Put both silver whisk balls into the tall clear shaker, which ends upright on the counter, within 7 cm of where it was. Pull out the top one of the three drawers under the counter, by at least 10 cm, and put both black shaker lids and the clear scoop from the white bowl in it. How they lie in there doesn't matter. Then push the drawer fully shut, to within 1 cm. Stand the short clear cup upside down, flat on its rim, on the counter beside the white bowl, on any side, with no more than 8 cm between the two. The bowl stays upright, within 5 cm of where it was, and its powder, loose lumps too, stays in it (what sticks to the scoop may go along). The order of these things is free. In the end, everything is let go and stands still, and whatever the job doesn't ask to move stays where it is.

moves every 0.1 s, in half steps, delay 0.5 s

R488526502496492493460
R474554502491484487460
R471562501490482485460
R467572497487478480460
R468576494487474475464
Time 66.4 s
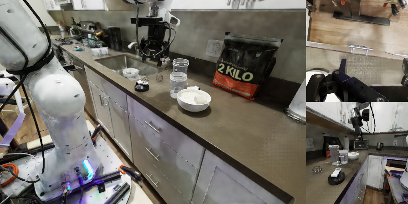C532 R498556411483596477425502566088e428466343

R474570493487476475473
R472572490487474471482
R472574490486470469492
R479560491488476473500
R478564489488472473500
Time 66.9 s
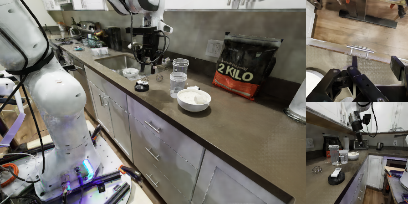C532 R494566413490595471419509558052e427466343

R484568490486470469500
R491552491490476476500
R490558494487474475500
R493564495486470473500
R496576497483466468500
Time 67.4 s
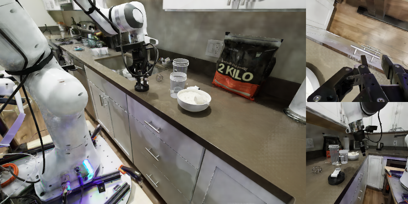C532 R488580412510592463413526542030e425467344

R492586497482462466500
R494592501482462466500
R497594504482462469500
R501596506482462469500
R503598510482462471500
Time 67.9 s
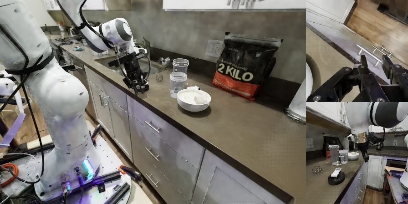C532 R485592411531586458413543523030e425467348

R504600512482462469500
R506596511482466469500
R506572515485476476500
R508564520489478479500
R513554525490480481500
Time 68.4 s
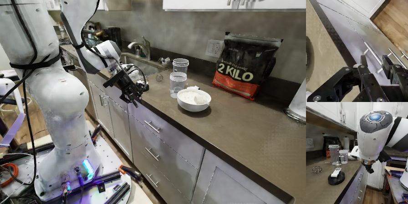C532 R485608409558571460422562495030e433469361

R517548523492480480500
R516544518492484481500
R513530516494488485500
R513524516495490487500
R513518516496490488500
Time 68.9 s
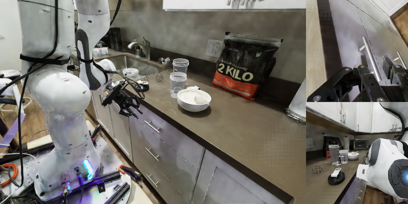C532 R485623409575557467434571474030e446477380

R515516515498490488500
R514518513498490488500
R514518513498490488500
R514520513498490488500
R514516513499492489500
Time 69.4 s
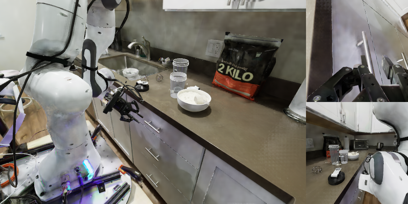C532 R485630409581550471442573465030e451484390

R512510514500496491500
R511504512501496493500
R512498514501498493500
R511496512501498493500
R511496512502498495500
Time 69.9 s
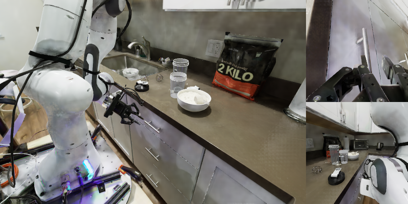C532 R486633410585546474447575460030e452489395

R507498510
R505500506
hold
hold
hold
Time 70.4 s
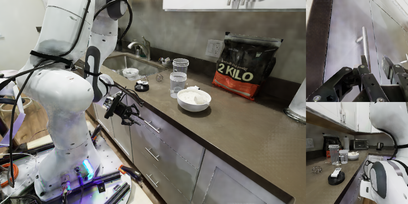C532 R487634410586544474449576459030e453491397

hold
hold
R523510492
R546522485
R559530478
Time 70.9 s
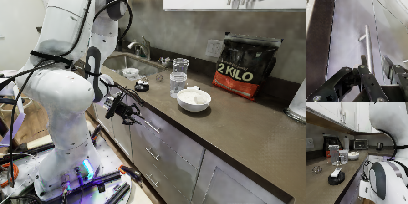C532 R488634411587543475450577459030e453491398

R560538473
R551540476
R544538481501502506500
R526530489501502506500
R510522493501502506500
R498516496502502508500
R495512498502502508500
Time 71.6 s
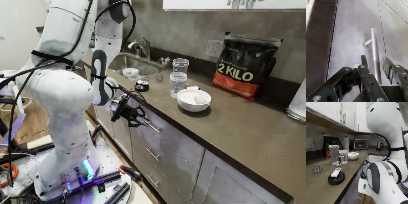C532 R497636409588540476453578458030e456493399

R495510498502502508500
R495510498502502508500
R496506497501502506470
R499502498502502504470
R500500500501502502473
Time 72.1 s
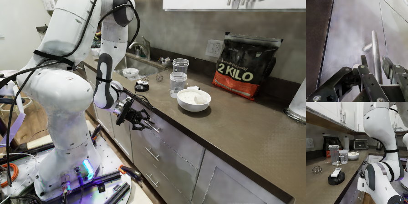C532 R501639407588540476453578458030e459496400

R498498501500500500482
R496496502500500500488
R496496502500500500488
R496496502500500500487
R496496502
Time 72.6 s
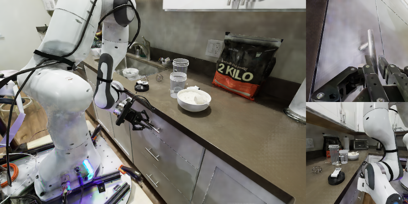C532 R501641407587543476451577459015e460496399

R496496502
R496496502
R496496502
R475496482497500504490
R451496462494500505490
R450496461495500507490
R429496442493502508490
R411496429491502509490
R415496432491504509490
R406496425489504510490
R403496422489504510490
R415496432491502509490
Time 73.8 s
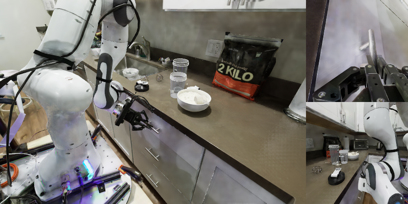C532 R500641406587543476451576458013e459495399

R416496434491502509490
R422496437491502509490
R426496441491502509490
R436496450493502508490
R440496455493502508490
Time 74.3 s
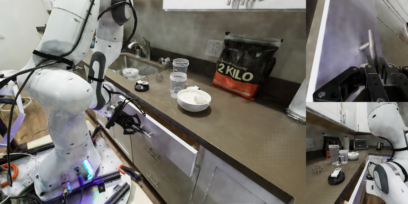C532 R489641396585545474447573456013e457494399

R447496460495502507490
R452496464495502507490
R456496467496502505490
R456496469496502505490
R457496470496502505490
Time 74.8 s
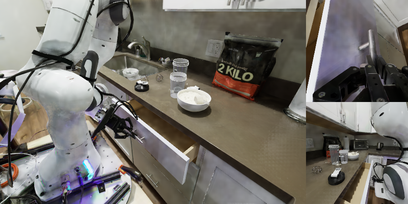C532 R479641388584547472445570454013e454493399

R457496470496502505490
R460496471496502505490
R464496474496502505490
R468496478496502505490
R472496481
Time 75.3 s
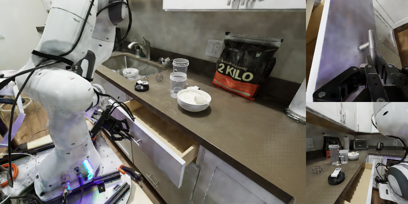C532 R475641385583548471444568453013e453493400

R473496483
R474496484
R474496484
R474496484
R474496484
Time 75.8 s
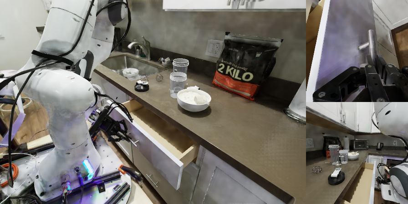C532 R473641383582549471443567452013e452493400

R469496480
R465496476
R461496473
R457496470
R460496471
R464496474
R468496478
R472496481
R472496481
R472496481
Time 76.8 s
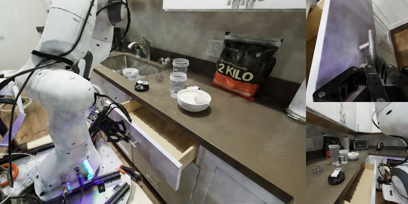C532 R472641382582549471443567452013e452493400

R472496481
R472496481
R472496481
R486496491498502501514
R500496500498502501513
R481478515498502501513
R459462529496502502505
R444424536
R441390542498500501500
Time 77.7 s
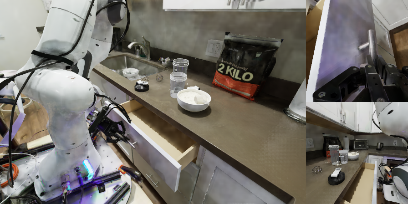C532 R471641381582549471443566452013e451493400

R458358549504502507500
R478336552510506515500
R499326555519510524500
R520360539519506515500e327408227
R535348558530508514500e323448209
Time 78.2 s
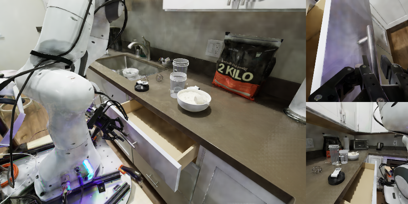C532 R465638385580551469440565453026e448489396

R542344580534510518540
R535348588535512527540
R534362600536512533540
R531382606531514538538
R524412598524512537529
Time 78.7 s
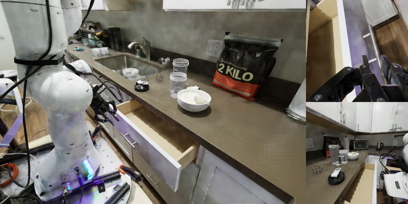C532 R457619394569563464428556459026e430471367

R518440590519512535521
R517460584514512536512
R507478560508510528500
R508484563508508528500
R509486570509508529500
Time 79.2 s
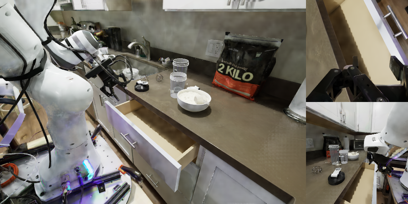C532 R465594413555580475417551478059e414468336

R515482580510510533500
R511486564506508529500
R514486570506508529500
R515488576509508529500
R518484586510508533500
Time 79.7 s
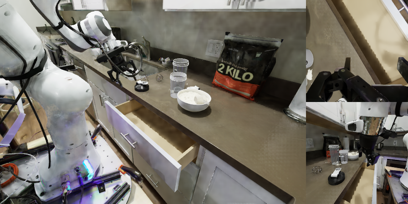C532 R471584427541589482409540489076e417468337

R514490570508506528500
R516490573509506529500
R514492574509506529500
R513490577509506529500
R512490570508506528500
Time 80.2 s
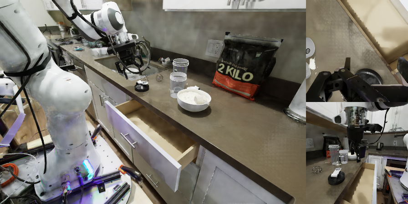C532 R477580439528595487404528498076e423467344

R503498553505502522500
R496500545502502521500
R493500538501500520500
R489498535501500520500
R489498531500500518500
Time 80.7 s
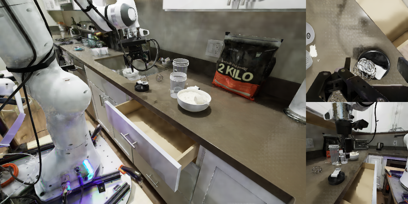C532 R484576451516599494401516505076e430467351

R489498526500500518500
R487500523499500516500
R484500522499498516500
R483500520499498516500
R482500516498498517500
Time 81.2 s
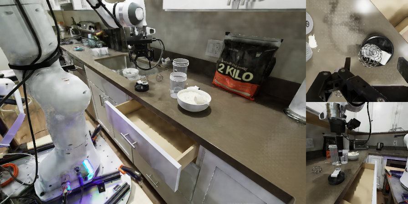C532 R488574458509600499401509509076e435467356

R480502513497498515500
R477502508496496514500
R476504506495496512500
R474504502495496512500
R474504502495496512500
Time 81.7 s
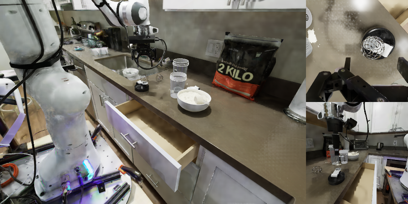C532 R490573462506600502401506511076e437468358

R478502505496496509500
R482502505498498505500
R488502504
R494500501
hold
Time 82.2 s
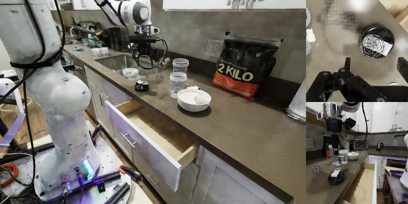C532 R489573463503600501401503511076e438468359

hold
hold
R503530496
R503554494
R505564493
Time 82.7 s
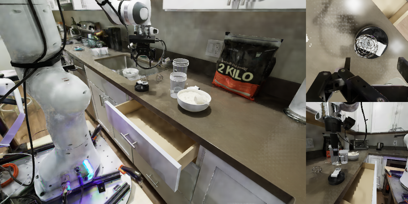C532 R487574463500600500400500509076e439469361

R506572495
R507566496
R508558498
R508546498
R507538496
R507532496503500494500
R509528495503500494500
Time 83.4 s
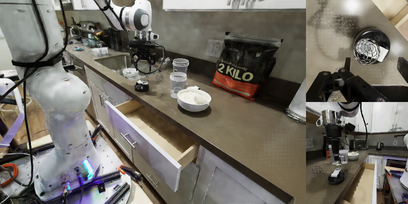C532 R487581463498600498400498510076e441469363

R509526495503500494500
R509526495503500494500
R509528495503500494500
R509524495503500494500
R509518495502500495500
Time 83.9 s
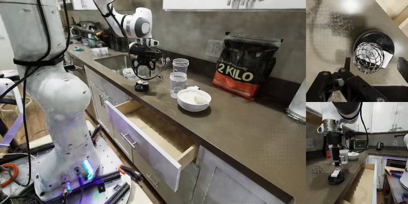C532 R486589463497600499401498510076e443470366

R509512495502500495500
R510508497503500494500
R510506497503498494500
R510506497503498494500
R508506494502498495500
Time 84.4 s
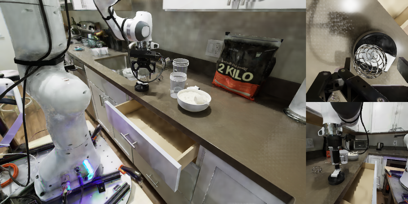C532 R486592463497600499401497510076e444471367

R507504492
R505500493
R503498496
R501496497
R499494498
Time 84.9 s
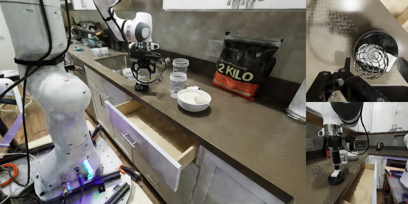C532 R487593463498600500401498510076e444471367

R499494498
R499496498
R498496496
R496498497
hold
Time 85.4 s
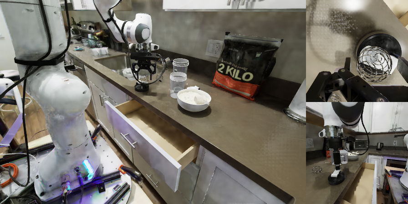C532 R488594463499600500400499509076e444471367

hold
hold
hold
R498500501500502500460
R498500501500502500460
R500500500500502500460
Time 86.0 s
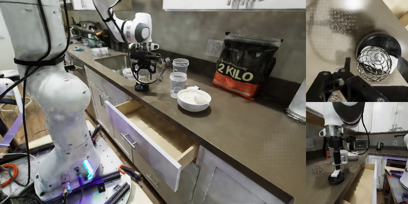C532 R488593462500600500400500509076e444471367

R500500500500500500466
R500500500500500500476
R500500500500500500480
R500500500500500500480
R500500500500500500480
hold
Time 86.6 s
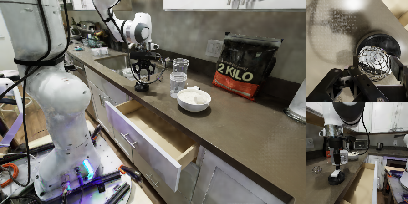C532 R487593462500600500400500509053e444471367

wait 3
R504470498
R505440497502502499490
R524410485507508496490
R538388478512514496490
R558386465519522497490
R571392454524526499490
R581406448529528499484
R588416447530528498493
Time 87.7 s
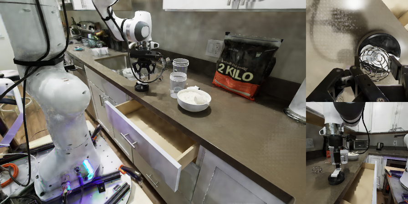C532 R489590462501600501401501510050e442470365

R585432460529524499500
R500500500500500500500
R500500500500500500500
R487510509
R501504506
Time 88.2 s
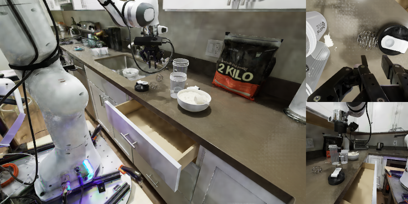C532 R503570456508599512403504526030e435467354

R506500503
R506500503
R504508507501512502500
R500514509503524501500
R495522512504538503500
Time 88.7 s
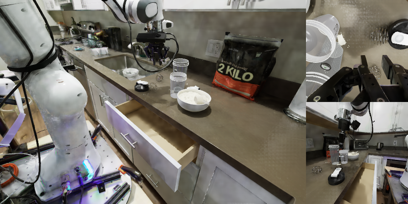C532 R507565452510598516405505531030e432467349

R492528515505544502500
R489532517505548502500
R491534518505550502500
R491534518505552502540
R494534519505552502540
R494534519505552502540
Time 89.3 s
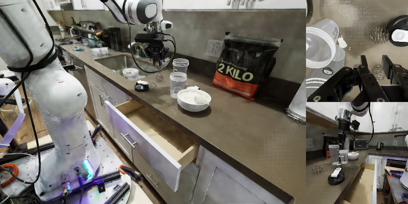C532 R507566452511598516410503544030e432467349

R494534519505552502534
R494534519505552502525
R492534520505552502517
R492534520505552502508
R492534520506552503500
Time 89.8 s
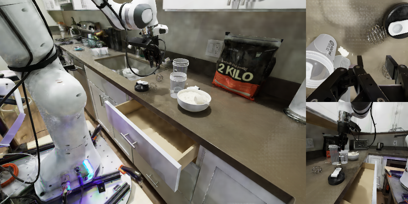C532 R504571453515598514429501571046e432467351

R492534520506552503500
R492536520506552503500
R492536520506552503500
R491534521506548503500
R494526519505536502500
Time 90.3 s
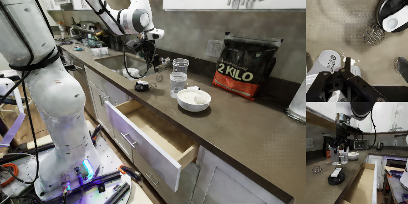C532 R501576455519598510457499590076e433467353

R497524520504530503500
R499522519504530503500
R497522520504532503500
R500518521504524503500
R498518522504524503500
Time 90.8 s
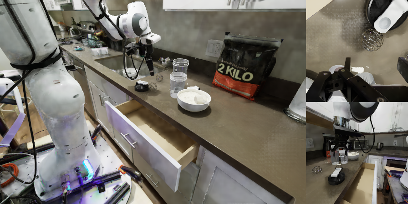C532 R499581456521598507488496599076e435467356

R499518523504526503500
R500516522502520504500
R502512521502512504500
R504508520502506504500
R505506518
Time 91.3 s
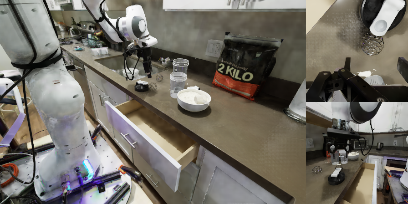C532 R497584456522597505507494600076e436468358

R505504518
R505504518
R504506516
R502506512
R501504506
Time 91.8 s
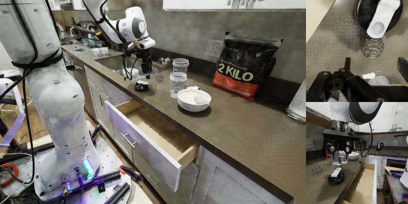C532 R497586457522597504517492598076e437468359

hold
hold
hold
R498498496
R498498496
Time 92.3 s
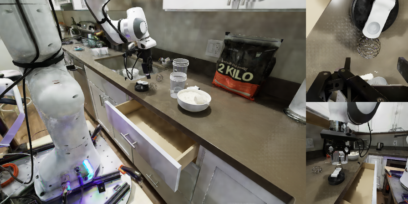C532 R497586459521598504518492598076e438468360

R500498496
R500498496
R500498496
R500498496
R500498496
R500498496
R500498496
R500498496
R500498496
R500498496
R498498496
R498500496
R498502496
R498502496
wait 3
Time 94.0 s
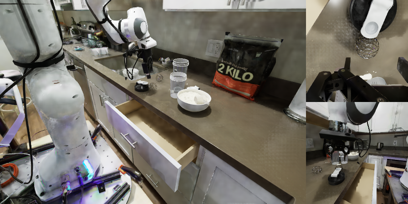C532 R498586460521598504518492598076e439469361

hold
R504524500498498501500
R509550500
R513570502
R516580510
R516570517502500504500
R515562519
R514552522
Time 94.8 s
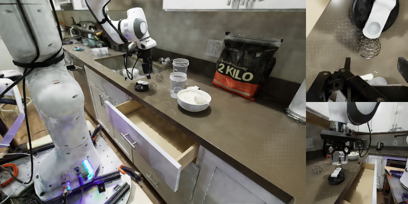C532 R498587458521598503517493598076e439469361

R515544524
R513534525
R513530525
R513528525
R515530524
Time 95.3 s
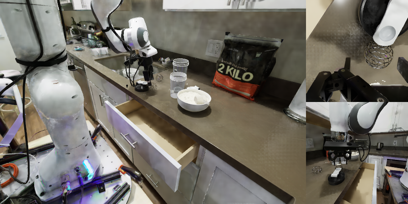C532 R499597456521598501517496599076e444470365

R515532524
R515532524
R513528525
R511522526
R509516525
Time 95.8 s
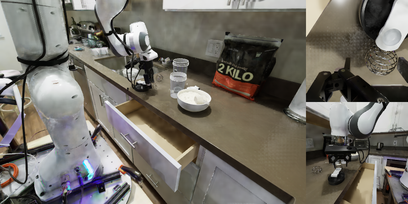C532 R499602456521598500517496599076e447471367

R509512525
R509512525
R508512520
R506510515
R500506509
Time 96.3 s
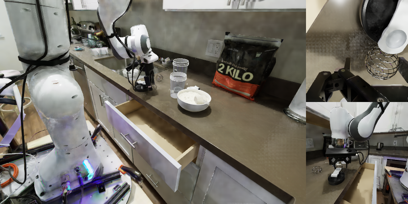C532 R500604456521598500517496599076e449472368

R498502505
R496498502
R497496499
R498496496
R500496496
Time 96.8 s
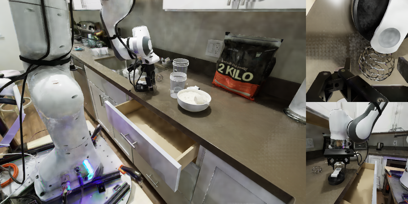C532 R502606459520598503517494598076e451473370

R502496495
R500496496
R500496496
R500496496
R500496496
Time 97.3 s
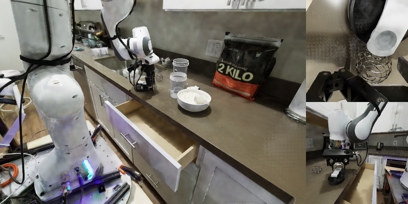C532 R501606460520598503517494598076e451474370

R500496496
R498496496
R497498495
R497500495
R497502495
R497502495
R497502495
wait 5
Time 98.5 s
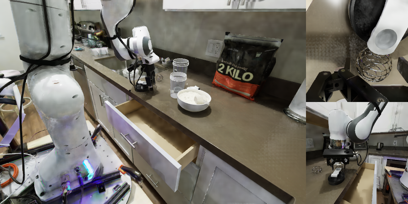C532 R501606460520598503517494598076e451474370

R501500502500500500460
R501500502500500500460
R501500502500500500460
R501500502500500500466
R501500502500500500476
R500500500500500500480
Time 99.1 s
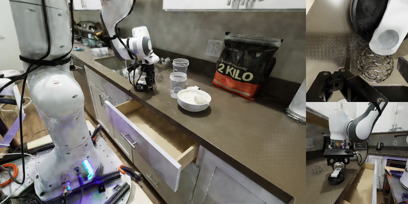C532 R501606459520598503517494598075e451473370

R500500500500500500480
R500500500500500500480
hold
hold
hold
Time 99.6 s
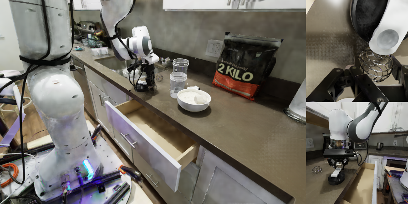C532 R501606459520598503517494598051e450473369

hold
R503466501499498498490
R504432503
R514390504497488490490
R520362508497480486490
R528348510496470480490
R532346510497464477490
R541350510495460473490
R549354508494458471490
R566362501493458470490
R581368496491460471490
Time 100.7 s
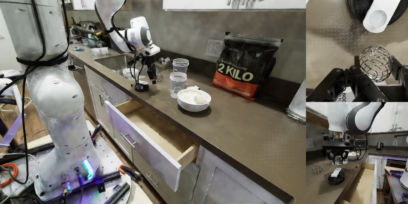C532 R505592460527596503511493599051e445471365

R579408488492468477490
R565446486494478485490
R549478490495484491490
R537492497497486495490
R530498502498488496490
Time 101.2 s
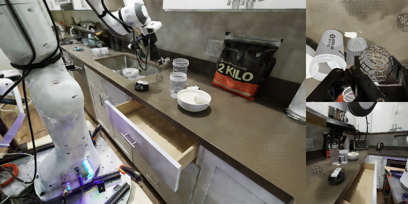C532 R513564462543590511486495599051e434467356

R528498501501490497490
R528498501501490497490
R528498501501490497490
R526500502501490497490
R520502503501492497490
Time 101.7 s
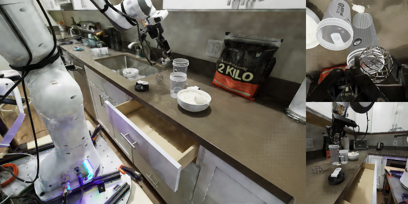C532 R523554459550586513476500597051e432467352

R514504506501494497490
R510506506500494500490
R508506507500494500490
R508506507
R508506507
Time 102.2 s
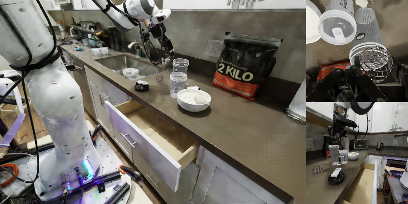C532 R526553458551585514473501596050e432467352

R508506507
R505506506
R503506505
R500504504
hold
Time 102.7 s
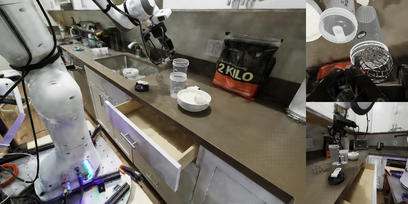C532 R527553457551585514472501596050e432467352

hold
hold
hold
hold
hold
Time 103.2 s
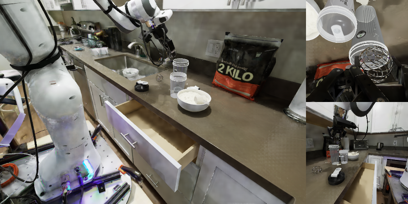C532 R528554458551585515470501595050e433467353

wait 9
R526504507
R548508513
R550510514
R555518519
R553522520
R549522520
R545520517
R539518514
R535518511
R531516508
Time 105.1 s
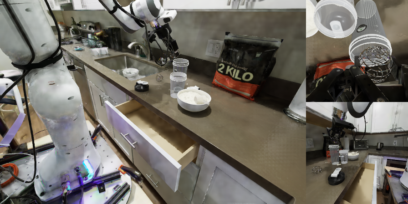C532 R533554459550585515471500596050e437467355

R529516507
R528516506
R525514505
R522510504
R518506504
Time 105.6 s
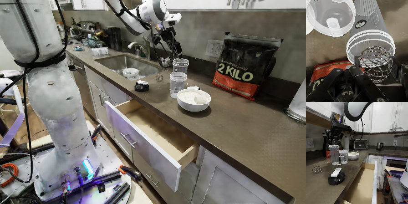C532 R538558462549586515471500596050e442469359

R515504503
R514502502
R514502502
R512502501
R505504502501502497514
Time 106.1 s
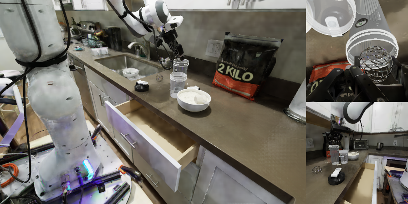C532 R541560462549586515471500596050e445469360

R502502504502500499514
R497500504502500499514
R496500502500500500507
hold
hold
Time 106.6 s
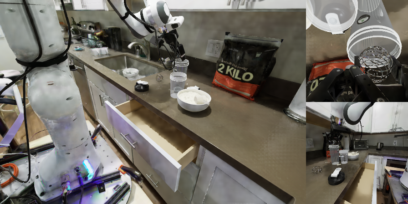C532 R542560462551585515470501595050e446469361

hold
hold
hold
hold
hold
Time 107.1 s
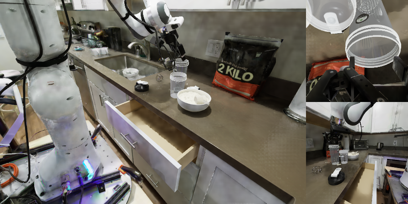C532 R543561463551585516470501595064e446470361

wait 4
R478476493
R459452487
R431446493497504508500
R408452501498506517500
R402466506496506522500
R402490520495506525512
R408510530494506528512
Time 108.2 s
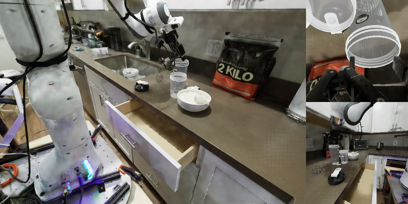C532 R542560463551585515470501595064e445469360

R414524538495506530509
R428542549497508529500
R443558559496508527500
R452570564498508526500
R462578570499508523500
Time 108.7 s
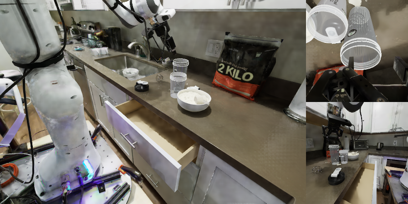C532 R528554464545589510475501597071e439468358

R468580573500506521500
R473578573499506519500
R478576575499506516500
R482568573500504513500
R488558567499504512500
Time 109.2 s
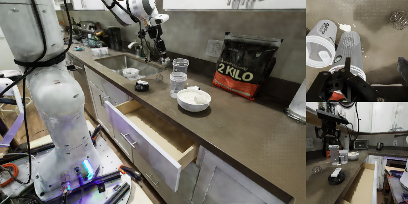C532 R516562471533594505479502598076e443470363

R492548558500504509500
R495530543
R497522538
R497516533
R496516531
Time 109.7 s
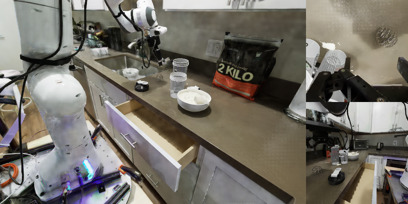C532 R511576482525597504482501598076e452475374

R497514529
R498514526
R497514524
R499514523
R499514523499502503500
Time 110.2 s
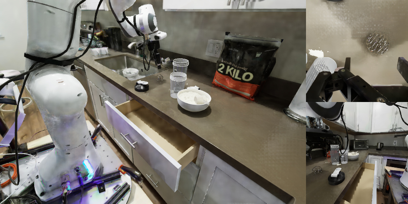C532 R510582488522597503483501599076e456479380

R499510519
R499504516
R501500511
R500498509
R501498506
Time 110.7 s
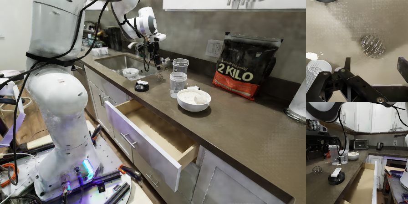C532 R509585492522597503483501599076e458482382

R501498506
R499500507
R498500505
R497502504
hold
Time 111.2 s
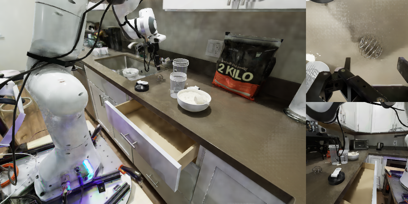C532 R509586493522598503483501599076e459483384

hold
hold
hold
hold
R504524498
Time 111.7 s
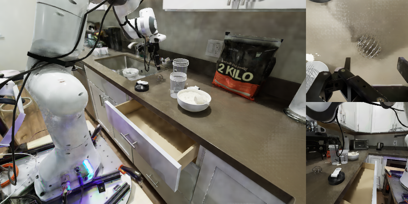C532 R509586494521598503484501599076e459483385

R508548498
R512568501
R514576504
R514562506
R514552506
R514538506
R514530506506498499500
R512522505506498499500
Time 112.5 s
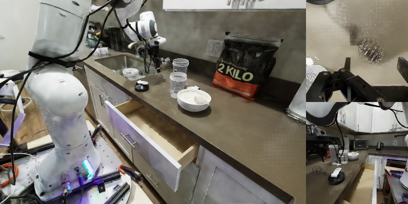C532 R510592493521598501484503599076e461485386

R512520505
R511520503
R511520503
R511522503
R512522505
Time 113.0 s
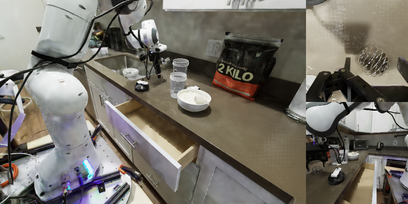C532 R511601494520598501484503599076e464489389

R509518504
R509512504
R507506505
R507502505
R507502505
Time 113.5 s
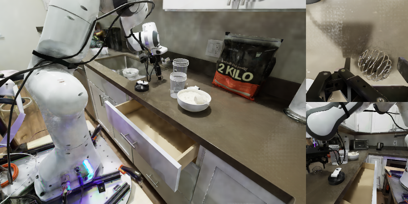C532 R512604494520598501484502599076e465490390

R505502502
hold
R498504496
R496502497
R496500497
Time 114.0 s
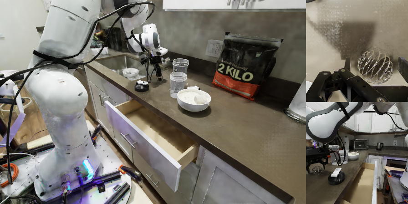C532 R512606494520598502484501599076e465491390

R498498496
R498498496
R500496496
R501496497
R501496497
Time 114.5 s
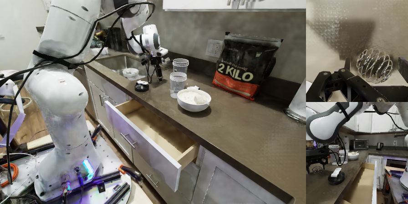C532 R513606495520598503483500599076e465491390

R501496497
R499496498
R499496498
R499496498
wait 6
R500500500500500500460
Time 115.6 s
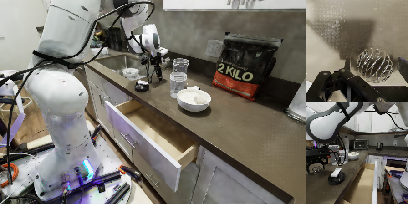C532 R513606495521598503483500599076e465491390

R500500500500500500460
R500500500500500500460
R500500500500500500466
R500500500500500500476
R500500500500500500485
R499502498498500501494
hold
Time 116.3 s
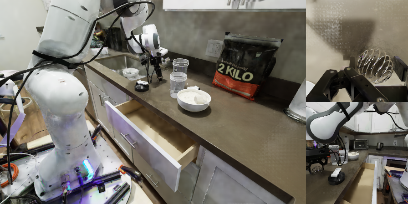C532 R513606494521598503483500599059e465490390

hold
hold
hold
hold
hold
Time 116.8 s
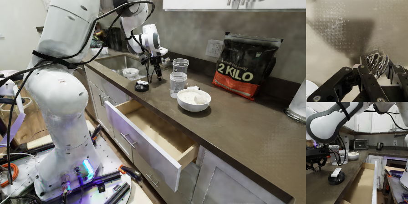C532 R513606494521598504483500599031e465490390

hold
R500468496
R501432493499502498500
R504388482500510496500
R504354473502516495500
R506338456503524492500
R506336443503530489500
R510344429503534489500
R515354420503536489500
R524364413503536489500
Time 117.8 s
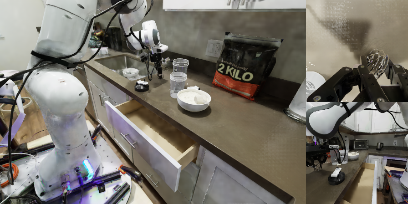C532 R514598492523597501485502599031e462487388

R531370409503534489500
R528410424505526493500
R522448443504518495500
R514480461504512500500
R508498473504508503500
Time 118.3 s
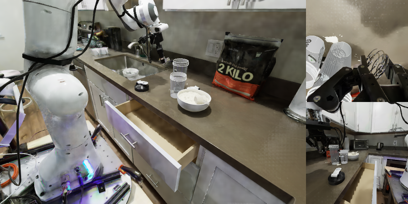C532 R518569482532595496505503600031e453477377

R508500480504506503500
R506498486
R507494487
R505492488505502502500
R506490490
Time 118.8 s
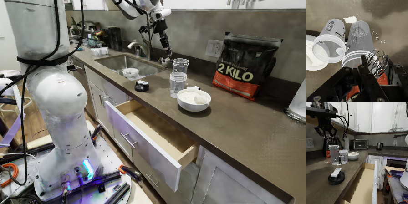C532 R524554469537592491519502598031e448472369

R502492495
R500494500
R497494504
R496496505
R497496506
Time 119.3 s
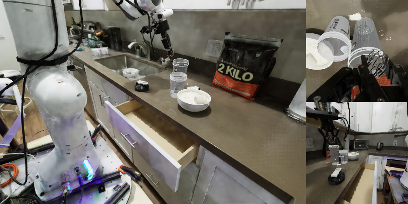C532 R527555466537592489521503598031e447472368

R497496506
R497496506
R498496505
R500498504
hold
hold
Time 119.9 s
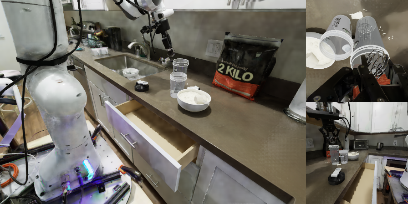C532 R527554465537592489522502597031e447471367

hold
hold
hold
R527506495
R550510492
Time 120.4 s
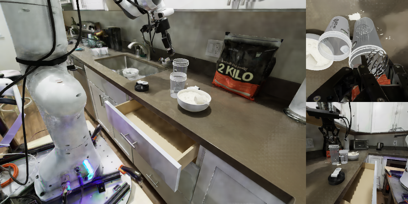C532 R527553465536593492522500598031e446471366

R554512492
R556518495
R550522501
R546524505
R540520508
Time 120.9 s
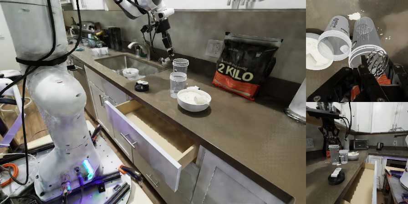C532 R528553465536593492521500598031e447471366

R537520510
R532518513
R530516514
R527516513
R529516512
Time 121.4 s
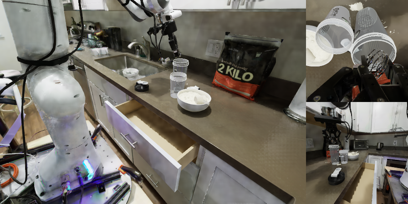C532 R536556461536593492521500598031e449472367

R529514512
R524510512
R521506514
R518504513
R518502513
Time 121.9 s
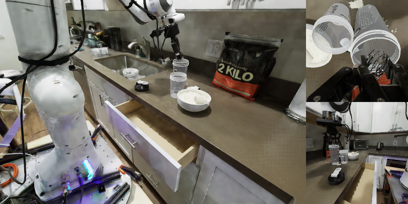C532 R539559461535593492521500598031e451473367

R518502513
R517502511
R514502509496502497534
R507500505496502497534
R502500499496502497531
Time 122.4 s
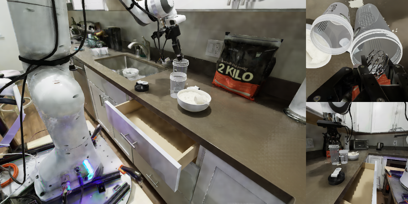C532 R540561461535593493521500598031e452473368

R495498496497502499522
R493496495497504499513
R493496495500504500505
R495498496
R497498495
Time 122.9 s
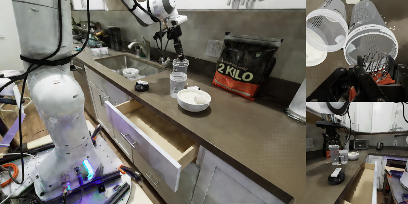C532 R543561463536593493521500598046e454474370

R497498495
R497498495
R495498496
R496498497
R496498497
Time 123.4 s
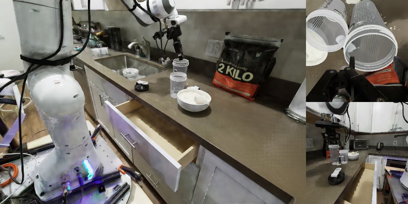C532 R543561463536593491522501598064e454474370

R495500496
R495500496
R495502496
R496502497
R496502497
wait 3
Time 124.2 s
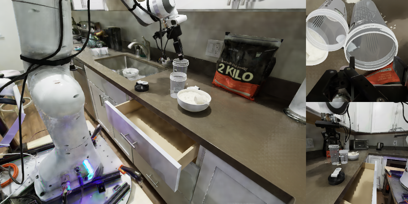C532 R543560463537593491522500598064e454474370

hold
hold
R479476507
R456452512
R427454516504504507494
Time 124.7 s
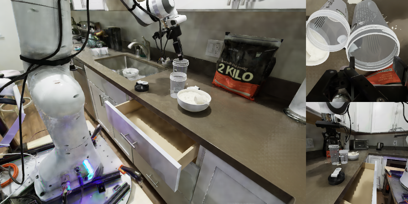C532 R542561462536593491522501598064e453474370

R405464516505508513494
R401482514506510515500
R404508510506510520500
R405526505507512521500
R407538504508514523500
R433530501504510516500
R433534501506510515500
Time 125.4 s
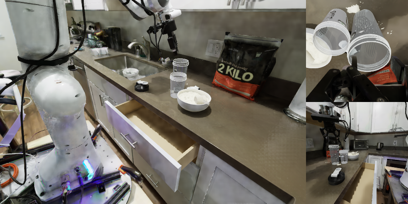C532 R533554464534594492524499597058e449472368

R428538501508512519500
R418546502508514520500
R439534505508510516500
R438538507510510515500
R435542509513512516500
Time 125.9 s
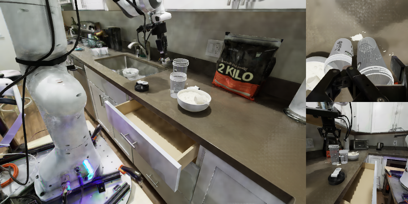C532 R517559466522597494530499595058e446471366

R425550508513514520500
R443538507510510515500
R441538508510510515500
R439538509513512516500
R436540511514514518500
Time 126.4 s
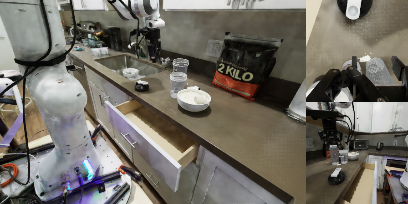C532 R505566465511599495537500593058e444470365

R442536510510512515500
R451530510509510513500
R458524511510510511500
R465518511509508509500
R472514510508506507500
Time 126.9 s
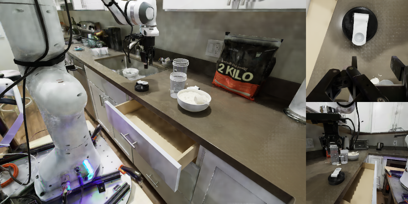C532 R493575465499600500544501590058e442470364

R476510510507506505500
R479506511507506505500
R480506513506504503500
R480506513506504503500
R482506514506504503500
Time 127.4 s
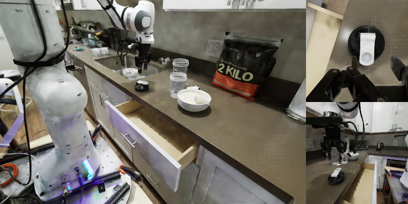C532 R484581465490599503548502587058e441470363

R487502514506504503500
R493500513505502502500
R495496512
R498496513
R498496513
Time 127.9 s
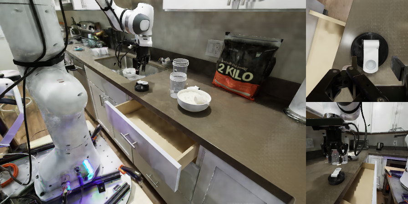C532 R481583465487599505550502586058e441469363

R498496513
R497496511
R498498505
hold
hold
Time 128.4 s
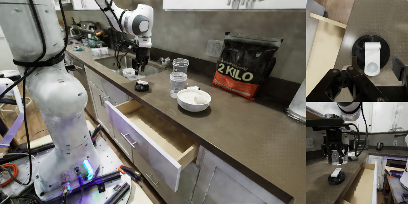C532 R480584465486599506551502586058e441469363

R504500498
hold
hold
hold
hold
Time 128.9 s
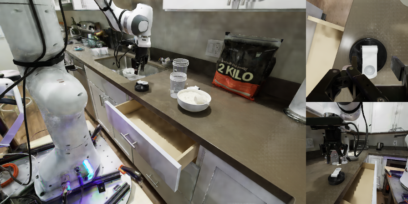C532 R479584467486599508551500586058e441469363

R497528504
R494550505
R494556505
R494562510
R495560512
R498554514
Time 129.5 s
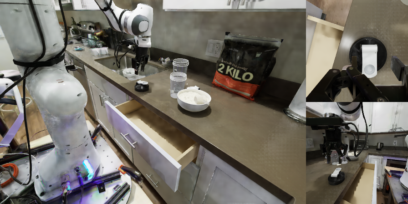C532 R480584467486599508552500586058e441469363

R498548513
R498540513
R499534512
R499532512
R499530512
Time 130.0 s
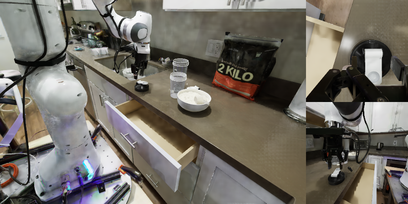C532 R478592466486599508552500586058e443470365

R498532510
R498530510
R500526509
R500520509
R502514508
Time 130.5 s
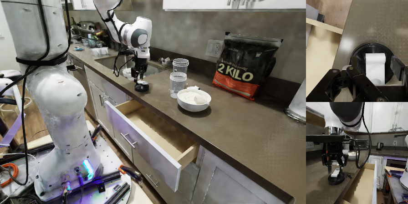C532 R478597467486599509552500586058e445471368

R502512508
R502512508
R502512508
R504508507
R505504506
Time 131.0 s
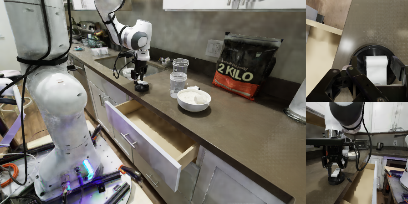C532 R477600467485599509552500585058e446472369

R507500505
R506498503
R504498503
hold
hold
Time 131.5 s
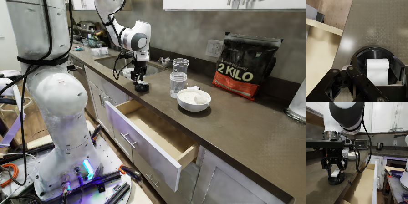C532 R477602468486599508551500586058e447473370

R498498496
R498498496
R498498496
R498498496
R498498496
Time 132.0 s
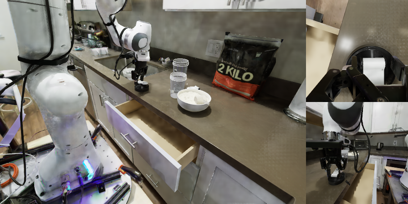C532 R478602469487599508551500586058e447473371

R498498496
R498498496
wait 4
R500498500500500500460
R500498500500500500460
R499498498500500500460
R499498498500500500460
R501500497500500500460
R501500497500500500460
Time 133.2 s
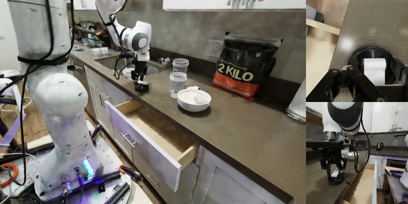C532 R477602469486599508551501586056e447473371

R501500497500500500460
hold
hold
hold
hold
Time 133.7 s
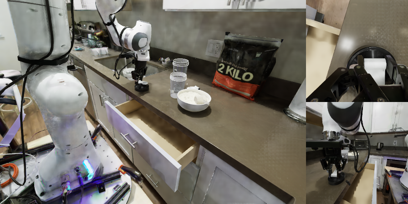C532 R477601469486599507551501586040e447473371

R499472485500494500490
R499444471500490500490
R498444445502478499490
R495452421502470499490
R492472412503468501490
R488486400504466503490
R487492398504464503490
R487494403504464503490
R489494402505464502490
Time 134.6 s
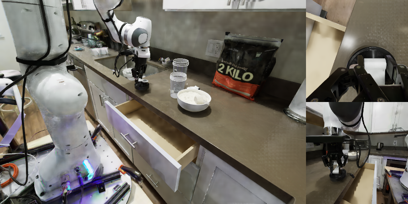C532 R478596465486599505546502589040e444471367

R489494402505462502490
R490496408505466502490
R489496406505464502490
R490498404505462502490
R490500413506466503490
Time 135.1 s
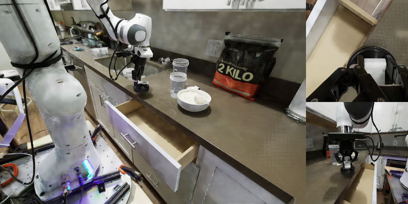C532 R477594448486599501526503596040e436468357

R491500414506466503490
R491502423505468502490
R492502432505470502490
R493502440506474499490
R496500450506476499490
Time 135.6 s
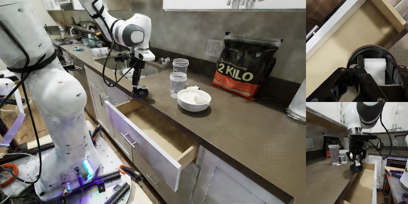C532 R477594431485599497504503600040e429467348

R498500458504480500490
R499498464504482498490
R500498470504484498490
R502500474504486498490
R504500473502486499490
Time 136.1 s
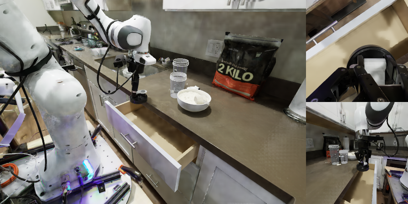C532 R475595418484599496486502599040e423467341

R504500473502488499490
R506500477501488497490
R505498484501490497490
R505498488501492497490
R505498493501494497490
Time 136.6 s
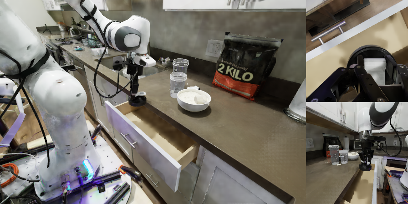C532 R475595413484599496478501598040e420467337

R506498495
R506498495
R506498495
R504498495
R505500497
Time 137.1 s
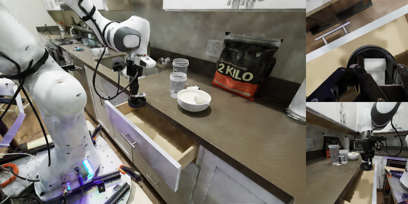C532 R474595410484599495475501597040e419468336

R504500498
hold
hold
hold
hold
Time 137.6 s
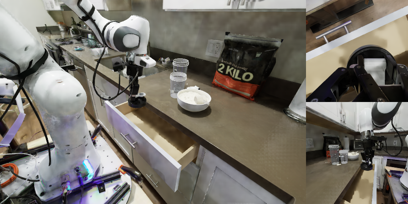C532 R475595409485599495473501596040e418468335

hold
R501528502
R501554502
R502580504
R501598506
R500608509
R498612513
R496586514
R495588516
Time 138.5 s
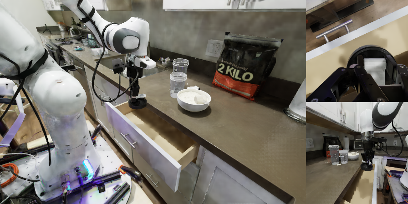C532 R475598409486599495473501596040e419468336

R494592519
R494580519
R492590515
R492590515
R493588517
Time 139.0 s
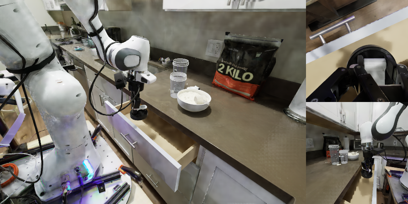C532 R476614407486599495473502596040e430467347

R491582518
R492572520
R495562521
R496552522
R497540520
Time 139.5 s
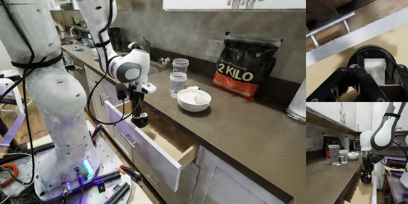C532 R476627407487599494472502596040e441469358

R497534520
R496532518
R496532518
R497532515
R497532515
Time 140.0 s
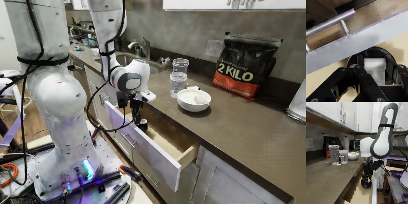C532 R476637407486599494472502596040e451473367

R497528515
R497522515
R497518515
R497514515
R497512515503504501516
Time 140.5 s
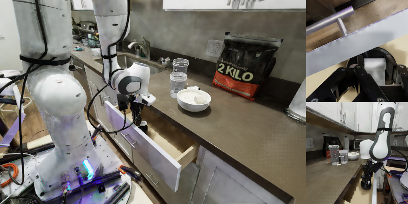C532 R476641407486599494471502596040e454475371

R496512514503504501516
R497512511503504501516
R497510508501502502510
R499506503
hold
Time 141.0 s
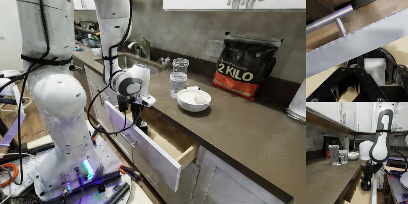C532 R476642408486599494472502596040e456476372

hold
hold
hold
hold
hold
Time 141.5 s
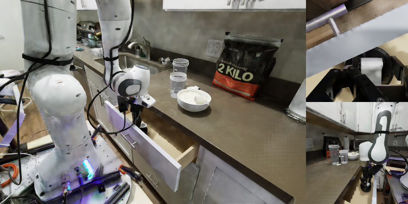C532 R475644409485599495473501596056e457477374

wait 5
R500460500
R500424500
R496380497
R495346494
R499328489
R504324486501502497500
R530336489505502493500
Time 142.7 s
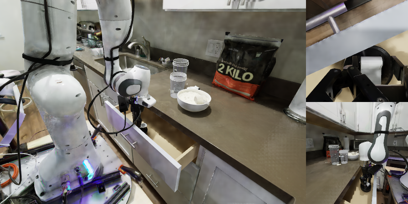C532 R476643410485599495473500596056e455476372

R554350494507500492500
R579368499509498491500
R600380506511496490500
R614388510509494491500
R619394512509494491500
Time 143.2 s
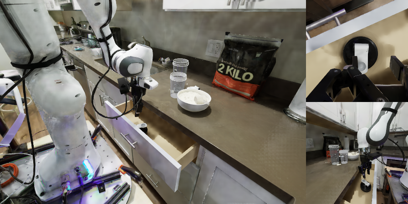C532 R478618413485599497471499596056e437468355

R620398514508494494500
R623402515506494495500
R627406515503494494500
R632414514502494495500
R624432512501494497500
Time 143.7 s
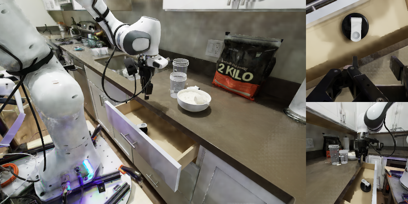C532 R493594416492599507470491595056e425467342

R616450509
R608462509496496500500
R581478505494498501500
R581482505492498502500
R587480502490498503500
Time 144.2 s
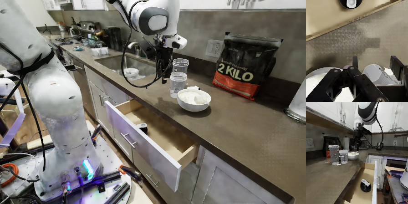C532 R514574421497599517467484593056e427466342

R598476501490498503500
R584484497490498503500
R589492501492498502500
R596500506492498502500
R605502510492500502500
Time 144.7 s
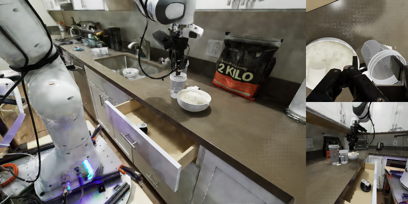C532 R529566424499598519466481592056e435466346

R585506507492500502500
R582524518494498501500
R580540528497498499500
R585552537499498498500
R570546531
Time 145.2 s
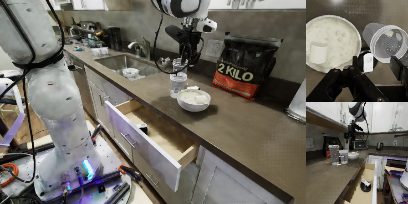C532 R543561426499598520465481592056e443468351

R564558536504498498500
R554566539507498496500
R549568542506498495500
R543566539506498495500
R534548530
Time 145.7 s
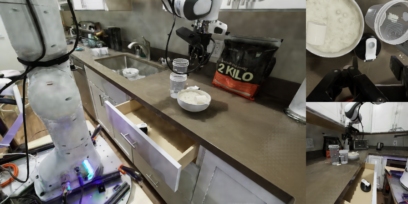C532 R555564430500598520463481591056e453471357

R527542526
R523536522503500496500
R520534521
R519534519
R517534516502500499500
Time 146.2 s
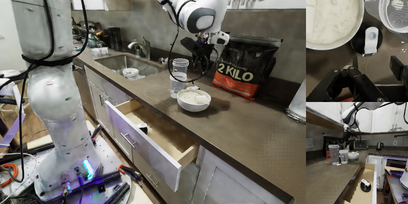C532 R561574436502597524461478590056e461474362

R517534516
R517532516502500499500
R516532514501500497500
R516528514
R515522510
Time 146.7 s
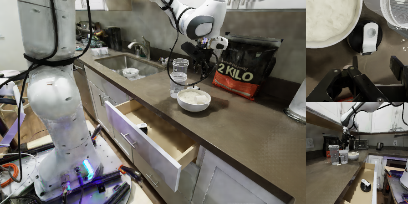C532 R563578440503596526460477589056e463476365

R513518507
R512516505
R512514505
R511514503
R509510504
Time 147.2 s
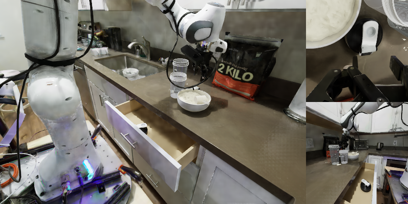C532 R564581441504596528460476588056e465477366

R505506502
hold
hold
R499496498
hold
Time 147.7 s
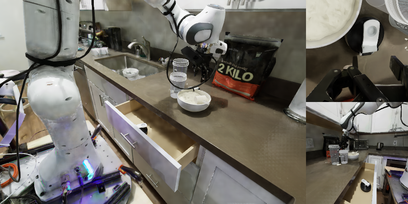C532 R565583442504596528460476589056e466478367

hold
R496498497
R496498497
R496498497
R496498497
R496498497
R496498497
R496498497
R496498497
R496498497
R496498497
R496500497
R496500497
R496500497
R496500497
R498528505
R499550512
R502552512
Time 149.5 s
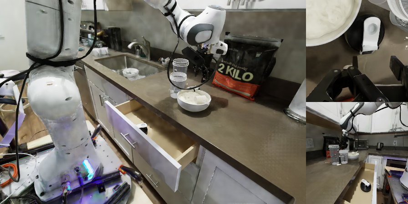C532 R566583443505596528460476589056e467479367

R509560518
R514558522
R517554523
R515548524
R514540522
R516534521
R516530521
R516528521505502497500
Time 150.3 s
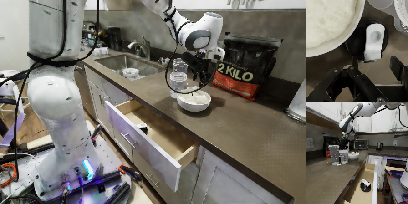C532 R564591443503596526460477589056e469480369

R517528523505502497500
R515528524506502499500
R514524522
R513518520
R515514519
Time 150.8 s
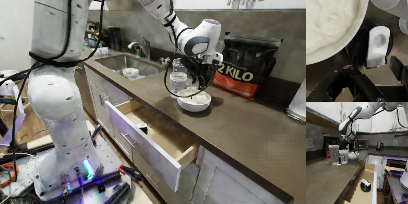C532 R564596444504597526460478589056e471482371

R516510518
R516510518
R516510517
R515510515
R512508510
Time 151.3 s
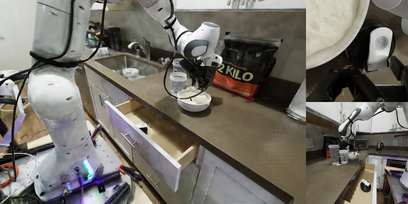C532 R564599445504597526460478589056e472483372

R510504506
R505500502
hold
hold
R497498499
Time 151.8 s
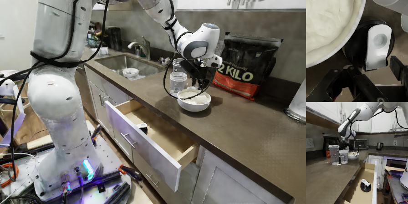C532 R565600447504596527461476589056e473484372

R495498498
R496498497
R496498497
R496498497
R496498497
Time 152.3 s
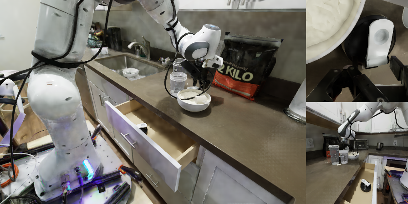C532 R567600447505596528461476589056e474485373

R496498497
R496498497
R496498497
R496498497
R496498497
R496498497
R496498497
R496498497498500501460
R496498497498500501460
R496500497498500501460
R495504496498500501460
R496504497498500501460
R498504496498500501460
R498504496
R498504496
R498504496
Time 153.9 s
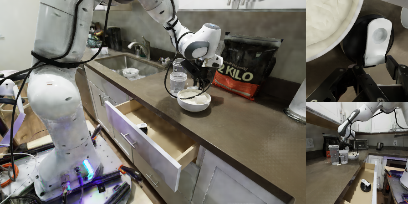C532 R567600447505596528460476589044e474485372

R498504496
R500468496499500498490
R502432495501500497490
R514386488508500489490
R527350483513500482490
R534332475517500476490
R533328472518498475490
R512334467522496473490
R491340466524494472490
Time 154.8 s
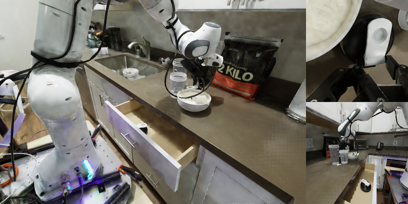C532 R566597447504596529460475588044e472483371

R457376466522494473490
R433410467519494472490
R418436468517494473490
R435460475511496478490
R432474474510496481490
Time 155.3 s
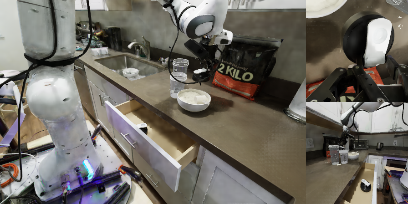C532 R572568443517591537456473586044e462475363

R429480476510496481490
R420484477509496479490
R435484480509498482490
R431486480509498482490
R426488480509498482490
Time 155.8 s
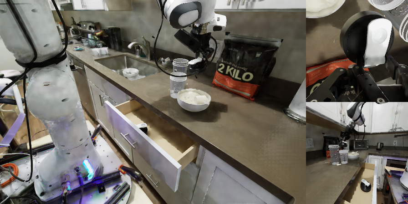C532 R561554438525585546450471581044e445468353

R419494479508498480490
R436490482507498483490
R433494483505498484490
R431494484505496484490
R424498484505496484490
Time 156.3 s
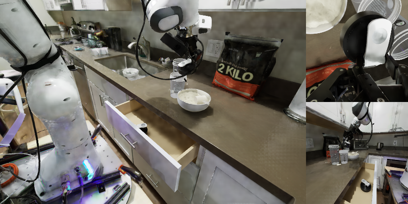C532 R547555434528582549446471579044e433466346

R439494487504496486490
R437496488502496487490
R436500491502496487490
R428504492501494488490
R444500496501496488490
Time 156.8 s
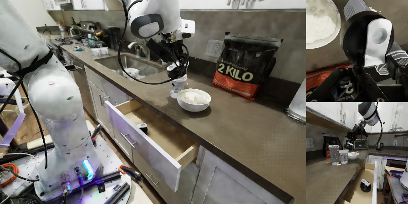C532 R532558431530580551442473577044e422467339

R443502498500496491490
R439504500499496494490
R429512503497494495490
R444504505
R441508508497496499490
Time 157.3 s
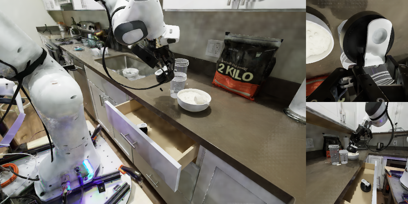C532 R517563429528581551438475574044e413469332

R439512512496494500490
R430520514493492504490
R447512514494494501490
R446516517492492502490
R442520519488490504490
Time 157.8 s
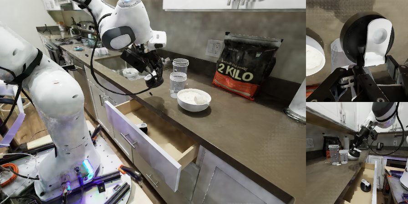C532 R504569428526583549434478572044e407471328

R433528524486488507490e485502515
R450518522488492504490e486502516
R453522527487492505490
R456528528488492507490
R459532530487490509490
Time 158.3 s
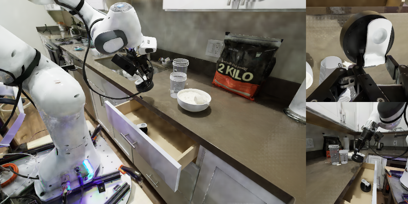C532 R491577429519588545430480569044e404473326

R463528533487492509490
R478516536490494507490
R483508541491494505490
R487504541493496504490
R489504540495496503490
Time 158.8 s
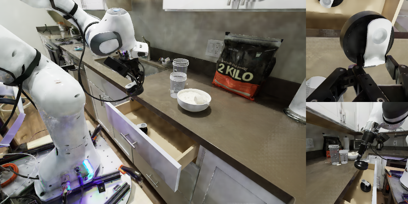C532 R478584430510593537426482565044e403473328

R493502538495496503490
R494500537
R496498536497498504490
R496498536497498504490
R496498536496498502490e511494535
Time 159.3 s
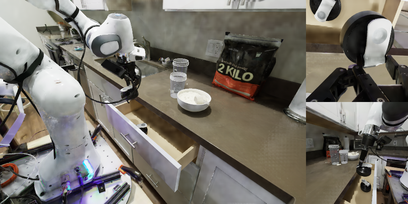C532 R472590431503595530424483563044e406471332

R500494534e508496532
R504490534
R508486532
R511484530
R511484530
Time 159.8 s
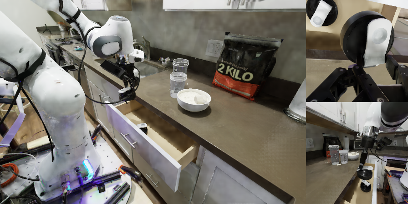C532 R469593432500597526423483561044e408470335

R511484530
R509486525
R507492517
R504498507
hold
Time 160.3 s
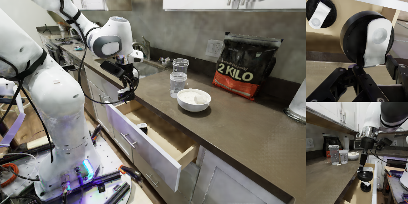C532 R468594433499597524422484561044e408470337

hold
hold
hold
hold
R494524501500498500490
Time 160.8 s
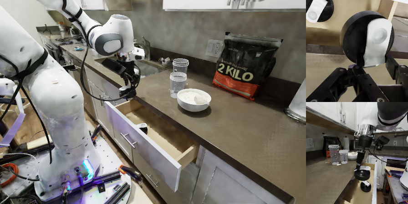C532 R469592437500597526423483561044e409469339

R488548504497498499490
R490576503
R493594504
R496606502
R498610501500502500490
R496612502
R496612502499498498490
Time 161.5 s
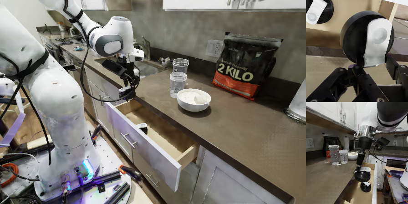C532 R468595437499597524422484561044e412469341

R498590501
R499590503
R501588506
R504584507501498497490
R505580504
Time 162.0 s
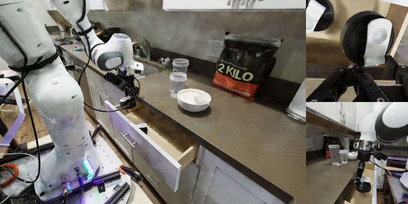C532 R467612437500597522423486562044e426468355

R506572503
R509560500500498496490
R512550498499496494490
R513538495499496494490
R513532495499496494490
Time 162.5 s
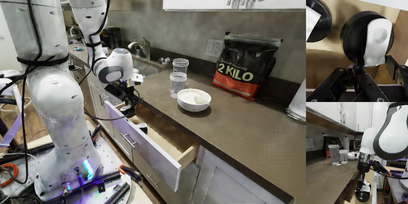C532 R466627437500598522423486562044e443472369

R512528493499496494490
R512526493498496492490
R512528493498496492490
R511528492498496492490
R511522492499496494490
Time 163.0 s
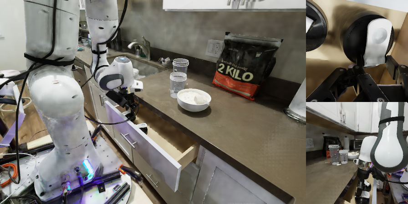C532 R466636438499598522423486563044e454478378

R513516491499496494490
R515510490501494493490
R517506489500494491490
R516506487498496492490
R514506488499496494514
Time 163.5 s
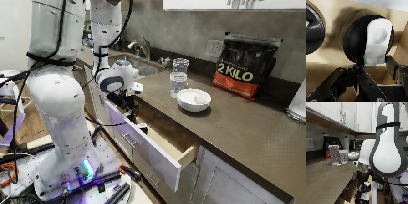C532 R465639439500598521423486563044e457480381

R511504487499496494512
R506504490500498496512
R502502490498500496507
R500502491
R499500494
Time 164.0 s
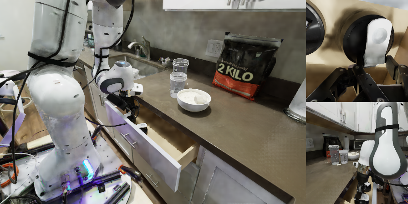C532 R466641439500598521423487562044e458482382

R498498496
R499496498
R501496497
R502496499
R502496499
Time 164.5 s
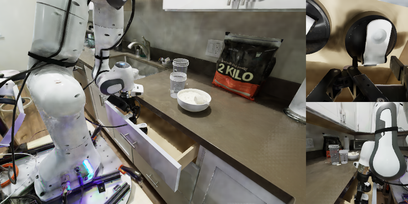C532 R467641438502598521422489561056e458482383

R502496499
R500496500
R500496500
R500496500
hold
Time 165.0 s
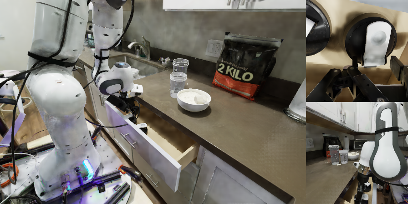C532 R467642437503598521422489562056e458482384

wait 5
R498466501501500502500
R500430500
R497386499502500504500
R496354497504498503500
R501356493504498503476
R505374484503498501476
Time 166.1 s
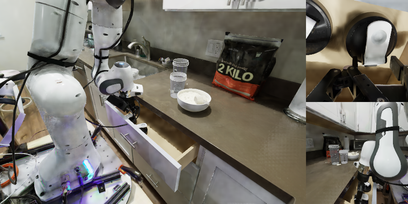C532 R467641437503598521422489562056e456481382

R509408477500500500479
R509436477497500499489
R509456479
R511464483
R518470484494496501500
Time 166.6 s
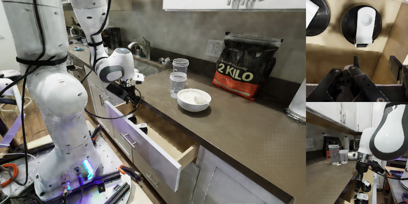C532 R468623439500597523421486560048e441471368

R526472482494494501500
R533474481493494499500e472500481
R535474481493492499500e474500484
R544466481492486497500
R550456483492482497500
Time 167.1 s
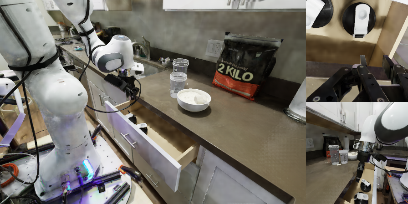C532 R468610438500597525420486558032e428467354

R577440475491474496500
R604426466488468495500
R614430458488470495500
R613440457489472497500
R604452457489476497500
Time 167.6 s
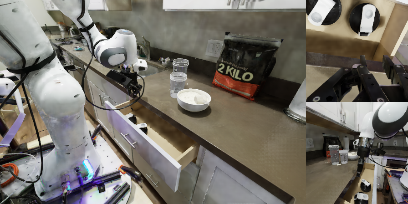C532 R472605435499597523418486555032e423467349

R574470468490482498500
R574476468490484498500
R578478464490484498500
R592474456487482498500
R580482463490486498500
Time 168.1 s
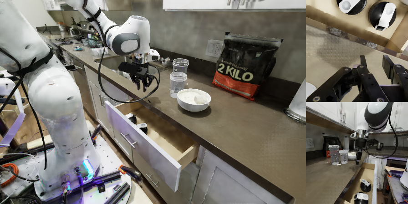C532 R487593429499598519409491541032e419467344

R584484463490488498500
R588488461489488501500
R597486453489486501500
R584494463489488501500
R588494461489488501500
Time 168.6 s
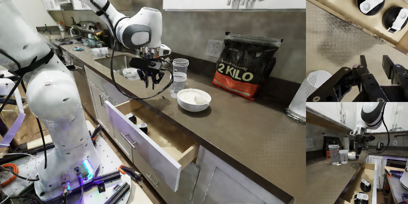C532 R499587423499599517406493533032e420467344

R592496456489488501500
R601494452489486501500
R587498459489490501500
R590498457489488501500
R593498453487486500500
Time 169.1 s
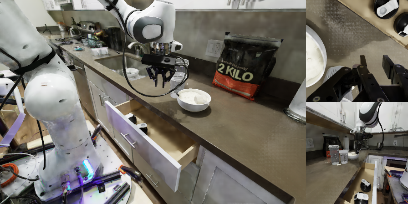C532 R510582417499599515404495526032e423467345

R604496448487484500500
R587500454488488502500
R590502453488486502500
R596502450487484500500
R605500442487480500500
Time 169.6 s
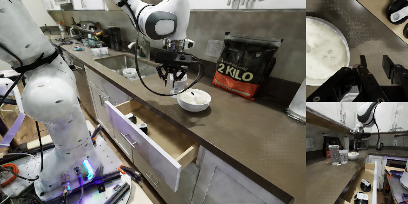C532 R522579411499599513402496520032e429466346

R589504451487486500500
R593506449487484500500
R593506449487482500500
R594506446487480500500
R590506448487482500500
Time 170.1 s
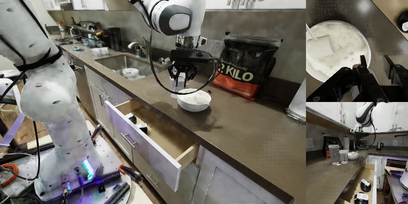C532 R534576405499599510401498511032e435467348

R580510451487484500500
R571512458487486500500
R564514462488488502500
R556514464488490502500
R552514466489492501500
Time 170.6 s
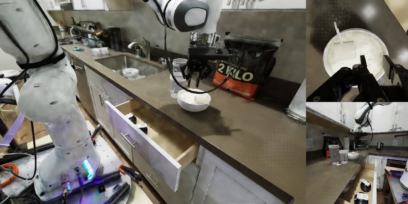C532 R546573398500600508400500501032e442467349

R549516465489492501500
R547516464489492501500
R545516465489492501500
R543516466489494501500
R539516471489496501500
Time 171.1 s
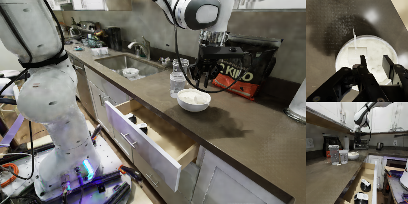C532 R554572394501600505400501493032e447468350

R533516473489498501500
R530518475490498503500
R529518473490498503500
R527518474490500503500
R529518473490500503500
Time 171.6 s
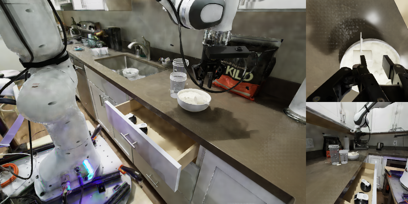C532 R557572393501600505401502489032e449469350

R526516480492500502500
R519512488
R510506497
hold
R497496504
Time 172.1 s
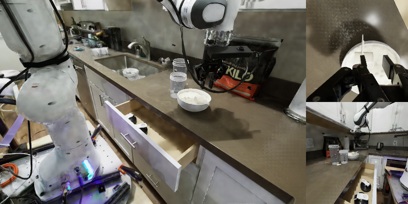C532 R558572391501600503401501488032e450469351

R495494503
R495496503
R494498501
R493498499
R495498498
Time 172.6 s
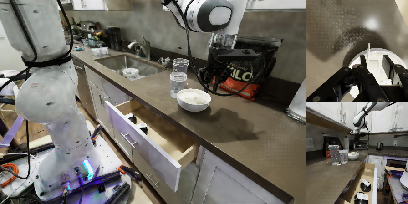C532 R562575389500600500401500488032e454470352

R495498498
R495498498
R494498497
R494500497
R494502497
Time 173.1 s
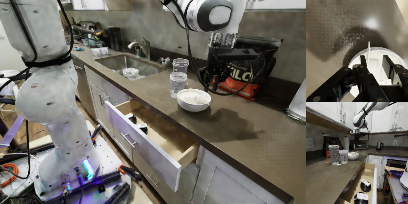C532 R562574390500600500401500487032e454470352

R495502498
hold
hold
hold
hold
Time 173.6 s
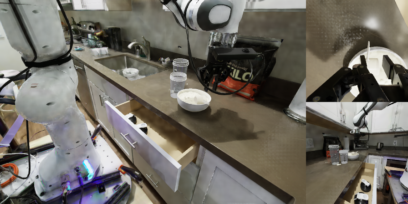C532 R561574389500600500401500488032e454470352

hold
R505526497
R506548495
R508550494
R512558496
R515554499
R516552501
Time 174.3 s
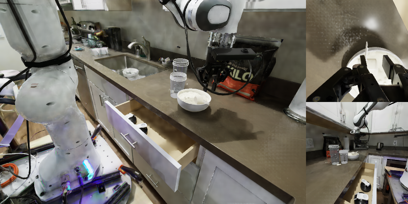C532 R560574389500600500401500488032e453470351

R516544501
R515538503
R515534503
R515532503
R515530503
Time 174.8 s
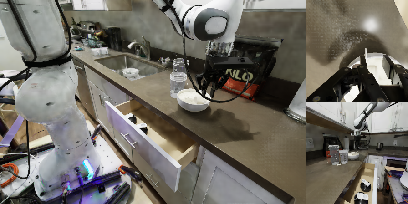C532 R559581388499600500401499489032e455470352

R515530503
R515528503
R515522503
R514518502
R514514502
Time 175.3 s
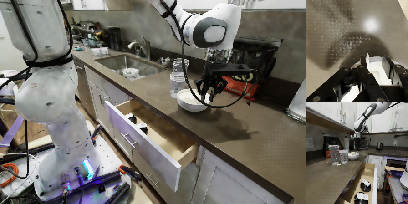C532 R560587388499600500401499489032e457471352

R514512502
R514510502
R514510502
R513510502
R510508502
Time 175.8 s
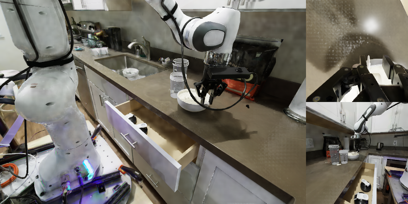C532 R560589388499600500401499489032e458471353

R507504501
R507500501
R505496502
R505496502
R503496501
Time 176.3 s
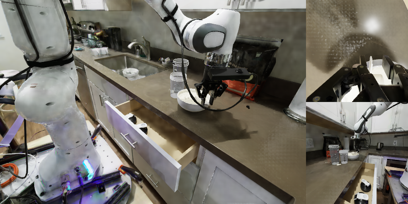C532 R561590388500600500401500489032e459472353

hold
hold
hold
hold
R497500499501500502468
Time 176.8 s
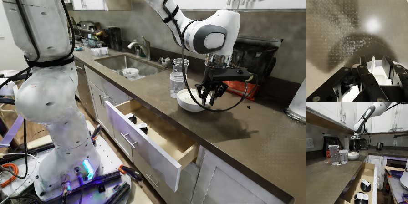C532 R562591388500600500401500488032e460472353

R497500499501500502468
R497500499501500502471
R496500502501500502480
R496498502501500502490
R496498502
R497498504
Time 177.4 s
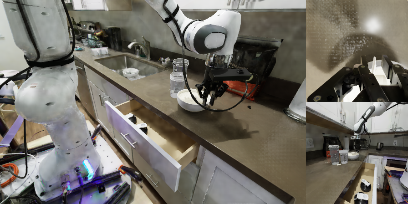C532 R562591388501600500401501488025e460472353

hold
hold
hold
hold
hold
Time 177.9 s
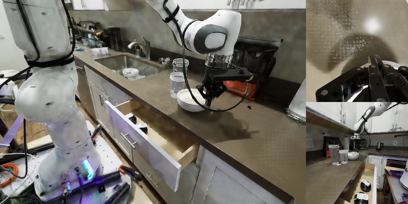C532 R562591388500600500401500488004e460472353

R499474503
R499450503
R498426501
R496410500
R468416487500506500497
R442428476499510503497
R430446469500514504497
R414464461499520507497
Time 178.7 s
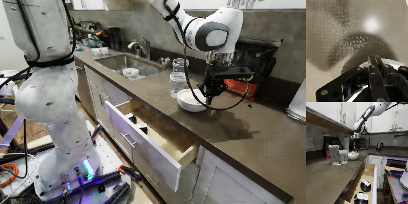C532 R562588388499600500401499488004e459472353

R403478456499524507497
R394486452498528510497
R413492460498522505497
R412500461499526507497
R407508461499528507497
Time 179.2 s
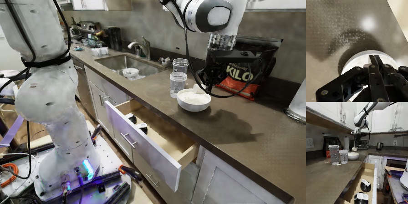C532 R557574387496600500401497490004e452469351

R397516459498532510497
R418512464497526508497
R417524467497526508497
R418534468497528508497
R411546468498532510497
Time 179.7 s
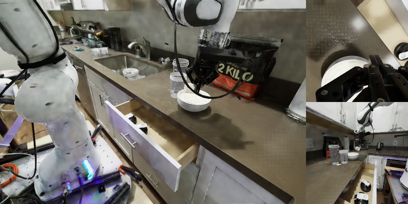C532 R543572381489599501401489501004e441467347

R426540471498526505497
R427544473498526505497
R430546474497526504497
R431550475497526504497
R440548475496526502497
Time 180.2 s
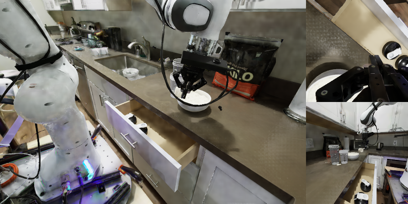C532 R529576377481598502403481515004e434466345

R458534481496520497497
R467530481498518496497
R471526484498516496497
R474526484498516496497
R476524483497516495497
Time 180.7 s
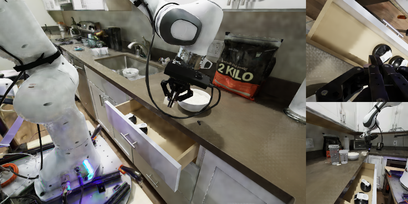C532 R516584374473596505408473527004e430466344

R478522484497514495497
R481518485497514495497
R481518485497514495497
R484518486497514495497
R485516485497512495497
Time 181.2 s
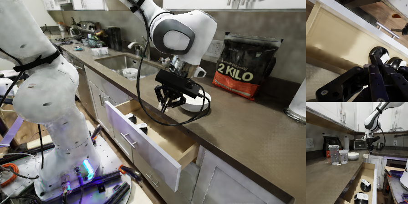C532 R510589372470595506410469532004e429466343

R489512488496510493497
R493508488496510493497
R496506488498508492497
R496506488498508492497
R496506488498508492497
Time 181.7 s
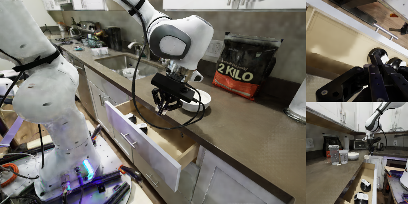C532 R507592372468595507412468536004e428466343

R494504489497506495497
R496502493497504495497
R498500496
hold
hold
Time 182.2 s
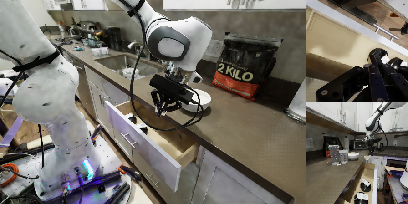C532 R507593371469595508413469537004e428466343

hold
hold
hold
hold
R504502498
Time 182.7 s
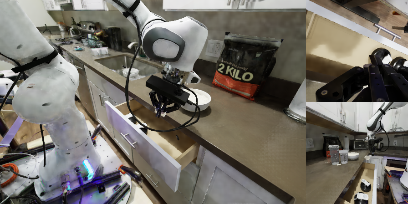C532 R506593370472596508413471540004e425467342

R503502496
R504502495
R503502496
R504502498
hold
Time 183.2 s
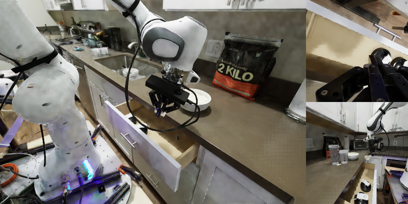C532 R506593371472596508413471540004e424467342

hold
hold
hold
R503498501
hold
hold
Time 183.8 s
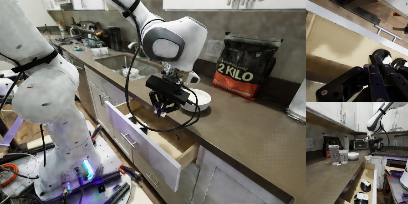C532 R506593370472596507413472540004e425467342

hold
hold
hold
R498526501
R498554501
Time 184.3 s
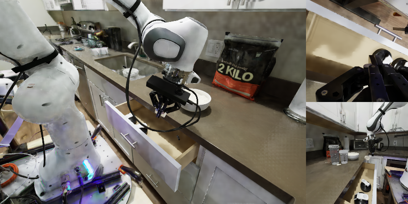C532 R506593370472596507413472540004e426466343

R498582501
R494600501
R492608502
R491608505
R493606508
R492604511505498502497
R494604514507500501497
R497600515507500501497
R497580515507500501497
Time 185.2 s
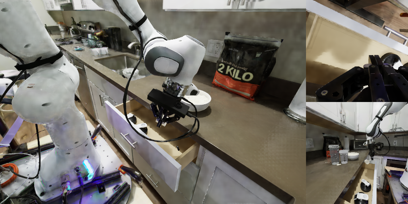C532 R507607369472596505413473541004e436467345

R500570513
R503558514
R507550514
R505544513
R504532512
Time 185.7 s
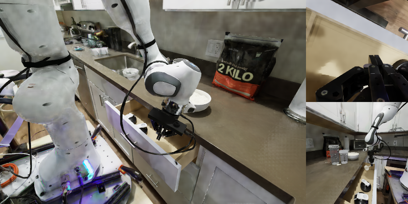C532 R507625369472596505413472541004e453470350

R503528510
R502522508
R502522508
R501522506
R501522506
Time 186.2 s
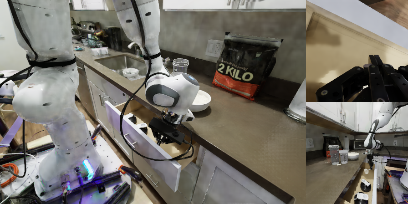C532 R507635370471596506413472540004e464474353

R500520504
R500514504
R500508504
R500504504
R499504503
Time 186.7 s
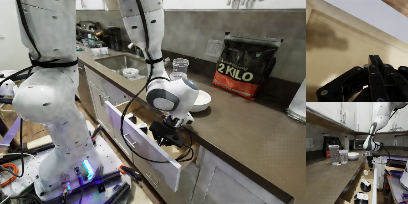C532 R508639371471596506413471540004e468476354

R499504503502500499527
R498502501502500499527
R496502502500500500524
R497500499500500500515
R499498498500500500507
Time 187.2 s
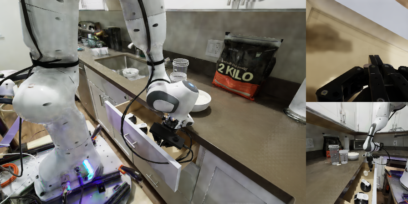C532 R508641371471596507413471540004e470477355

hold
R501496497
R501496497
R501496497
R501496497
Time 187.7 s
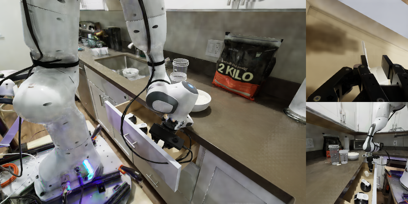C532 R508642372471596508413471540030e471478355

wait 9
R496500500
R495500498
R495500498
R495500498
R496500500
hold
hold
hold
hold
R500462500
R500424500
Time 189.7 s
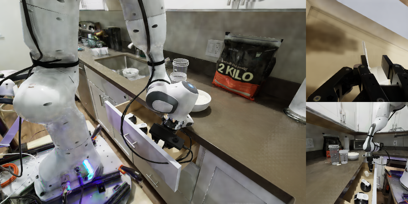C532 R508642371472596508413471540030e470477355

R499380494501504502470
R497350486501508502470
R488364464505520506473
R480390445511532512483
R474424428516540517492
R475448423517546520500
R473470419519544519500
R473484415519542519500
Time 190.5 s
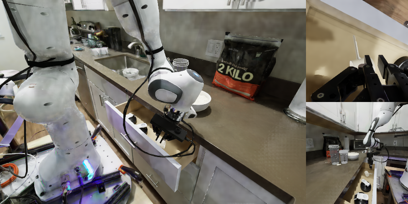C532 R508627372469594511415467541013e459472351

R477494426516534514500
R478516428516530514500
R481534429516528514500
R484544434516524514500
R493570452515518512500
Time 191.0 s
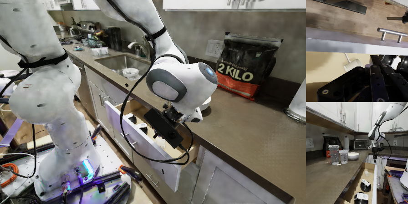C532 R503613360463588529431453555000e445467343

R505590470515512512500
R514592484512508510500
R528590492510508506500
R540584499512510501500
R550564505511512494500
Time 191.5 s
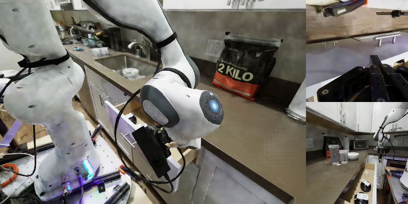C532 R497614348464581546446441560000e448468339

R552548509510514493500
R554536512508516489500
R556528516507516487500
R566524526510522484500
R583522542513528477500
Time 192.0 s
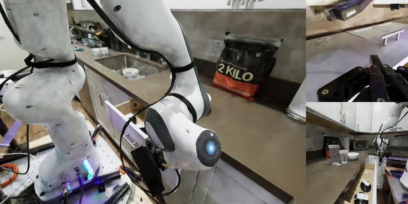C532 R498625349465574557452433557000e464473338

R574522533509524482500
R578522536509524479500
R581520539511526478500
R567522528510522484500
R573520532511524483500
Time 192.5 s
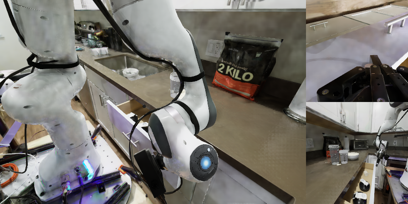C532 R505627355476570567452431555000e469476338

R575520535511524483500
R566522526509522486500
R566520526507520487500
R562520524506516490500
R556520520505514493500
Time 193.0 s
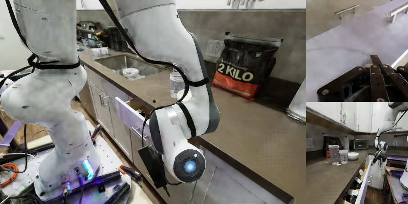C532 R516627364496565576452432556000e472477338

R554520517505512493500
R550522514504510495500
R545522513503508496500
R539522509504506498500
R536522508502506499500
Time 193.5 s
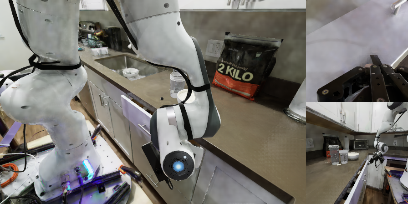C532 R525627371511560580452433557000e474479339

R536522508
R536522508502506499500
R536522508
R533522507
R529522503
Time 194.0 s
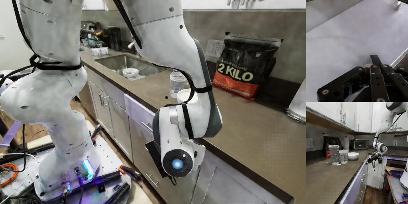C532 R530627375516557580451434557000e476480339

R523522501
R521522500
R520522499
R518522500
R517522498
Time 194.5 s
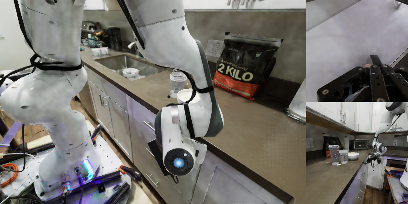C532 R532627376518556581451434557000e477481340

R512520498
R511516499
R509512500
R507510501
R507506501
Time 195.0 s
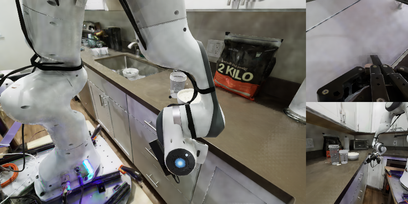C532 R534628377518556581452434557000e478481340

R508504503
R506504503
R506504503
R488496481
R468488460
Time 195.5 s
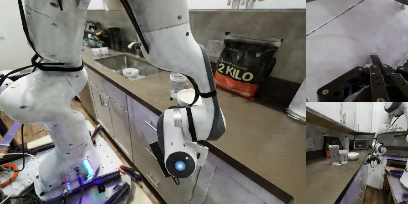C532 R534629376519556581453433557000e480482339

R464486458
R445464443
R425440435
R427400450
R435366471499496503500
R448344509488494504500
R457334538478492505500
R462340565463490508500
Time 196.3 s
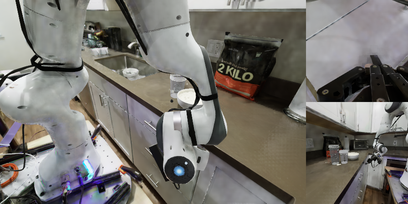C532 R534629371520557580453434558000e477481337

R464350582453488509500
R467366592446488508534
R471378592444488505534
R479398590441490504531
R490410589443492503522
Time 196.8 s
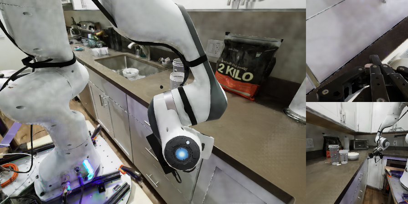C532 R532608369518559578451436560000e457471339

R501432579447494503513
R508448568454496504500
R515462558459496503500
R512480532471498504500
R516486535471498506500
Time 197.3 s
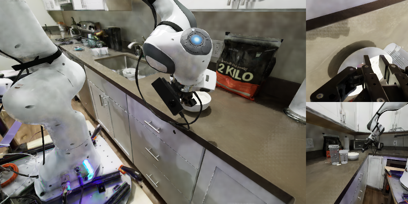C532 R532583390508581558446455571025e427467348

R518488538470498507500
R521484552465496507500
R518488538470498507500
R521486541470498507500
R527488538470498507500
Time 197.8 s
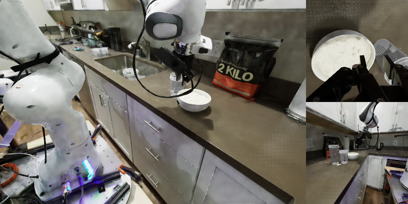C532 R534571407506592538442473576034e423467352

R529488539468498508500
R528490537470498507500
R527492529473500505500
R525496518478500505500
R523498509480500504500
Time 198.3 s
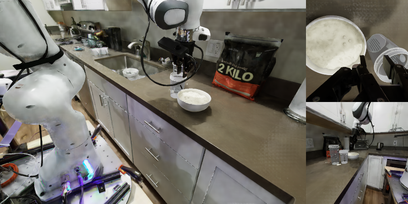C532 R536568420504597523439484577034e431467354

R521500500481502503500
R516500496481502503500
R512500493483502502500
R511500494482502500500
R510502493482502500500
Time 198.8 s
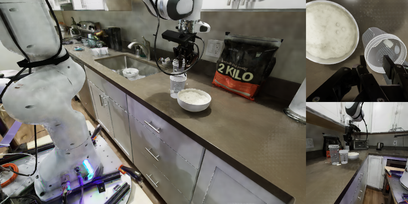C532 R539565431502599512436492577034e443468356

R508502494482502500500
R507504487484502499500
R506504481487502500500
R506506477488504499500
R504504473488504499500
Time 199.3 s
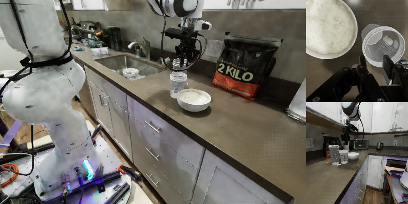C532 R541563435500600507436495576034e449470357

R504504473487504498500
R503504471487504498500
R503504476490502498500
R502502486493502499500
R502502490
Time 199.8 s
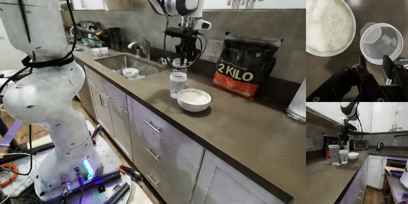C532 R542563437499600506435495576034e452470357

hold
hold
hold
hold
hold
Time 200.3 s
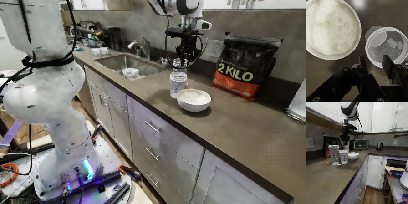C532 R542564434500600500436500577034e453470357

R498526501
R498548501
R498552501
R501558502
R503554501
R503550501
R502540499
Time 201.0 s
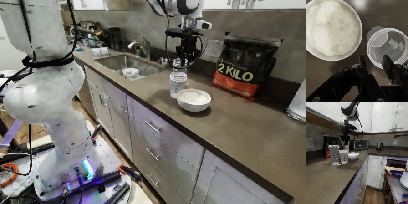C532 R542565433500600499436500577034e453471357

R500534500
R500528500
R502526499
R502526499
R502528499
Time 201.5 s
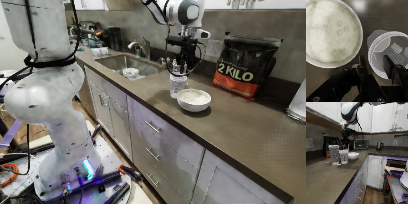C532 R542573433498600499436500577034e457472358

R503524501
R503518501
R501512502
R500508500
R502508499
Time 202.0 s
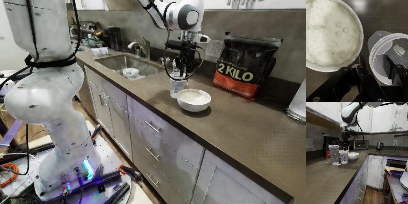C532 R542578433498600499436500577034e458472358

R501506497
R498502496
R497498495
R497496495
R497494495
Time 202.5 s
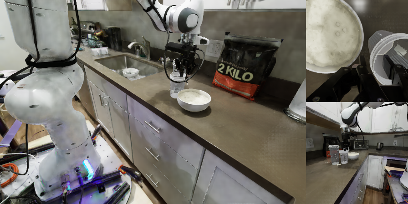C532 R542580434499600499436500577034e459473358

R498494496
R499496498
hold
hold
hold
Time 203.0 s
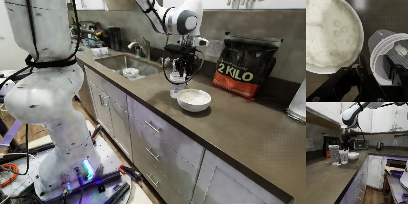C532 R542581434500600500436500577034e459473358

hold
R500502500501500502466
R500502500501500502466
R501502502501500502470
R501500502501500502479
R499500503501500502488
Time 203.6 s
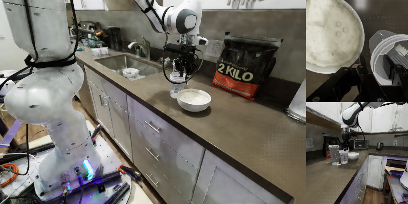C532 R542580433501600500436501577034e458472358

R499500503501500502495
hold
hold
hold
hold
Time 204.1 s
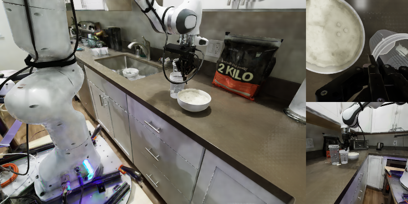C532 R542580433501600500437501577005e458472358

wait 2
R484488495
R468474487
R442470488
R417468487
R427474486496496497496
R419480488495496496496
R421486492495496496496
R425490494495496496496
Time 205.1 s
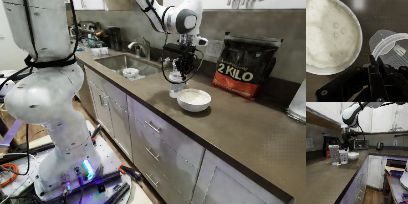C532 R541580433499600501437498578004e457472358

R432496495497496495496
R444500496
R454502495
R464504496
R474502498
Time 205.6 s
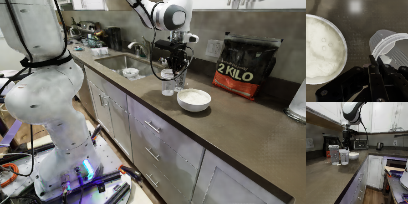C532 R529577434498600501437498578004e446469358

R481506499
R485508501
R486510503
R486512503
R487510505
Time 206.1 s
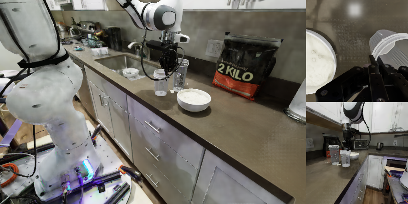C532 R519578435498600500436499577004e440468358

R490506503
R493502504
R495500503
R495500503
R495500503
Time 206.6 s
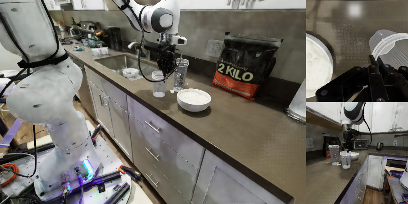C532 R517580435498600500435499576004e439468358

R495500503
R496500500
R495500498
R496500497
hold
hold
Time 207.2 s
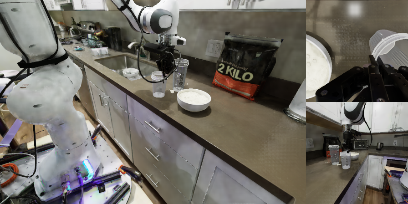C532 R517580436499600500436499577004e438468358

hold
hold
hold
R502500499499500503526
R499500498499500503526
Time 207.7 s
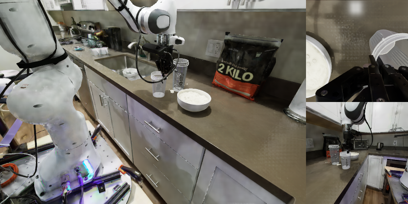C532 R516580436501600500436501577004e437468358

R499500498499500503523
R500498500499500503514
R500470500499500503506
R502444499
R502416499505496497500
R504394498511492494500
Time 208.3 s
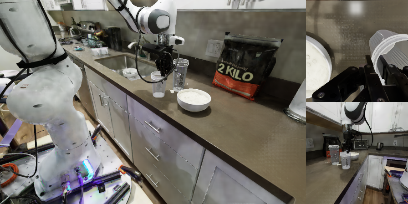C532 R516580436501600500436501577020e436468358

R503406492521482489500
R498422488528476485500
R495446482534472482500
R495464478538470478500
R496482475539470475540
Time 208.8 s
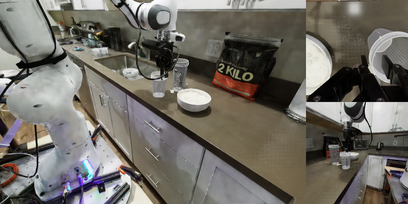C532 R516575436500600502437499577030e433468357

R495490473539470475540
R493502470539470475540
R491508471539470475540
R490518469539470475538
R489524470539470475529
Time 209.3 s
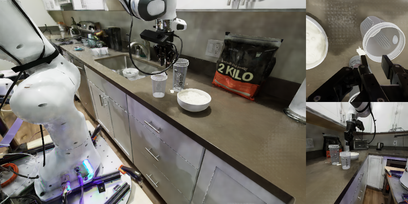C532 R516562436506597523427489567031e420468352

R488532473539472475520
R489536474539472475512
R490540476538472473500
R491542478538470473500
R492546480536470474500
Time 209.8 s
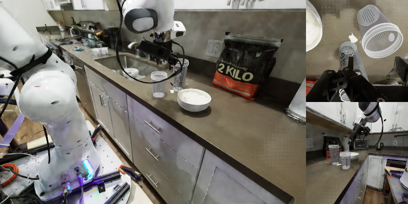C532 R515563433511586550415482549072e413468343

R492552484537470476500
R492556489537470476500
R495558491537470476500
R500546496525478483500
R504544495521482484500
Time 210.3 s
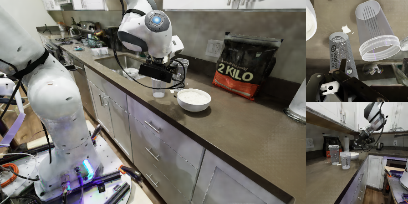C532 R513569428511567573406483530088e417468335

R504540498519482485500
R504536498520484487500
R508536494519486488500
R511534494515488490500
R513532495512488489500
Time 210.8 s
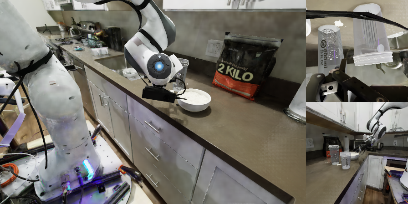C532 R510577426505548588401490512088e427467335

R514530497512490489500
R514530497512490489500
R513528495510492493500
R513524495506494495500
R514518497
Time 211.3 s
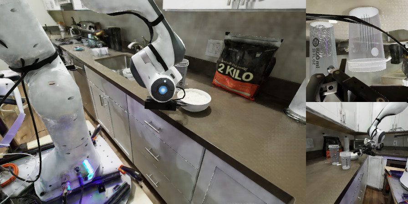C532 R508582425500536593400495502088e436467340

R512512498
R512510498
R512508496
R510508497
R505508497
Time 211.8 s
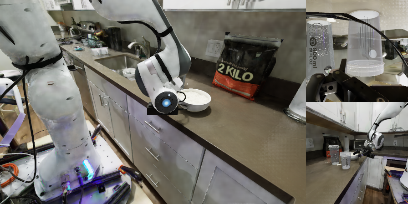C532 R508585425497530595400498498088e444467344

R502506499
hold
hold
hold
R497498499
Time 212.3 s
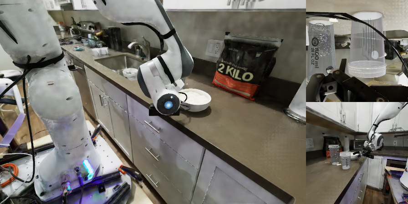C532 R510586425497529596400500497088e446468346

R497498499
R497498499
R497498499
R497498499
R497498499
R497498499
R497498499
R497496499
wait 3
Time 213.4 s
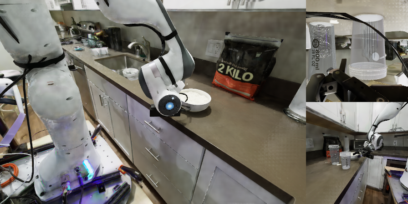C532 R510587425497529596400500497088e447468347

hold
hold
hold
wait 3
R496512527
R496520556
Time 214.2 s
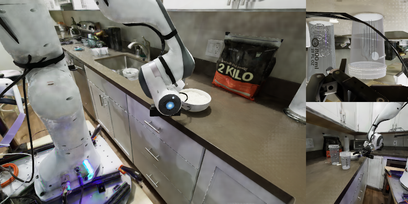C532 R510586425496529596400501496088e447468347

R498520556
R499530575
R508540579
R514540570
R513544568494502497500
R515544562494502497500
R515538551495502496500
R513536547495502496500
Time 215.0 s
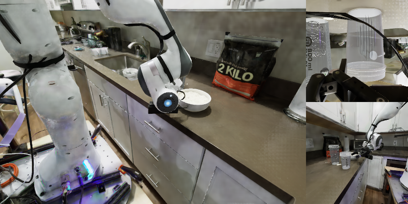C532 R508586431495528596400499495088e448468348

R514536544495504496500
R513534543495504496500
R511532537495504496500
R511532535497502495500
R510532533496502493500
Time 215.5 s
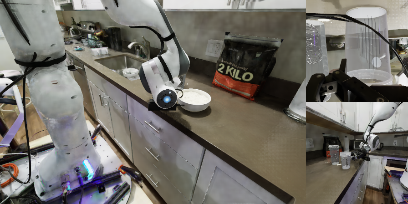C532 R508588440494528596400498495088e451469354

R510532536497502495500
R509532538495502496500
R508530537495502496500
R510530531495504496500
R509528527495504496500
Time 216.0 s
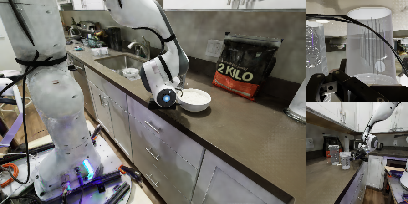C532 R508590444495528596400498495088e453470356

R509526522495504496500
R508526520495502496500
R508526520497502495500
R508526519497502495500
R507524517
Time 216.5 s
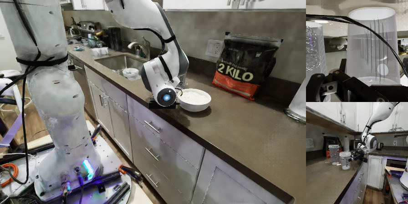C532 R508591447495528596400498495088e454471358

R504518512
R504510507
R503502501
R504496498
R501494497
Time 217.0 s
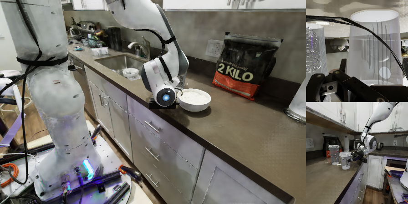C532 R509592448496529596400499496088e455471359

R501494497
R501494497
R501494497
R501494497
R501494497
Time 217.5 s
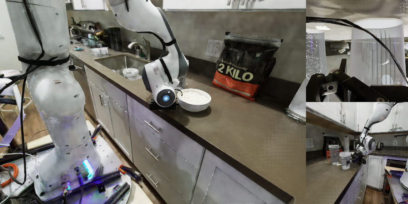C532 R509595450496530595400500496088e456473362

R501494497
R501494497
R501494497
R501494497
R500494496
R500496496
R498498496
R496500497
R496502497
R496502497
R496502497498500501460
R495502498498500501460
R495502498498500501460
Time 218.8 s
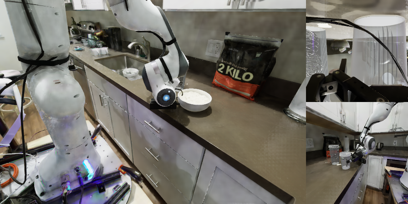C532 R510594450497529595400501496088e456472361

R496502500499500503460
R496502502499500503460
R498502501501500502460
hold
hold
hold
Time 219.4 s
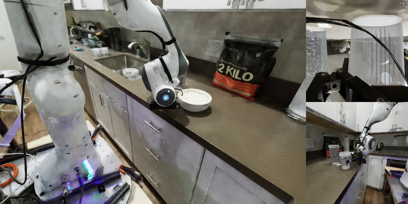C532 R509594449497530595400501497081e456472361

hold
R501470497500500504490
R503436492501502506490
R513414468501506520490
R523398445503508532490
R533398422503512541490
R538404410504516546490
R536414409505514549490
R531420414508512550490
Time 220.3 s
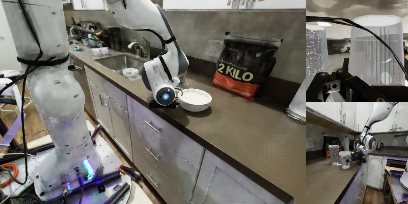C532 R510591449497529596400496498081e454471359

R532428420509512552490
R534434423509510552490
R522452448506506537490
R527454448506504537490
R535452446506504542490
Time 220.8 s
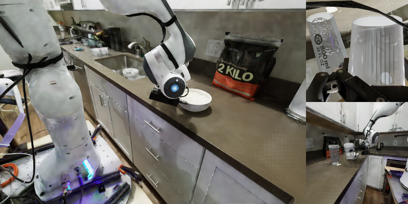C532 R518576436499528596405469508081e444468347

R545448436507506548490
R555446428506506551490
R559448426506506551490
R559450428506506554490
R560458430506506554490
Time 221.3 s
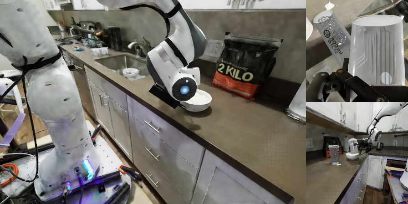C532 R523567424500523597419443514081e440467341

R560464430506504554490
R561472432506504555490
R560478434505502556490
R558488438505502556490
R553494443505500556490
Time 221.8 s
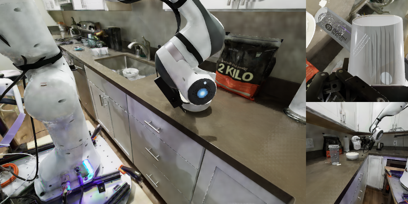C532 R532557411502518598443419516081e440467339

R550502449505500556490
R546508451505498556490
R542514455503498557490
R541518458505498556490
R538522460505498556490
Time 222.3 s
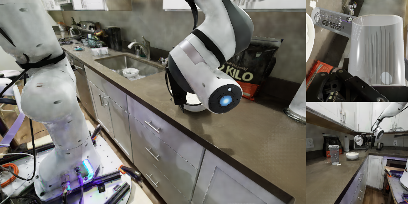C532 R542551400504513599476404514081e445468339

R535524464505498556490
R534528466506498558490
R533530469507498557490
R535532472507500557490
R536534474509500556490
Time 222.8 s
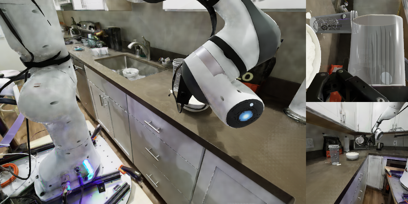C532 R548551392504510599511401509081e454470341

R535536477510502558490
R534538478512502557490
R533542481512502557490
R531544482512502557490
R528546485512500557490
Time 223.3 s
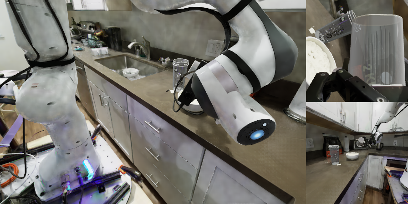C532 R552557387503507600545411505081e463473342

R527546488512500557490
R526548489512500557490
R525550491512500557490
R525552491514500556490
R524552494514500556490
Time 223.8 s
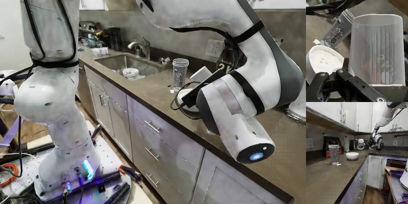C532 R555564384505503600574432499081e472477344

R522540495512500541490
R520536496511498535490
R518530495510498533490
R518526495510498531490
R516524496509500527490
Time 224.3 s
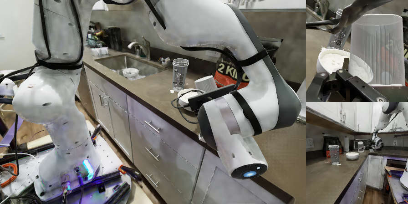C532 R556573383507501600592462494081e480482345

R516516496508498519490
R514514497509498518490
R514514497509498518490
R516516496510500519490
R516520496508500520490
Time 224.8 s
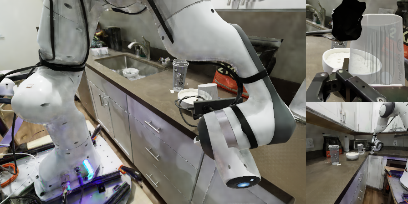C532 R557580382509499600598484491081e485487345

R514514497507498514490
R514508497507498510490
R514502497507498505490
R514500497506498503490
R512500496506498503490
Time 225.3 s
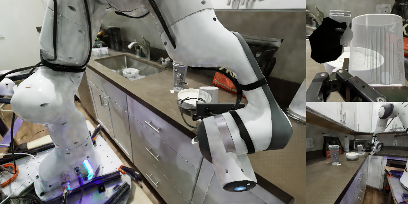C532 R558583382510498599599495490081e487489345

R512500496506498503490
R512502496e516518505
R508504498e513514507
R504504500
hold
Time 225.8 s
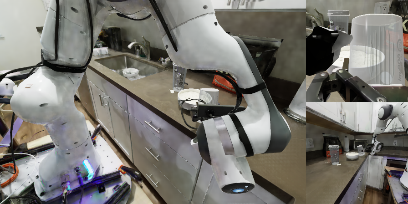C532 R558584382510497599599499490081e489490345

hold
R497496499
R497496499
R496498502
R497498504
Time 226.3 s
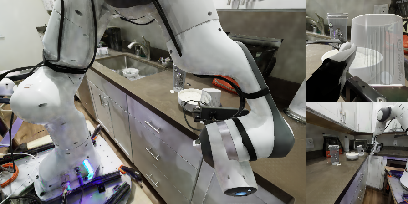C532 R560585382509494599600501491081e491492345

R497498504
hold
hold
hold
hold
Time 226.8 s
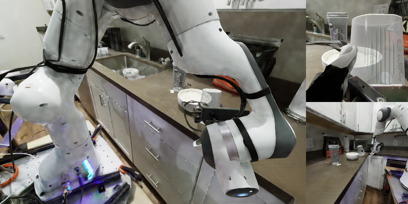C532 R560585382509495599600500491081e491493346

hold
hold
hold
hold
hold
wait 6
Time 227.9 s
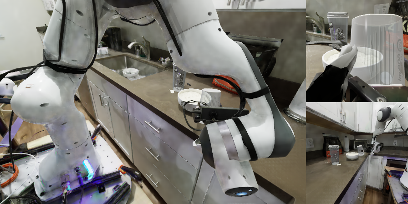C532 R559585382509495599600501491081e491492346

hold
R502514499
R501528497
R500538496
R502546495
R502548490
R503546485498500496490
R503542480
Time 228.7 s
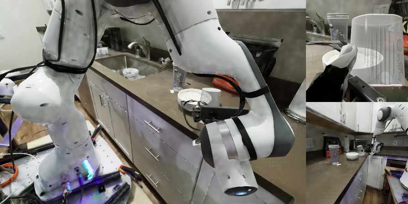C532 R559584382509495599600501491081e491492346

R506538477498498496490
R506536477
R505536479495496496490
R503538480495496496490
R500542479495496496490
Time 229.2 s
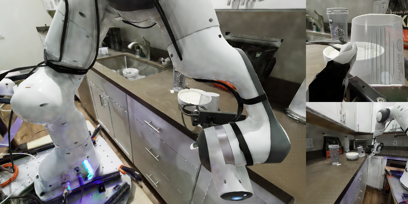C532 R558589381511496599599502490081e492494346

R500546478494494497490
R500550475494494497490
R500550478494494497490
R499550480494494497490
R498550483494494497490
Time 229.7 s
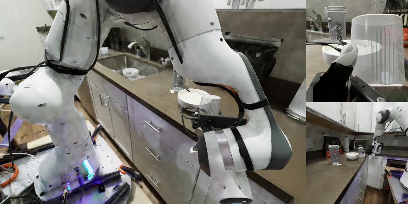C532 R559590378512496599599503488081e493495345

R496550484494494497490
R496550484494494497490
R496550484492494497490
R496550484492494497490
R497550486492494497490
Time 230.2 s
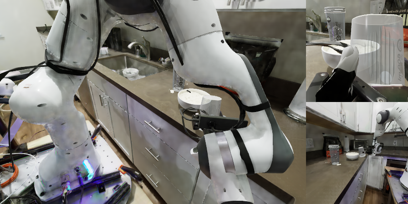C532 R559590377513495599599502488081e494496344

R497550486492494497490
R497550486492494497490
R497542486501494497490
R498534488510496497490
R499526489519496497490
R498516492525498496490
R500510496527498495490
R502504499527500495490
R504504500520498494490
R506504499513498495490
R505506497508496494490
R505504497506496495490
R505506497506496495490
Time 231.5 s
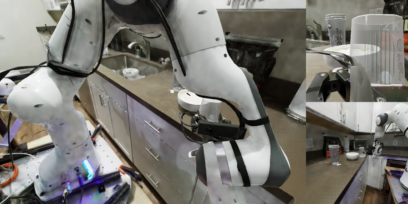C532 R558590376514485598599504487081e497500342

R504506498506496495490
R503510496504498495490
R501510497
R499506498
hold
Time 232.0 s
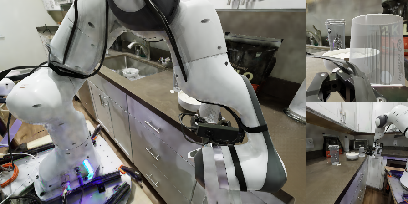C532 R559590376514481597599505487081e499502341

hold
hold
hold
hold
R497500499
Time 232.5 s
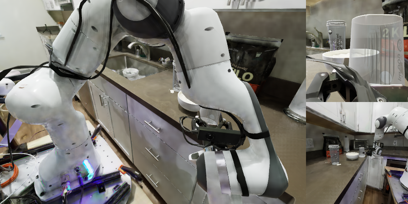C532 R559591376513478597599503488081e500505341

R498498496
R498498496500500500514
R498498496500500500508
R498498496500500500508
hold
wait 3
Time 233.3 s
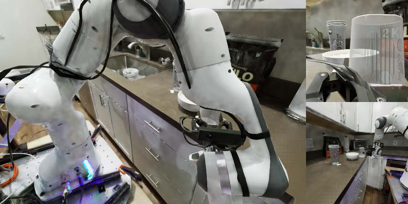C532 R559591376512478597599503488083e500505340

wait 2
R496498502
R496498502
R494490480
R491484457
R488474434
R489468418
R488446412
R488426412
R490416424
R492412437
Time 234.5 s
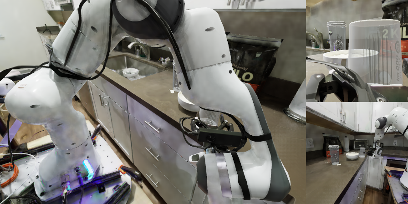C532 R559590373513477597599503488088e500505339

R497436463
R497460486
R497482499500496504500
R497496506501496506500
R497500506501498506500
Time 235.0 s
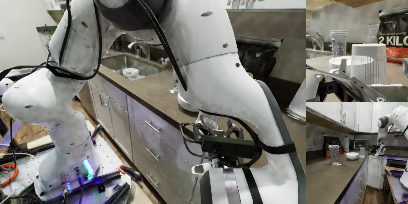C532 R556580356513477596599501487088e497501333

R497498506501498506500
R498498505
R497500504
hold
hold
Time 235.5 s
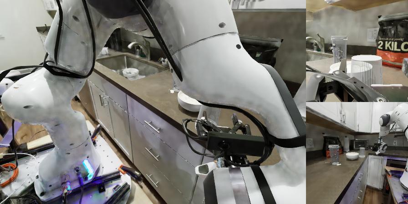C532 R556574353513477597599501487088e494497331

hold
hold
hold
hold
hold
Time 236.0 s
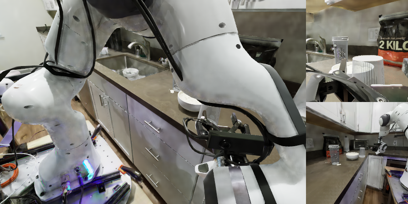C532 R556574353512477597599503488088e494497332

hold
hold
hold
hold
hold
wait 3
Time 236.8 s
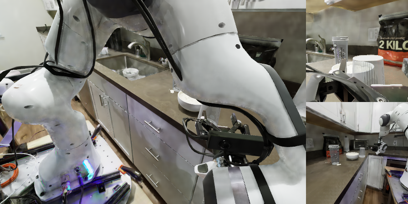C532 R556574353513477597599503488088e494497332

hold
hold
hold
hold
hold
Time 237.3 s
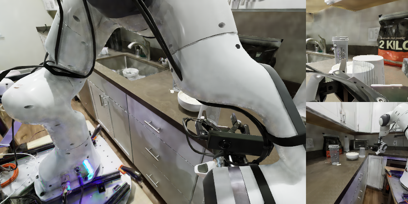C532 R556574353512477597599503488088e494497332

done
